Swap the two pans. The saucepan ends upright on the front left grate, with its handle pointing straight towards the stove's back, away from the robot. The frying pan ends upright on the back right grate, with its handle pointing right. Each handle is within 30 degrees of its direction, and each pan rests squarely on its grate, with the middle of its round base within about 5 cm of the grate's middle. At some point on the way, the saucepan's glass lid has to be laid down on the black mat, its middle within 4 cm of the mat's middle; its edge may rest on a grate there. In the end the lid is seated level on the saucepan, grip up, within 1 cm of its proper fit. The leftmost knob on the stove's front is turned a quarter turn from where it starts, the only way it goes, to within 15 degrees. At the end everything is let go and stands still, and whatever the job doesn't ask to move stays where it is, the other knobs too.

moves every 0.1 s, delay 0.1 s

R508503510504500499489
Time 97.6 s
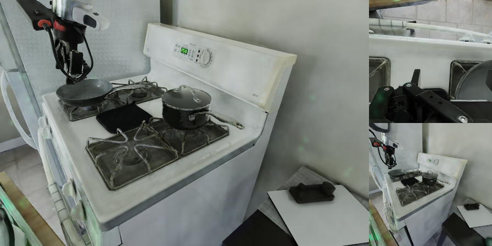C532 R408559401466594498435478573088e388459296

R516505519508499499489
R529509534515498498472
R539513545519497499481
R542514548521497499468
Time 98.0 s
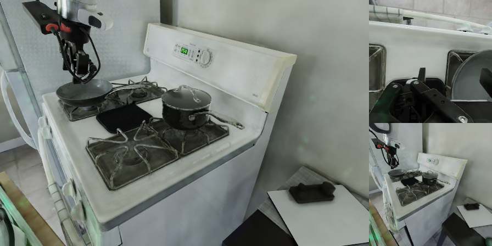C532 R413560407469595506434474570070e389458298

R542515547520498499479
R533512539516498499482
R525508532512498500492
R515503522508498500493
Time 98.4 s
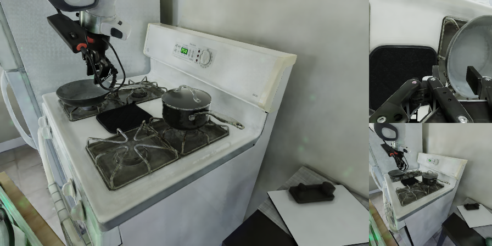C532 R423564418470593523432462563040e394458305

R509499515505499500500
R505497510504499500500
R503496508503499500500
R503496507503500500500
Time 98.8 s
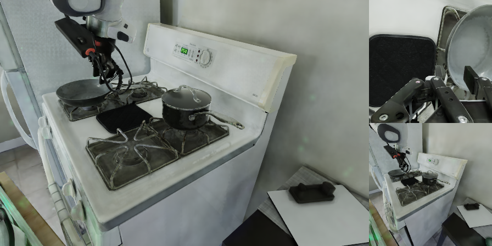C532 R426566421470592525432460561036e396458307

R503497507
R502498505
R501499504
R500500502
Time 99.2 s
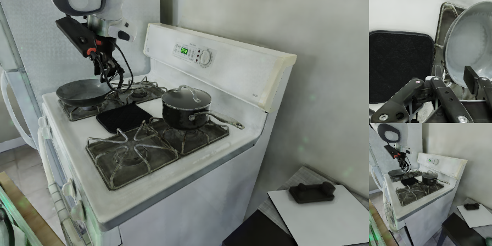C532 R426565422470591528432459560036e396458307

hold
hold
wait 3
R496508502
R493517505500501500500
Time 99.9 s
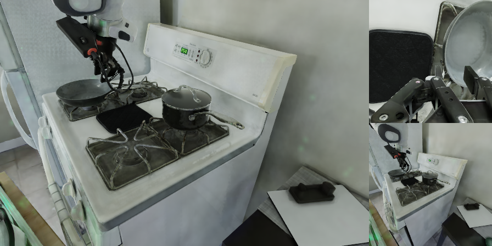C532 R426565423470591528432459560036e397458308

R487532508500502500500
R482545509499503500500
R479553509499504500500
R478555509499504500500
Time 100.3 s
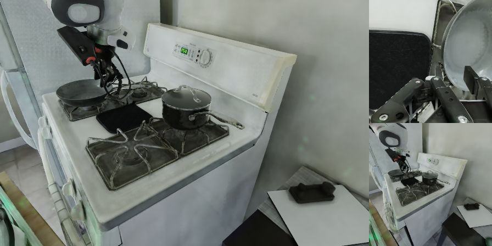C532 R423572427470591529434458562036e398458313

R481548507
R484542506
R488532505
R491524504
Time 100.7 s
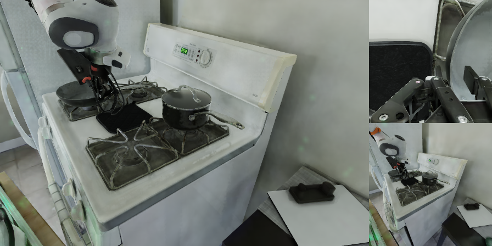C532 R418587430470591530436458564036e401459322

R494514502
R496506501
R497501501
R497498501
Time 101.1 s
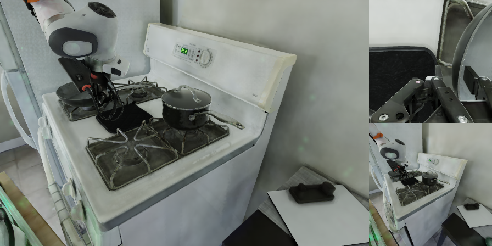C532 R417592430470591529436458564036e403460327

R497498501500500499463
R497499501500500499463
R498500500500500500466
R500500499500501500477
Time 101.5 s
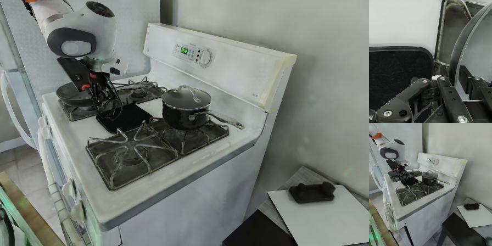C532 R416592431471591530435458564018e402460327

R501500498500501500487
R501500498500501500492
R501488498500501500492
R501475498500501500492
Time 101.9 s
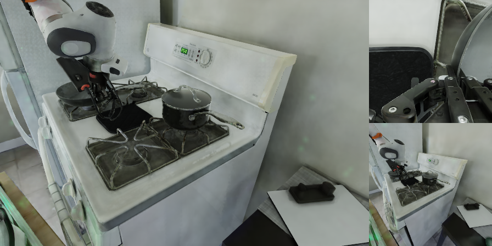C532 R416592431471591529435458563008e402460327

R502455497500503500492
R502434496500504500492
R514430477500506500492
R526435458501507500492
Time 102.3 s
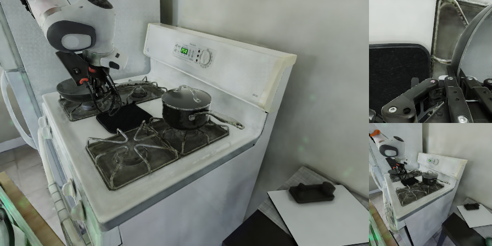C532 R417585431472591530437459566008e401459322

R538453436500508500492
R545471421499508500492
R546483414499507500492
R544488414500506500492
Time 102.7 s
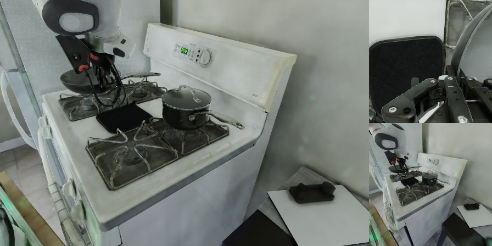C532 R429574417475591532443459571008e395458307

R542488417501505500492
R541487419501505500492
R541486421502505500492
R541485422502504500492
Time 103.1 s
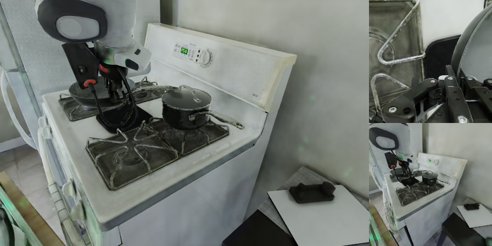C532 R445575394477592533448460576008e390459295

R541486423502504500492
R540487424502504501492
R540491426502505501492
R540494428502505501492
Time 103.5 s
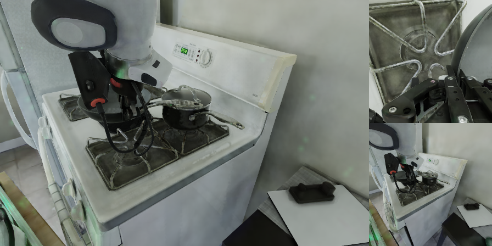C532 R460574371480592535454460579008e385460289

R528512446501504501492
R517527464501504501492
R506535483
R502538493499501500492
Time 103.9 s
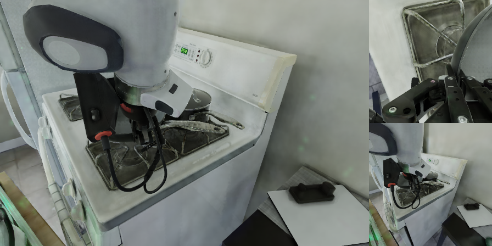C532 R470579355482591537459459581008e386460289

R501529500
R501520504
R502512504
R502509504503500500492
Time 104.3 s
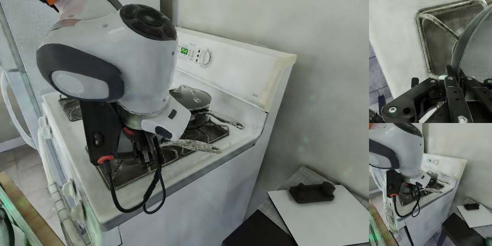C532 R470589353482592535460461583008e393459294

R501504503503500500492
R501502503
R500501502
R500501502
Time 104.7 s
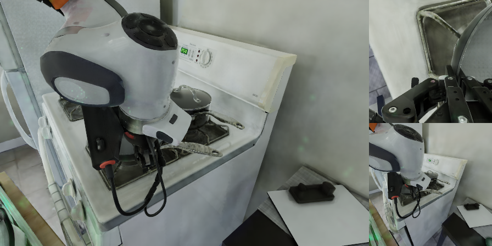C532 R470591354482592536460460583008e395458295

hold
hold
hold
hold
hold
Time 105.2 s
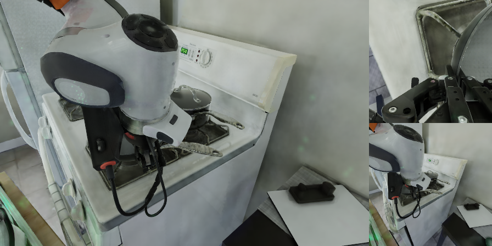C532 R470591354482591537460459582008e395458294

hold
hold
hold
hold
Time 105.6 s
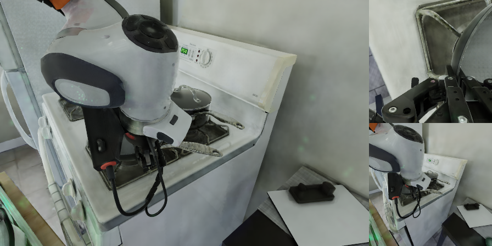C532 R470591354482591537460459582008e396458294

hold
R499500500500500500529
R499499500500500500529
R499499499500500500529
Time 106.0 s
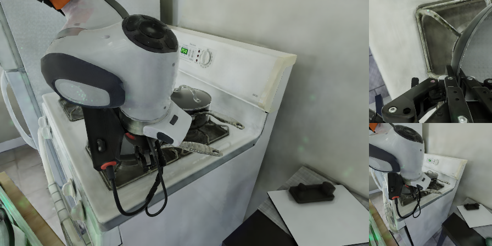C532 R470591355482591537460459582013e396459294

R500499498500500500519
R502488493500500500509
R504478489
R510464493497510501500
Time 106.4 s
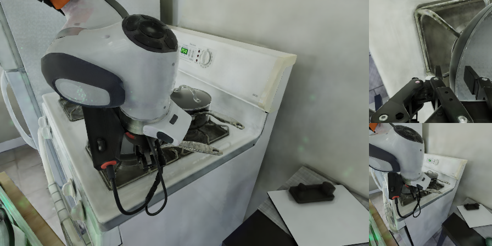C532 R470590355483591538460459582037e395459294

R514453497493518502500
R518452515489525503500
R519455531487529503500
R520462541486530504500
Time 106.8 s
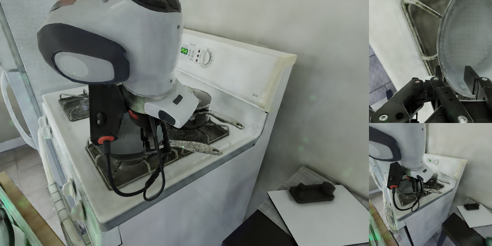C532 R476580358489592537475461589037e390459293

R522469545485530505500
R526473544484530505506
R530476543484531505506
R531477543484531505506
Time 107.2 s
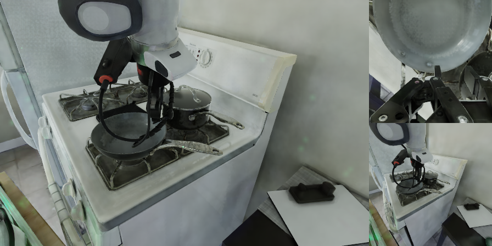C532 R481568375497595531504469595040e390458298

R532478543484531506500
R532477544484531506500
R534477545484531506500
R535476547484532505500
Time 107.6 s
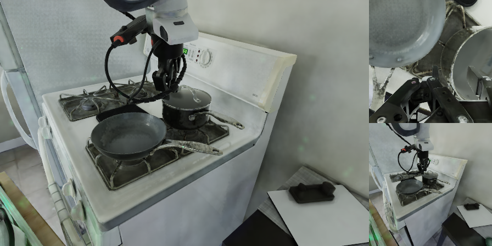C532 R488560391501598521533480592044e397458308

R536476548484533505500
R534479542485530505500
R532481536486526504500
R527487524488520503500
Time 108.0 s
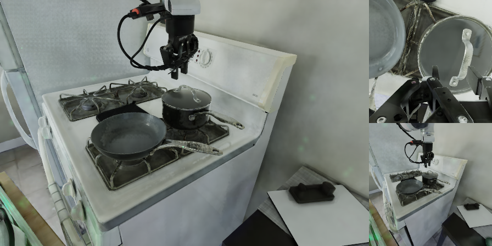C532 R495553406502599510558491581044e408459319

R522490515490516502500
R515494505492511502500
R510496498493507501500
R507497493494505501500
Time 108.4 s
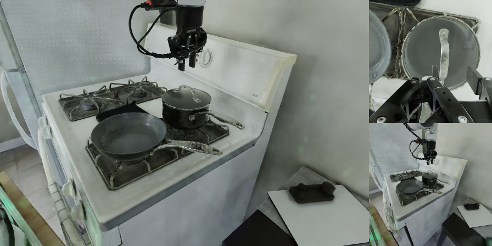C532 R500550414500600505568496573044e416462325

R505497491494504500500
R503497490494503500500
R503497490494503500500
R503498493495502500500
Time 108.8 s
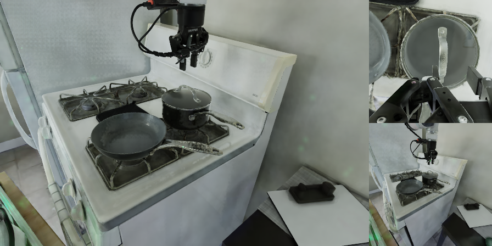C532 R500550414500600503570498572044e418463326

R503499495497502500500
R503501497
R502501498
hold
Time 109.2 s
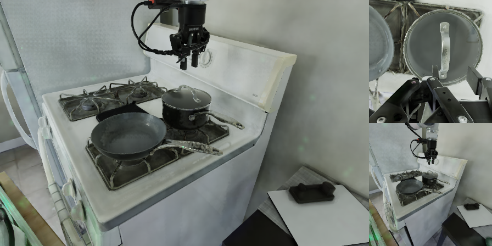C532 R501550412500600500571500570044e418463327

hold
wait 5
R499509499
R499518499
R498531499
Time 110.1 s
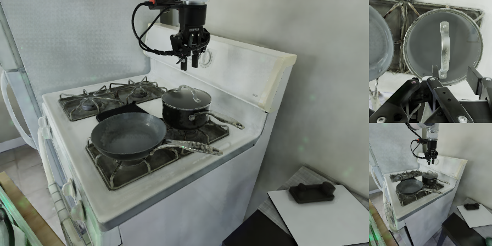C532 R501550412500600499571501570044e419463327

R499542499
R500544500
R500543500
R500534500
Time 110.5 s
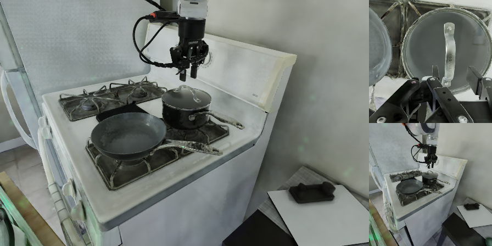C532 R501560412498600498571502570044e421464329

R500527500
R500517500
R500510500502500498500
R500506500502500498500
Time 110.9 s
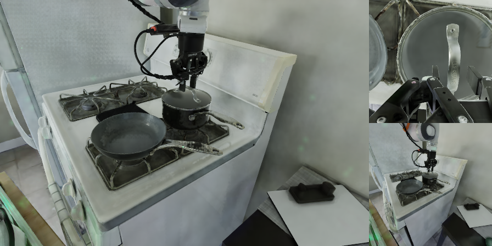C532 R501567412498600498571503570044e422465330

R500504500502500498500
R500504500502500498460
R500505500502500498460
R499504499501500498460
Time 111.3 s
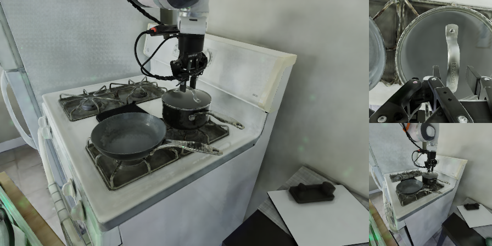C532 R501568412499600499571502571036e422465330

R499502498501500499469
R499500498501500499479
R499499498500500499483
R499487498500500500483
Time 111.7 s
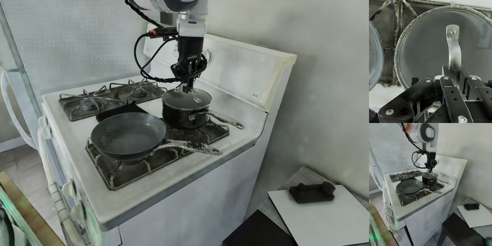C532 R501569412500600500571500571017e422465330

R499476498500499500483
R485468502500494500490
R469462505500489500490
R444468509499484501490
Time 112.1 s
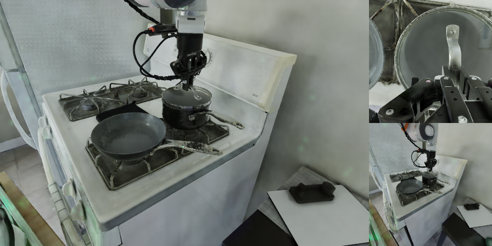C532 R500566412501600500570499572017e420464328

R425477511499481502490
R412485512499479502490
R407490511500479502490
R408491511500479502490
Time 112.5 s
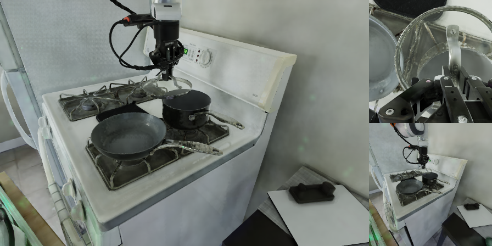C532 R480561417502600499556500583017e411461324

R410491511501479502490
R416500512501478502490
R420510512502477501490
R441533510502476501490
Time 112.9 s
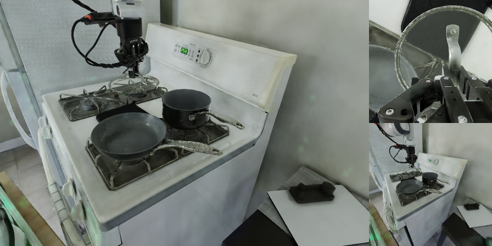C532 R453562420501600498537501593017e401459320

R460553508502476501490
R480562505502479502490
R494564505501481502490
R501552507500485502490
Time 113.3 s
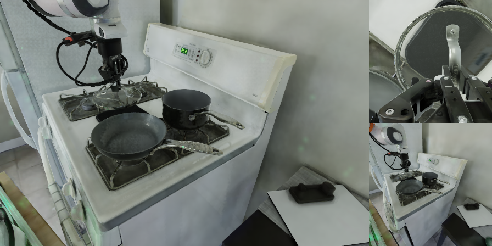C532 R439577421502600500516500599017e400459321

R503541509500487501490
R504527511501491501490
R504517511501494501490
R505511510501496500490
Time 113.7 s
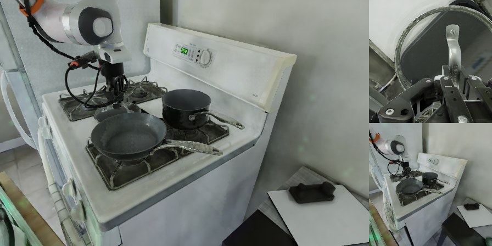C532 R438592420500600499506501600017e405460327

R505509510
R506504509
R505501509
R505498509
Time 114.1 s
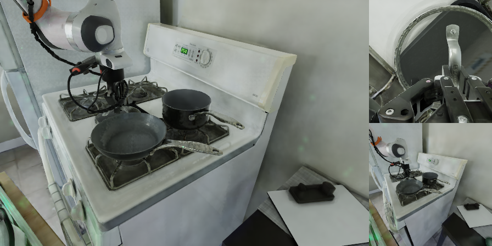C532 R438595420500600500504500600017e407461329

R505497508
R505497508
R505497508
R505497508
R504497508
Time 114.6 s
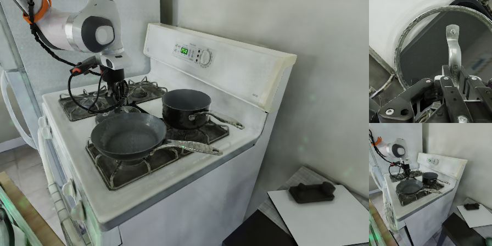C532 R439595421501600500503500600017e407461330

R503498507
R501499504
hold
hold
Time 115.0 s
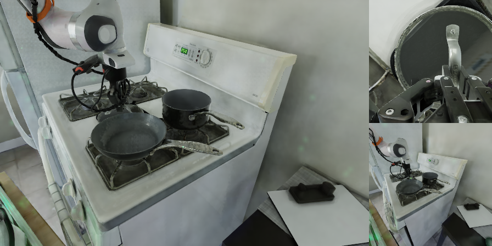C532 R440595423501600501503499600017e408462330

R498499498
R498499498
R499498498
R499498498
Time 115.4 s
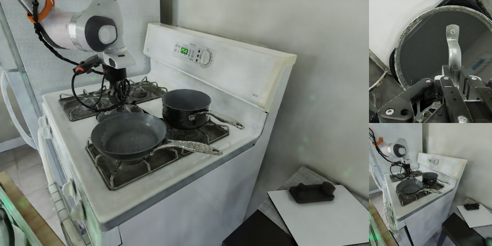C532 R440595423500600501503499600017e408462331

R500498498
R500499498
hold
hold
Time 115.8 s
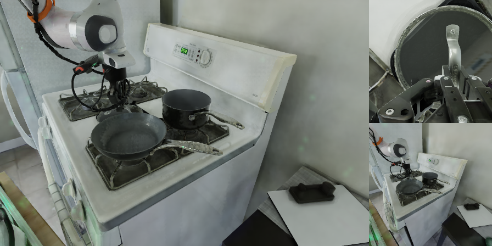C532 R440595423500600500503500600017e408462331

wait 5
R500498499500500500532
R500498499500500500532
R500498499500500500532
R499499499500500500523
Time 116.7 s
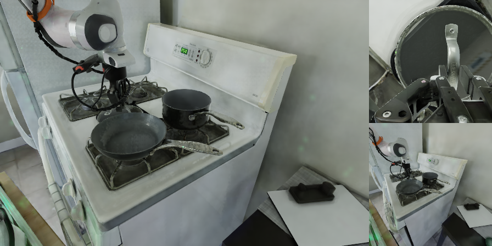C532 R440594423501600500503500600031e408462330

R498491499499500501513
R498481499
R498462500
R498447501
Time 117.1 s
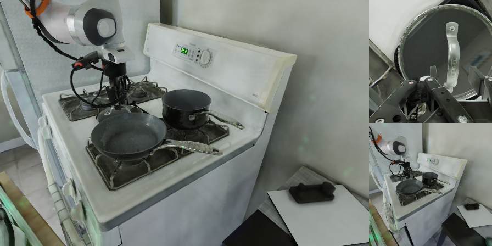C532 R440590422501600499502501600049e406461328

R512443493
R528444484
R548462473
R563478466501501502500
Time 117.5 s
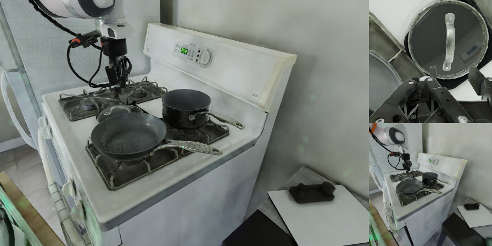C532 R445573420503600499502501600049e400459320

R570491463501501503500
R571498464501501503500
R571499465501500503495
R571498467501500503495
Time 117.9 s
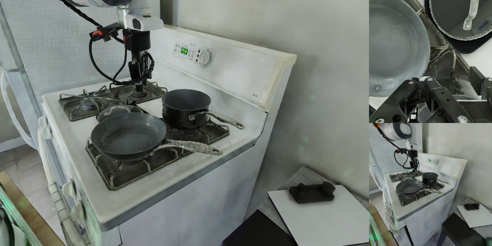C532 R467567407503600500503500600048e400458316

R569498470500500503495
R568499473
R559502479
R552505483
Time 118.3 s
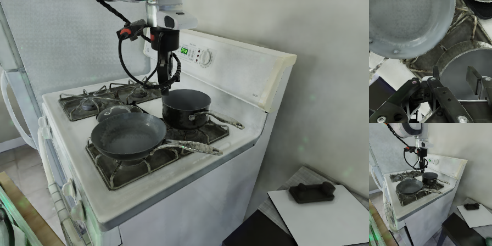C532 R487563395502600501504499600043e404458315

R540507490
R530508495
R520509500
R513509502
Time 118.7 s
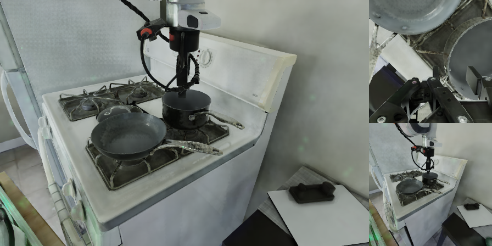C532 R497562391501600501504499600043e408459317

R509510503
R508510502
R508510502
R508510502
R507509502
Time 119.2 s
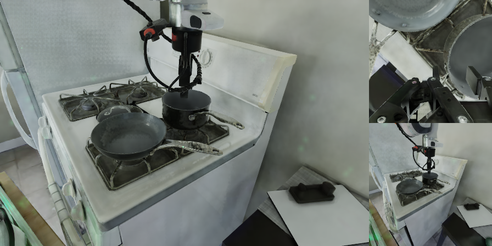C532 R498562391500600501504499600043e410459318

R506507502
R503503502
R501500502
R499498501
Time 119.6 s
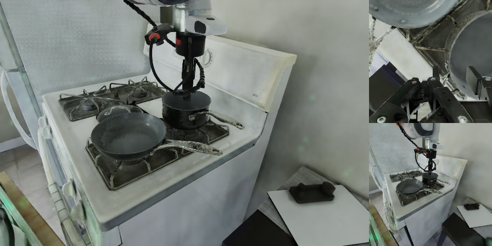C532 R500565391499600499503501600043e412460319

R499498500
R499498499
R499499498
R499499498
R498499499
R498499499
R498499499
R498499499
R498500499
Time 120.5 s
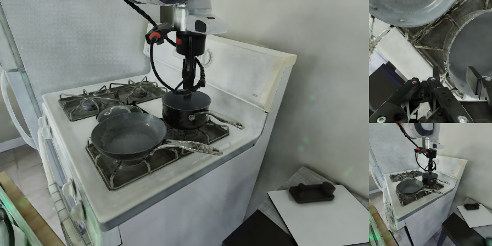C532 R500564391500600500503500600043e412460320

R498501499
R498501499
R498502499
R498501499
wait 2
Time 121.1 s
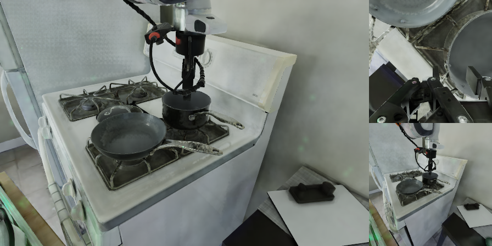C532 R500564391500600500503500600043e412460319

hold
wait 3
R500513501
R500526501501499500500
R500539501
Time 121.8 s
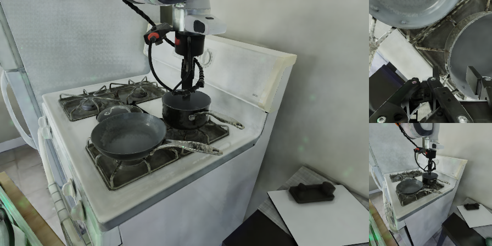C532 R499565391500600500503500600043e412460319

R501547503
R503545504
R504540504
R505526504
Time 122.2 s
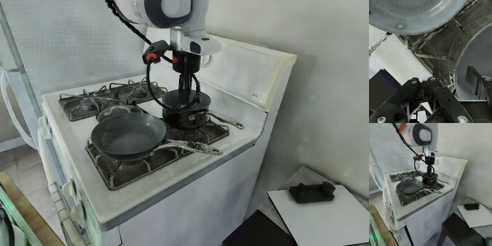C532 R498576390500600500503500600043e414461321

R506514504
R506506504
R506503504
R506503504501499499460
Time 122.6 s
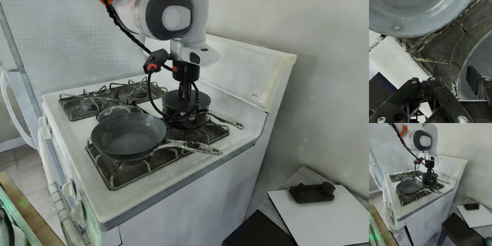C532 R498581390499600500503500600043e416461323

R505503504501499499460
R505504503500499499460
R503504502500499500470
R503503502500499500481
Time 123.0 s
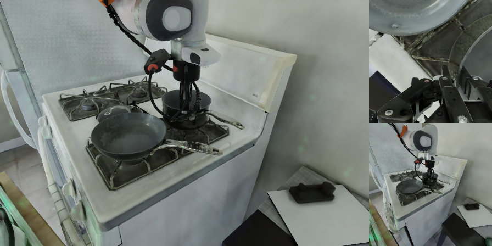C532 R499581391500600500503500600014e416461323

R502502501500499500491
R502489500500499500495
R502477500500499500495
R498458503500494500495
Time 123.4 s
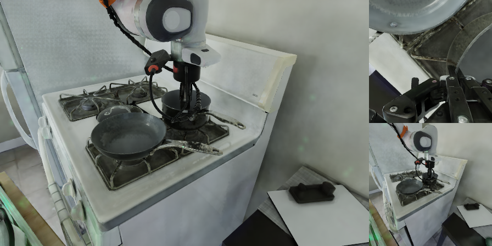C532 R499581391501600501502499600005e416462323

R493439507500490500495
R472441522500487500495
R452449537500485499495
R434464548501483499495
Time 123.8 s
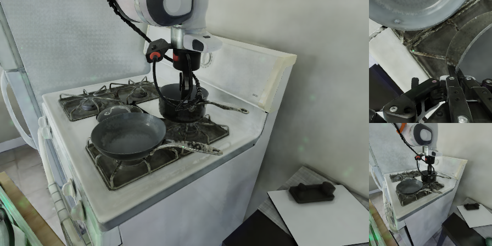C532 R497573394500600500492500600005e414461322

R426475553500483500495
R425481551500484500495
R426484548500485500495
R431484545501484500495
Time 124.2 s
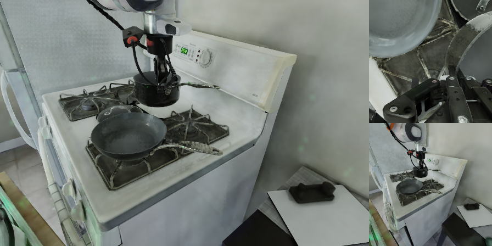C532 R476569412500600499472501596005e409460323

R434484543501482500495
R439484542501475500495
R442484542501468500495
R446483544501463500495
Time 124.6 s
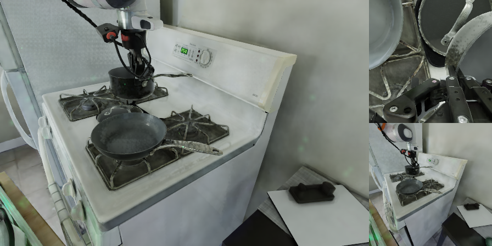C532 R455569425500600499451500587005e406460325

R448484546501461500495
R449484547501460500495
R449484548500460500495
R449485548500460500495
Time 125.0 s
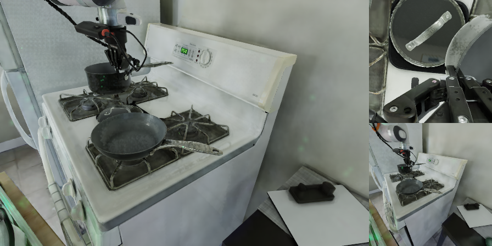C532 R438569437500600500420500560005e405461330

R449485548500460500495
R460498539500461500495
R471510531500462500495
R486518519500468500495
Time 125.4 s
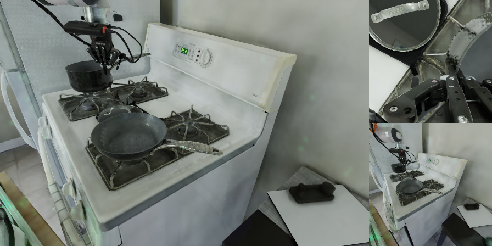C532 R422571448500600500403500523005e406464337

R496521514501474500495
R501514511502484500495
R501507509502491500495
R501501507502496500495
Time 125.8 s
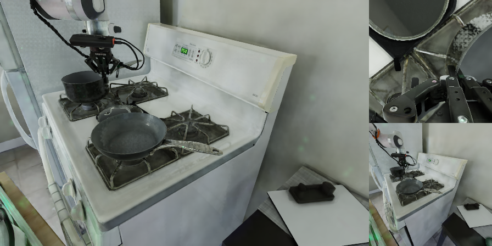C532 R420581451500600498400499497005e409467343

R500501505
R500500504
R499500504
R499500504
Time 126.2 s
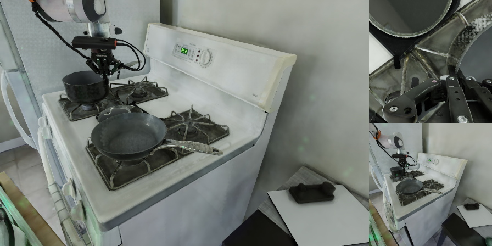C532 R420582452500600499400500495005e410467343

R499500504
R499499504
R499500504
R499500504
R499500504
R499500503
R499500502
hold
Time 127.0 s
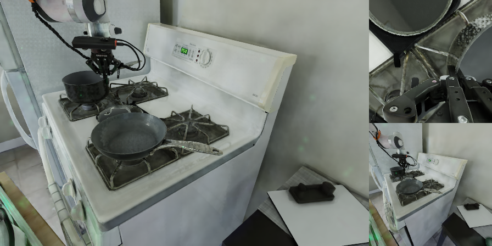C532 R420582452500600500400500494005e410467344

hold
hold
R499499501501501500538
R499499501500501500538
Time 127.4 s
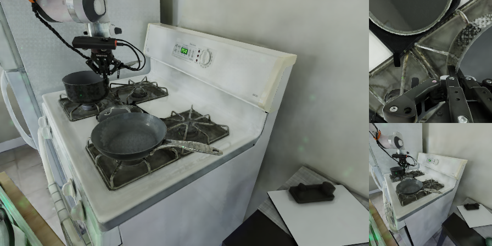C532 R420582452500600500400500494005e410467344

R500498500500501500537
R500497497499501500526
R501483497500501500516
R501469497500502500507
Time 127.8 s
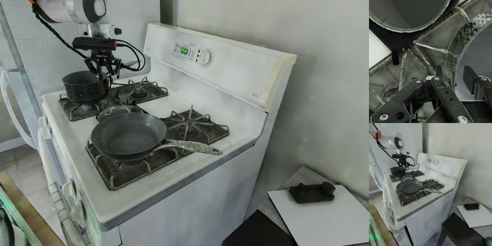C532 R420582453500600501400500494039e410468344

R501448496500506501500
R500430491500511503500
R501415481501517506500
R503407472502521508500
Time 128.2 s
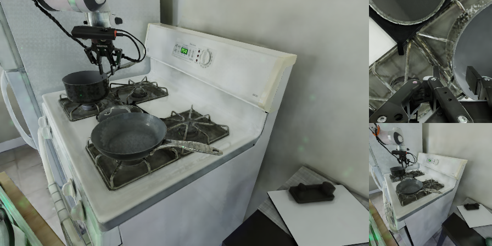C532 R421571456498600504400498500042e408466341

R515431447502523509500
R525458427502524510500
R532490410502524509500
R534511400502522509500
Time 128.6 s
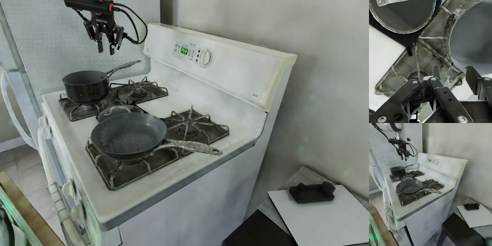C532 R427551448491599509403490522042e403461328

R533520398503520508500
R531521401505519507500
R529520403506519507500
R528519405506519507500
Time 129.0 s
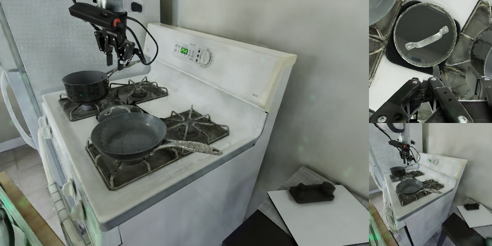C532 R441557422486598512411482543042e396458313

R527519407507519507500
R526518410507519507500
R525518412508519507500
R525518415508518507500
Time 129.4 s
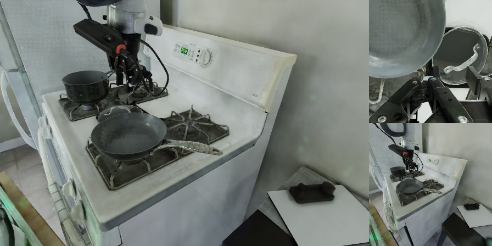C532 R454564396483597518423476559042e390458302

R524518417509518507500
R524519419509518507500
R522518426509518507495
R521517431509517507495
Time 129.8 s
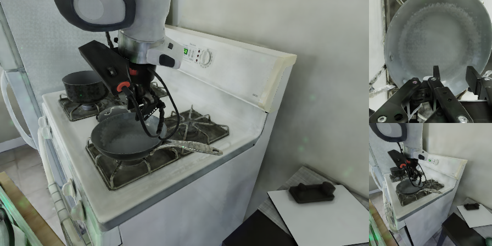C532 R467571370481595525438468572042e387459296

R516513445508514506500
R513511455507511505500
R506508471505507504500
R501506482504504503500
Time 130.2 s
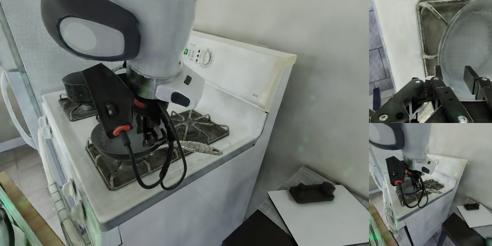C532 R475575352481593533452462579037e387459295

R497503493503501502500
R495501499503500501500
R494499501503499501500
R495498501504499501500
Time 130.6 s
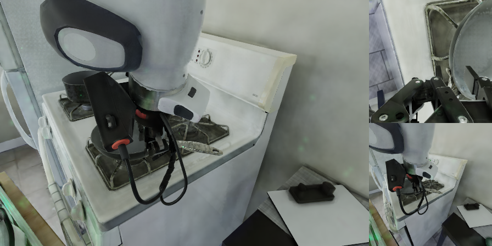C532 R476577349481592534455461581037e388459295

R494498501504499501500
R494498501504499501500
R494498502503500501500
R493498504503500501500
R493498504
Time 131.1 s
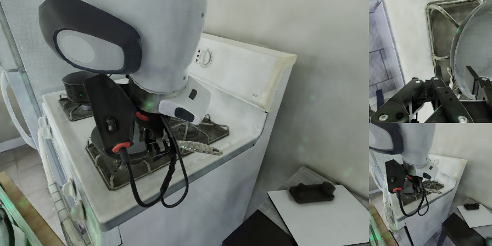C532 R476577348481592535455460580037e388459295

R494498503
R495497502
R497497501
R498497500
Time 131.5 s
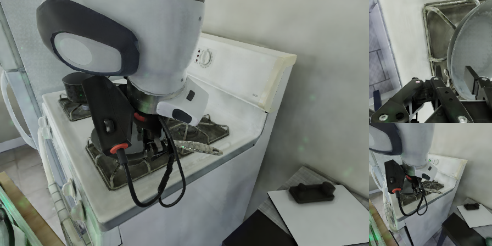C532 R475577349480591536455459579037e388459294

hold
hold
hold
hold
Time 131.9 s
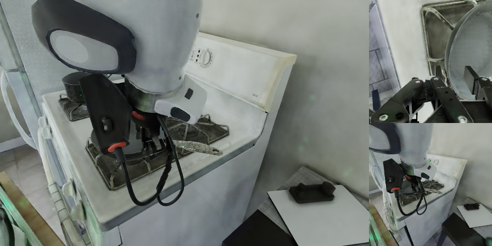C532 R475576349480591537455458579037e387459294

hold
R498512505
R495522510
R494533515
R495540517
R498539515
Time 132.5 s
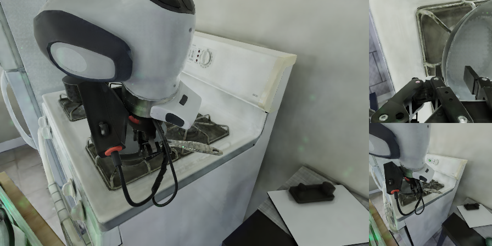C532 R472580352479590538456457579037e389459294

R500536512
R504525507
R506516503
R507509501
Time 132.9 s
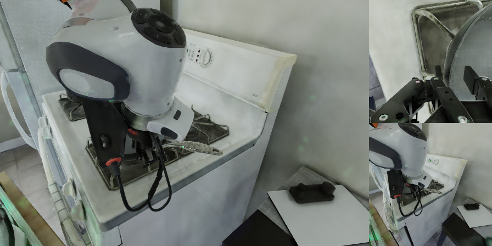C532 R469589355478590538456457579037e394458297

R508506501
R507505501499500497463
R505505501499499498463
R503505501499499499466
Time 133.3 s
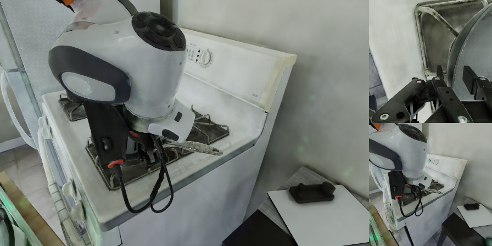C532 R471590355480591537456457579029e396458298

R502503501499500500477
R501502501499500500487
R501500501499500500492
R501489501499500500492
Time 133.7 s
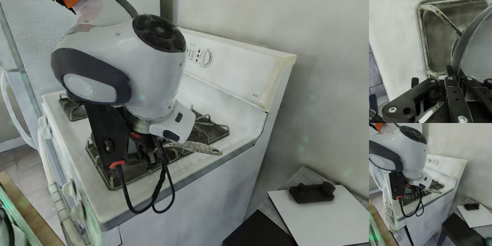C532 R471591355480591537455458579008e396458299

R501478500500501501492
R507464506500506501492
R514451511500510501492
R531453527500513500492
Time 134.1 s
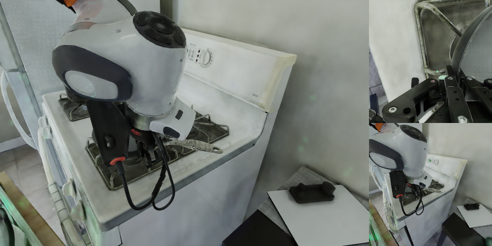C532 R472589357481591536457459580008e396458300

R545461540501515500492
R554472549501516501492
R561483557501517502492
R566491560500517502492
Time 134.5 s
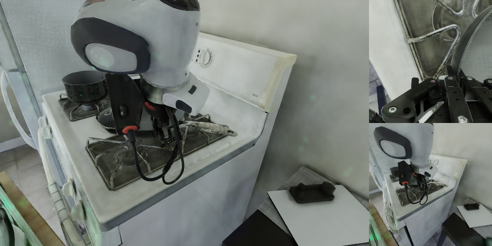C532 R482580367487591539467459585008e398458303

R569494561500517502492
R560503551500516502492
R552510542501515501492
R535515526501513501492
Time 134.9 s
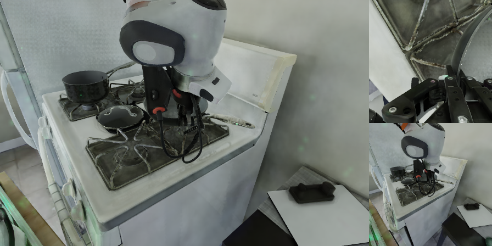C532 R498582383492591540481459589008e412459315

R523515514501511501492
R514509507501507500492
R510502505502505500492
R509497505503503499492
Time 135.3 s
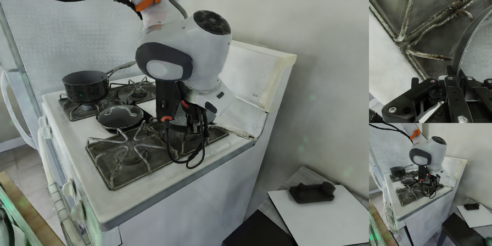C532 R503591387495592539489460591008e420462322

R508500504502502499492
R507500503
R506499502
R506499502
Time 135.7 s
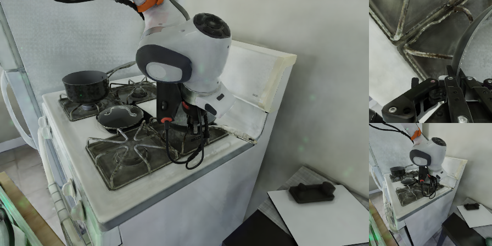C532 R504592388495591541491459591008e421463323

R506499502
R506499502
R506499502
R505499502
R505499501
R504499501
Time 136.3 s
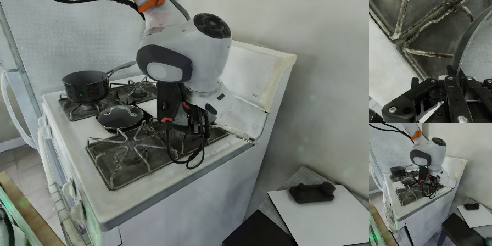C532 R504592388496591541491459591008e421463323

R503499500
R502499500
hold
hold
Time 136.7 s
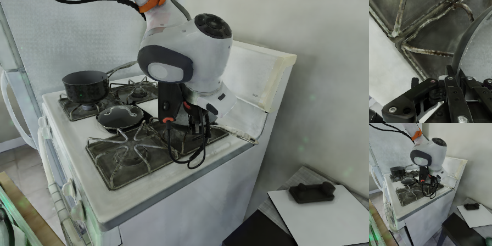C532 R505592389496591541491459591008e421463324

hold
R501498499500500500530
R501498499500500500530
R501497499500500500529
R499498498500500500519
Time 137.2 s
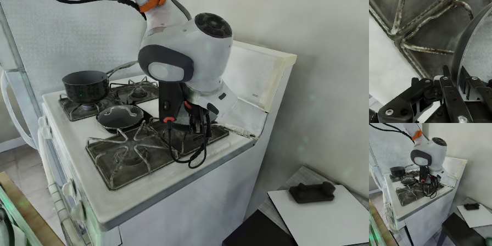C532 R506591389497591541490459591023e421463324

R498487492500500501509
R498476487
R496455482496501501500
R492436477493502502500
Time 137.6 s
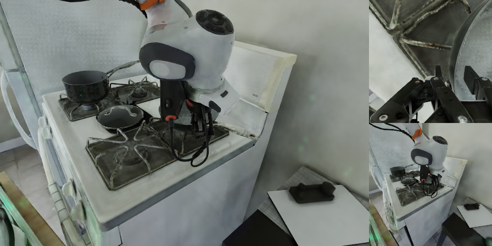C532 R508589389498591541490459591037e420463322

R466439492489503503500
R442450508487504503500
R421473523486505503500
R409494532485505502500
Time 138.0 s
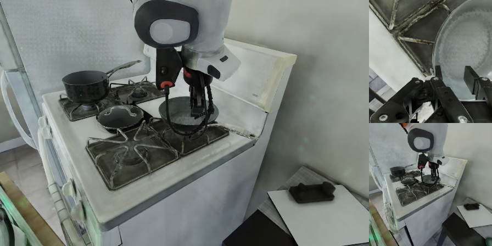C532 R503573390499594533492467594037e412459316

R406506532485505502506
R410511529485505501506
R415511528485506500507
R419509527485506499500
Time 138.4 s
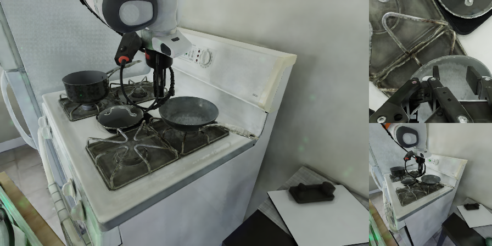C532 R476573406498598522495478598043e403458314

R423508525485506499500
R427508523485506499500
R441507518486505499500
R453506516487505499500
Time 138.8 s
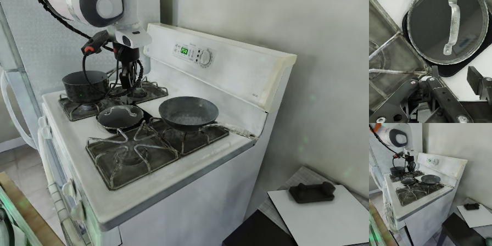C532 R451575418499599511498489599045e400458317

R470505509489504499500
R482504504490504499500
R494503497492503499500
R501502493493503499500
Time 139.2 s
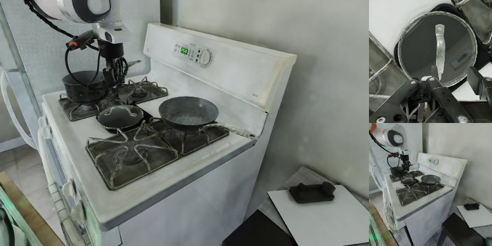C532 R439576425499600505500495600045e400459321

R504501490494502499500
R504500488494502498500
R504499488495502498500
R504499487495502498500
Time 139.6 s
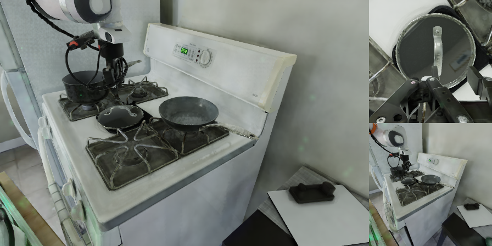C532 R438577425499600504501496600045e401459322

R503499490496502499500
R503498492497501499500
R502498495
R502498497
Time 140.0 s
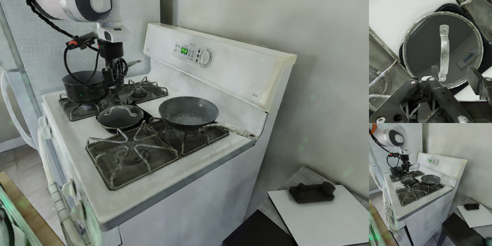C532 R439577423500600500502500600045e401459322

R501499498
hold
hold
hold
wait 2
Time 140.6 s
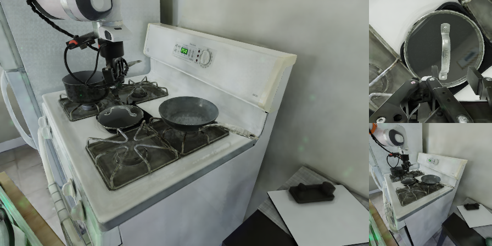C532 R439577423500600500502500600045e401459322

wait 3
R500510499
R500519499
R500531499
R501540502
R502544505
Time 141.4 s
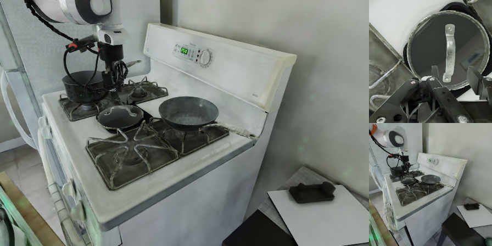C532 R439580421500600498502502600045e402459323

R502543506
R502536507
R502530507
R502520508
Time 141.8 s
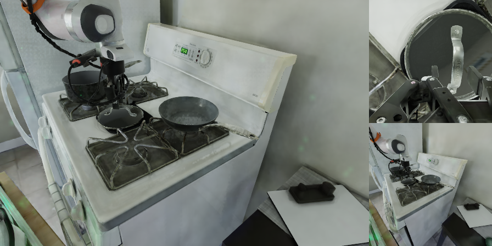C532 R439591420500600498502502600045e405461327

R501512507
R501507507
R501505507
R501505507503500499460
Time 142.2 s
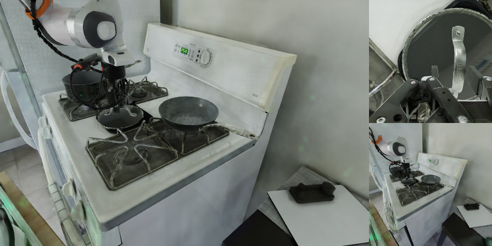C532 R439593421499600498502502600045e407461329

R501506507503500499460
R501506505502500500460
R500505503501501500468
R500504502500500500478
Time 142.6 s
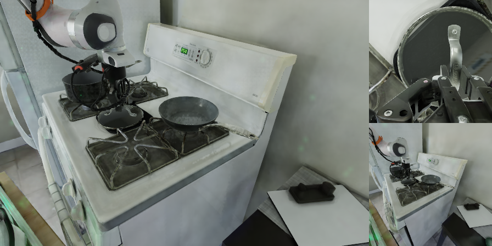C532 R440594422500600500502500600019e407461330

R499503500500500500484
R499490500500499500484
R499478500500498500484
R499456500500492500490
R499434500500485500490
R497411501500477500490
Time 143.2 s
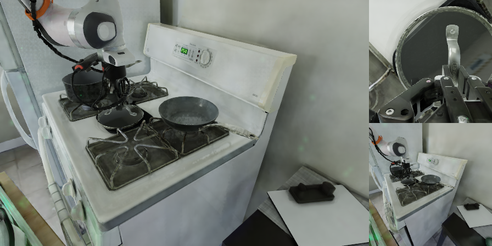C532 R440592422501600500499500600016e406461328

R493396502500473501490
R473402511500468502490
R454413521500465503490
R434442532500465503490
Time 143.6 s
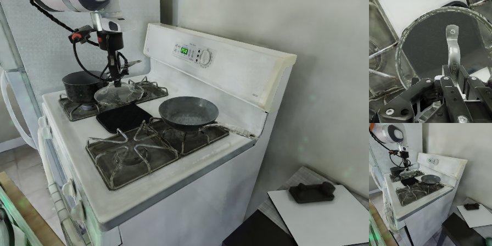C532 R439568424503600500473501596016e399459320

R422466539500467504490
R419483542499469504490
R421490543498471504490
R434491540498475504490
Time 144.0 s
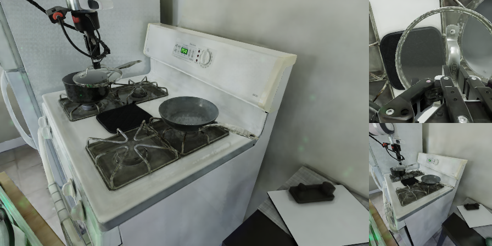C532 R417560435503600502445500583016e397459320

R446490536498478503490
R463489528498482502490
R474488521498486501490
R485487513498490501490
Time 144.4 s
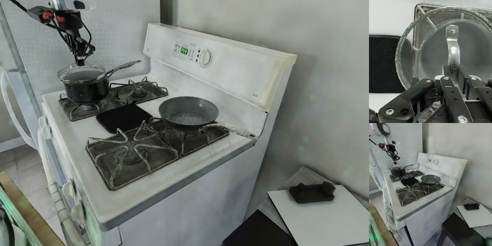C532 R401561444501600502430499571016e398460327

R492485507498493501490
R496485503498495501490
R497484501498496501490
R497484500498496500490
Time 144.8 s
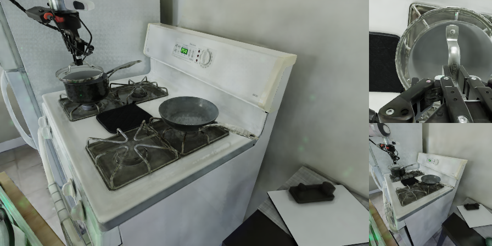C532 R399561446500600502427499568016e399461330

R498484500498496500490
R497486500
R498491500
R499496499
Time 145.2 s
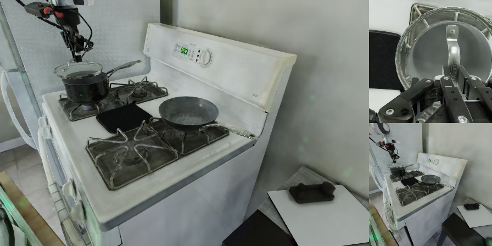C532 R398558447500600500425500566016e399461330

hold
R500501499
R501502499
hold
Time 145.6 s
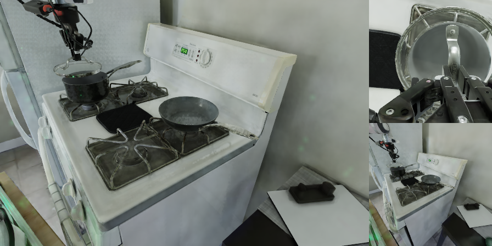C532 R398557447500600500424501566016e399461331

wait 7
R501505503
R502510507499501500490
R503515511498501500490
R505518515498501500490
R505517519498501500490
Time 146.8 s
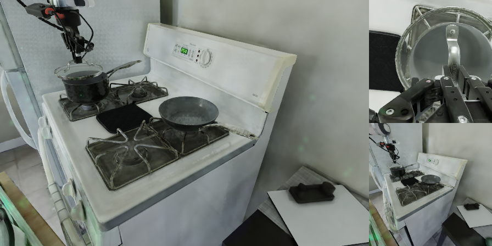C532 R399560446500600498424502565016e400462332

R505515521498501500490
R503509518
R502504514
R501500510
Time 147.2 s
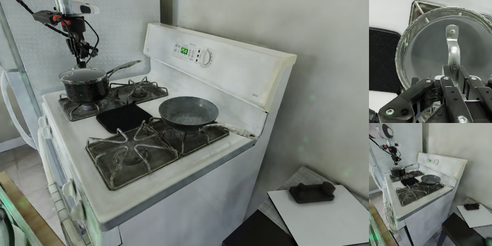C532 R400565450500600495423503564016e402464338

R500497508
R500497506
R500498505
R499499502
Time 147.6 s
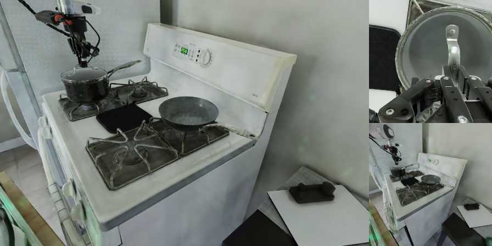C532 R400565451500600496424503565016e403464339

hold
hold
hold
hold
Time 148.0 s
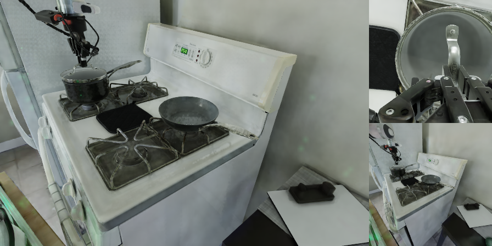C532 R400565452500600495425503566016e403465340

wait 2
R501501500
R501503500
R501504501
R501504503
R500504504
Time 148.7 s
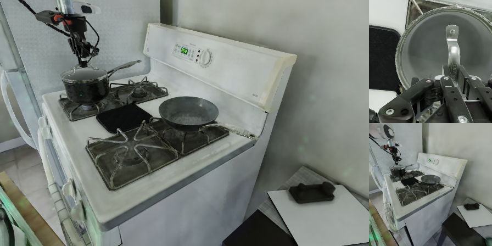C532 R400565452500600495425504566016e403465340

R500504505
R500505505
R500506504
R500506502503501500490
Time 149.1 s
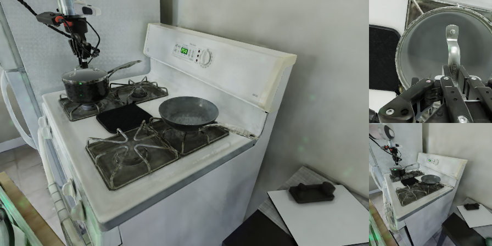C532 R400566452500600494425504566016e403465341

R499507500505501500490
R499506500506500500490
R499506498505500500490
R500504497504500500490
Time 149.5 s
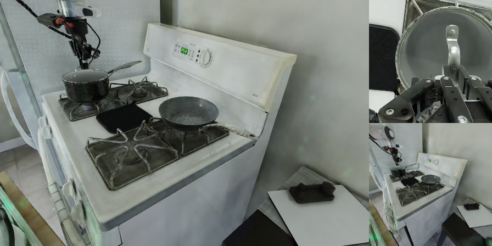C532 R400567453500600496425503566016e404465341

R499504497504500500490
R499504498504500500490
R499504498503500500490
R499503497
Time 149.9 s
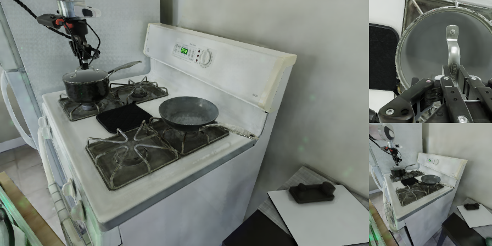C532 R400567453501600497425502566016e403465340

R500503497
R500502498
R500502498
R500502498
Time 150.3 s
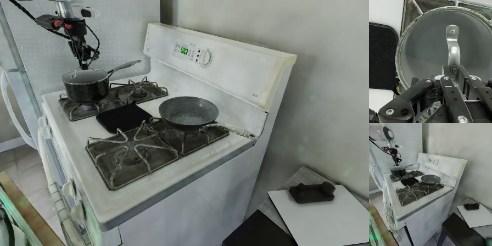C532 R400568453501600499425501566016e403464339

R500502498
R500502498
R500502499
R500502499
R500502499
R500502499
R499502499
R499501499500500501530
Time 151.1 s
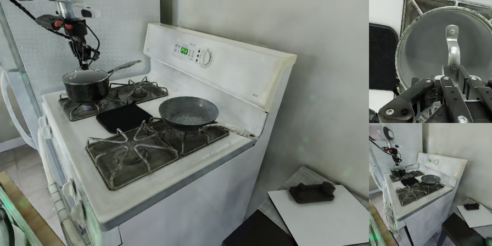C532 R400568453501600499425501566016e403464339

R499501499500500501530
R499500499500499500530
R500497501500499500521
R499483502501499500511
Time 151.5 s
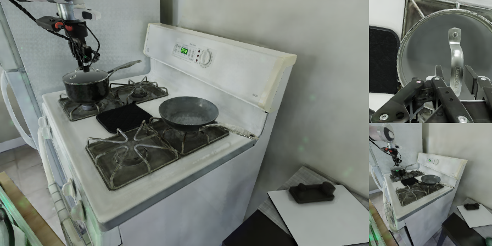C532 R400569451500600498426501567040e403464339

R499471502
R497465495506499495500
R496463487511498490500
R493469475516498484500
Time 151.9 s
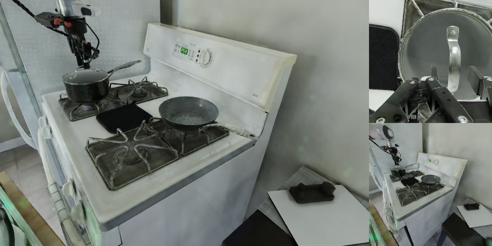C532 R400565452500600501425499567047e401463335

R490476466521497480500
R490483460524498477500
R490487457525499476500
R489492459523499478500
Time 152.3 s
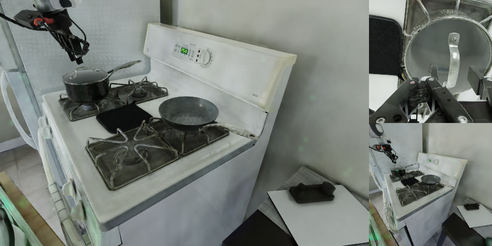C532 R397559445515597520423499564047e393459319

R487496462521499480500
R480508468513498487500
R475518472507498493500
R467531479502497498500
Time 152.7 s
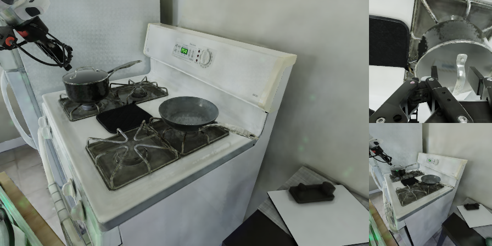C532 R392562433529589535422500563047e384459303

R459540484500496500500
R452547488499496502500
R447552490498495503500
R447551499498497503500
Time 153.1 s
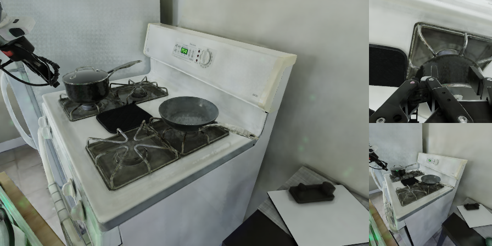C532 R382576424528590534421502561047e381459303

R448550506499498503500
R450543516501500503500
R451536524502501503500
R453529531503502503500
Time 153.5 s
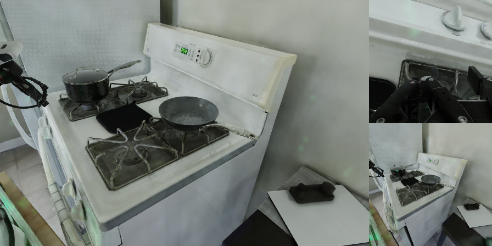C532 R371592420529590533420504560047e384459316

R455526534504504503500
R453528539505506502500
R450533541505507501500
R455536539507511498500
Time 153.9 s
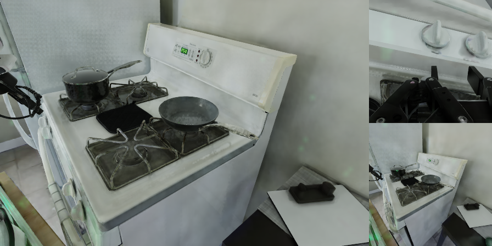C532 R361601424531589534421504562047e394463336

R464538535508516496500
R474539531511521492500
R481539529512524490500
R484537528514524489500
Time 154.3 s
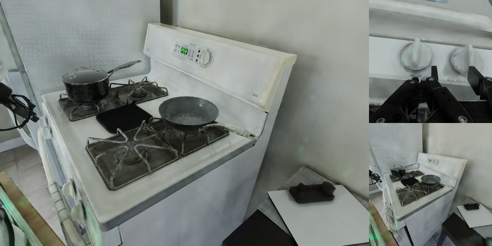C532 R354612427542585533432505573047e396474356

R485535528514524489500
R489526528515517488500
R493517528515510486500
R500500500500500500500
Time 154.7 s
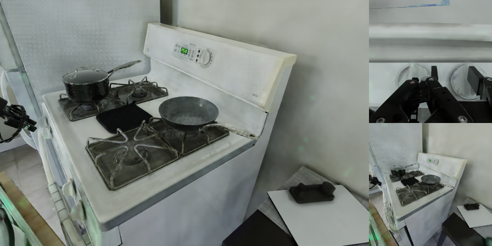C532 R351622426555578530446506584047e390484367

R500500500500500500500
R495493496499499503500
R497489502
R494487506
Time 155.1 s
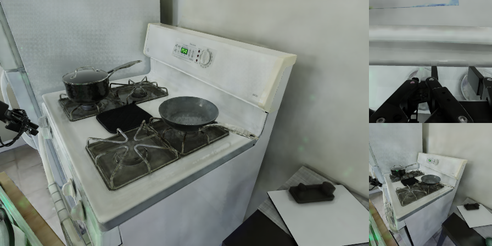C532 R353624424557577528447509585046e389485368

R493487508
R493488509
R495491507
R497494505
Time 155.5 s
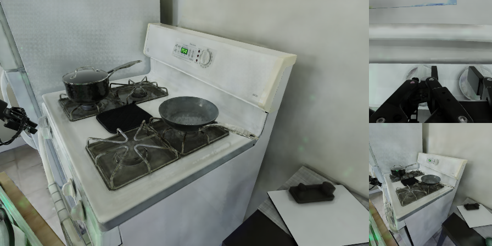C532 R352622424556577529447507584046e389484367

R498498503
hold
R500502500
R500502500
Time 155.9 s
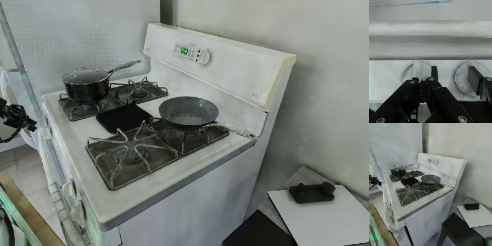C532 R352620426556578530446506584046e389483366

R497502502500499500500
R493503505
R494503505
R492503508501498500500
R490504512501497500500
R488504515502496500500
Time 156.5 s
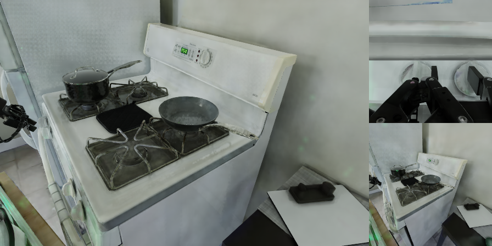C532 R351620426555578530446506584046e389483366

R488505516502496500500
R488506518503497500500
R488508519503498499500
R489509521503498499500
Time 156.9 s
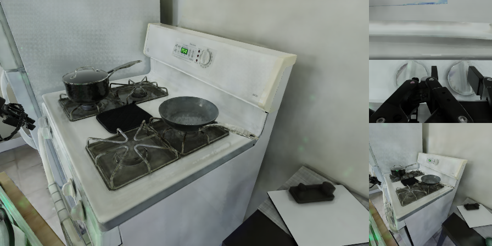C532 R349620427554578532444505583046e388483366

R491509519503499499500
R497510518504502497500
R502510518505504495500
R505509518508505491500
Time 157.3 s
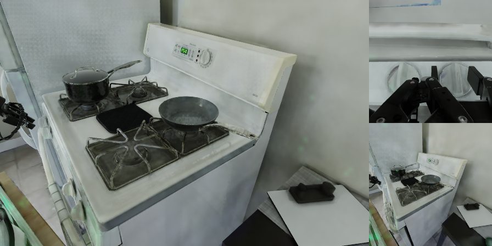C532 R348621430554578532444504583046e387485367

R506509517510505489500
R503508514509504490500
R502508513511501488500
R504507513513498485500
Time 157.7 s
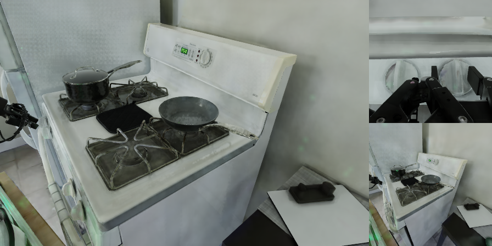C532 R350622432560572534447504585046e384488369

R505506514515494482500
R503506513516491481500
R501506513516491482500e464522504
R500504512515491484500e466521503
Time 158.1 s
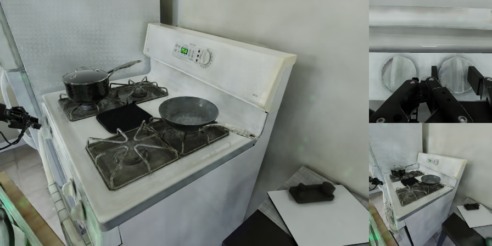C532 R352623433568559545443504582046e378492370

R499502512512494489500
R498501512509496493500
R498500512507498496500
R499500512506499497500
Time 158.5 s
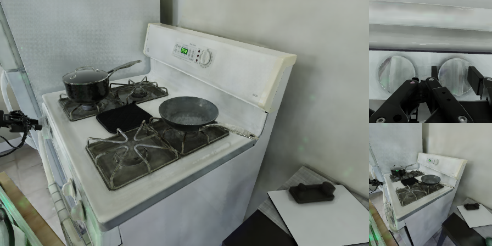C532 R352624434570549552438504579046e372494370

R499500511506499498500
R498501510505499498500
R497502507504499498500
R497503504503500499500
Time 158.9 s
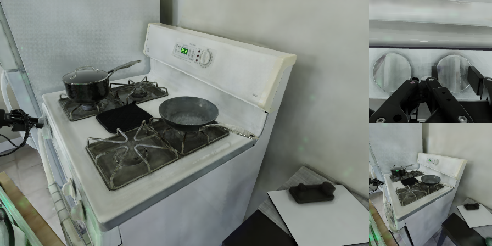C532 R352623436570546554438502578046e371495370

R498503502
hold
hold
hold
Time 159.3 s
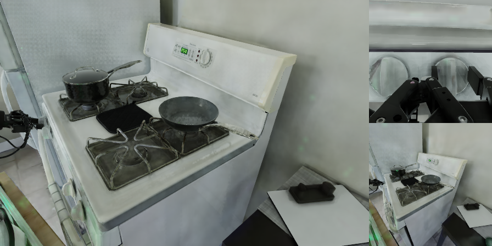C532 R351624436570545555438501578046e370497371

R501498500
R501498499
R501498499
R501498499
R501498499
R501498499
R501498499
R501498499
R501498499
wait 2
R501500498
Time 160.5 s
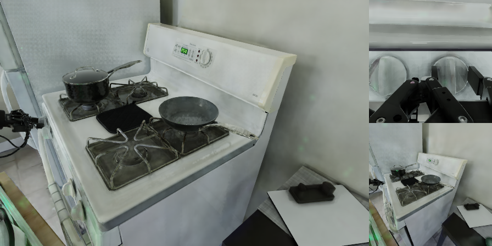C532 R351623437571544555438501579046e370497371

R500500498
R500501497
R500501498
hold
hold
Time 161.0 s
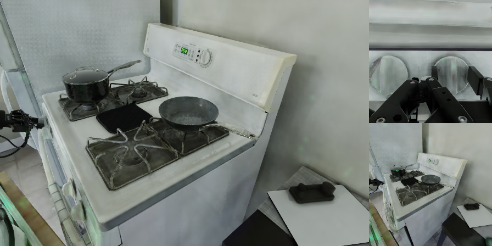C532 R352623437571544555438501578046e370497371

hold
hold
R499500499499500500460
R500499499499500500460
R500499499499500500460
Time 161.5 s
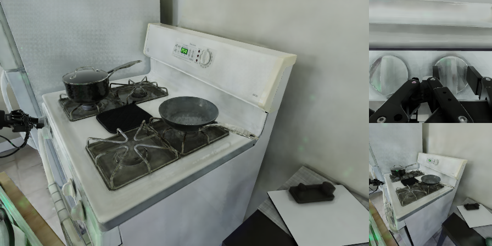C532 R352623436570544555438501578038e370496371

R500500499500500500467
R500500499500500500477
R502501501500500500483
R503501502496500496486
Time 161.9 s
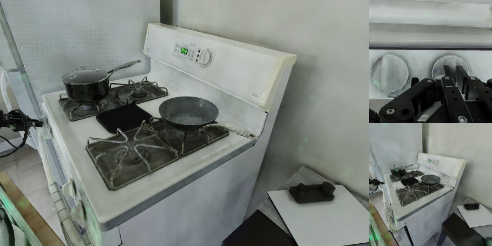C532 R351623436570545556437501578014e370496371

R503502502492499493486
R504502501485498488486
R504501501480498484490
R504501501476498479490
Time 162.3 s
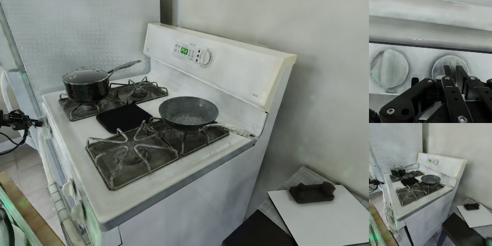C532 R351623436571546554435512575014e370496371

R504501501473497476490
R504501501472497474490
R504501501472497473490
R504501502472497472490
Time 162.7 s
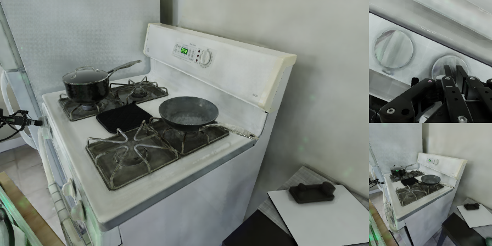C532 R351623435576545547436543563013e368499372

R504502502471497472490
R504502502471497471490
R504502502471497471490
R504502502472497471490e471536501
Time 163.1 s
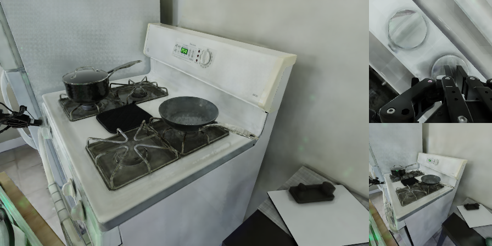C532 R351622435583538541446574541013e364505374

R504502502472497472490e471536500
R504502502472497472490
R504502502472497472490
R504502502474498474490
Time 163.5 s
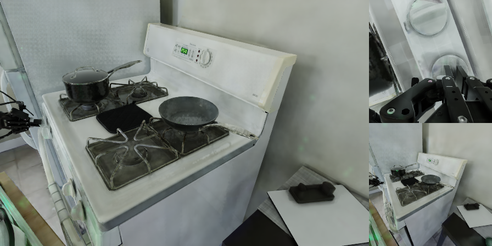C532 R352622435589528537466593513013e359512374

R504502502477498476490
R504502502483499480490
R504503502488500484490
R504503502494501489490
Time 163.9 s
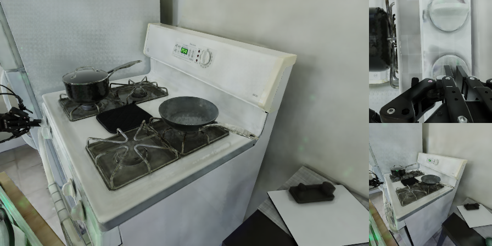C532 R352621435591519536484598489013e355517374

R504503502498501492490
R504503502500501494490
R504503502501501494490
R504503502501501494490
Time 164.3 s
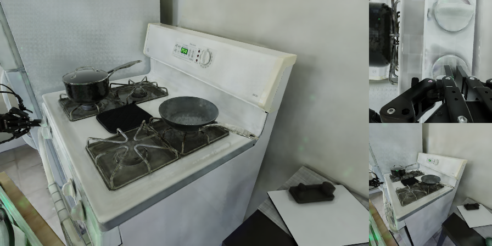C532 R352621435592517535488598484013e354519373

R504503502502501495490
R504503502502501496490
R504503502
R504503502
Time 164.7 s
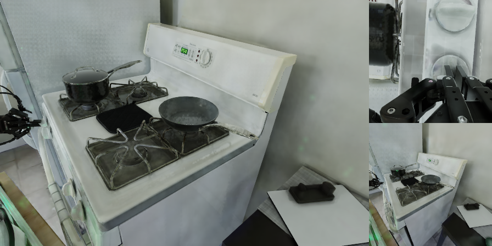C532 R351622435593513535492599485012e352522373

R503503501500501500535
R501502500500501501535
R499502498500500501534
R495501496500500501525
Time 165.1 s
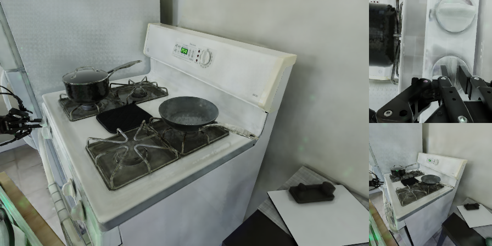C532 R353622435593511535494599485027e352523373

R489501493500500502515
R484500491500500502505
R482501489
R481503488
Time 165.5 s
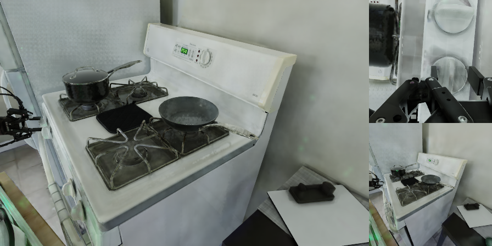C532 R352622434593511535494599485047e352523373

R484503489
R488502490
R491501492500502503500
R493501492500502503500
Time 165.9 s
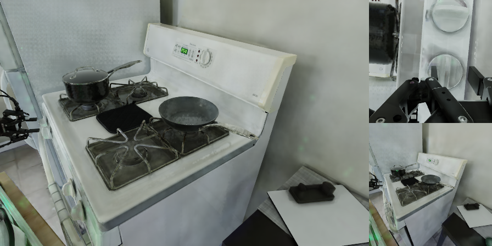C532 R350623433593510536495599485047e350524372

R493500493500502503500
R493500492500502503500
R494500494
R496500495
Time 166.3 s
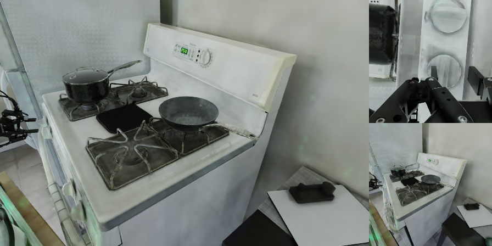C532 R348623432593511535494599485047e350524372

R499500498
hold
hold
hold
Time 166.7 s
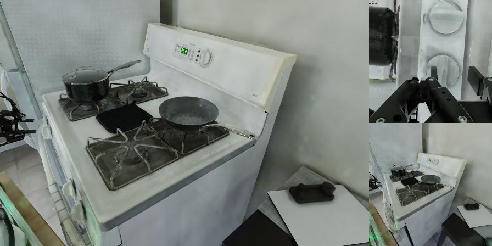C532 R347623431593512535492599485047e350524372

hold
hold
hold
hold
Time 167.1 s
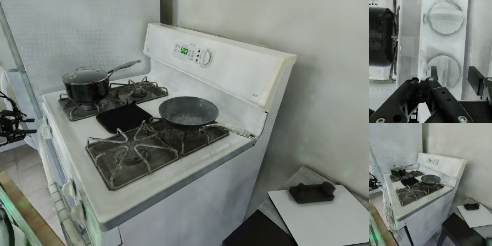C532 R348623432593512534492599485047e350524372

hold
hold
hold
hold
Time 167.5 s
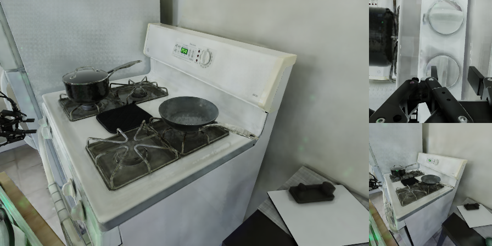C532 R348623432593513534492599485047e350524372

hold
hold
hold
hold
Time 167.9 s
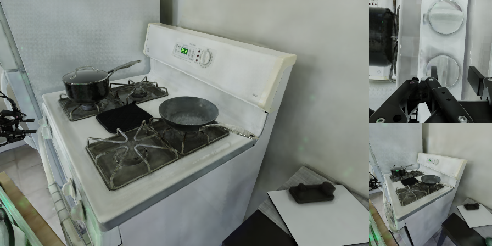C532 R348623432593513534492599485047e350524372

hold
hold
hold
hold
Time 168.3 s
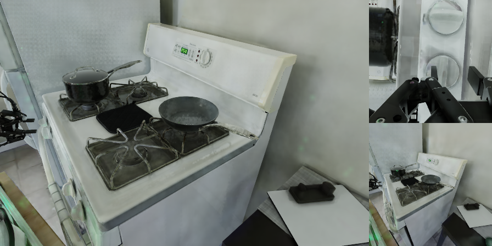C532 R348623432593513534492599485047e350524372

done
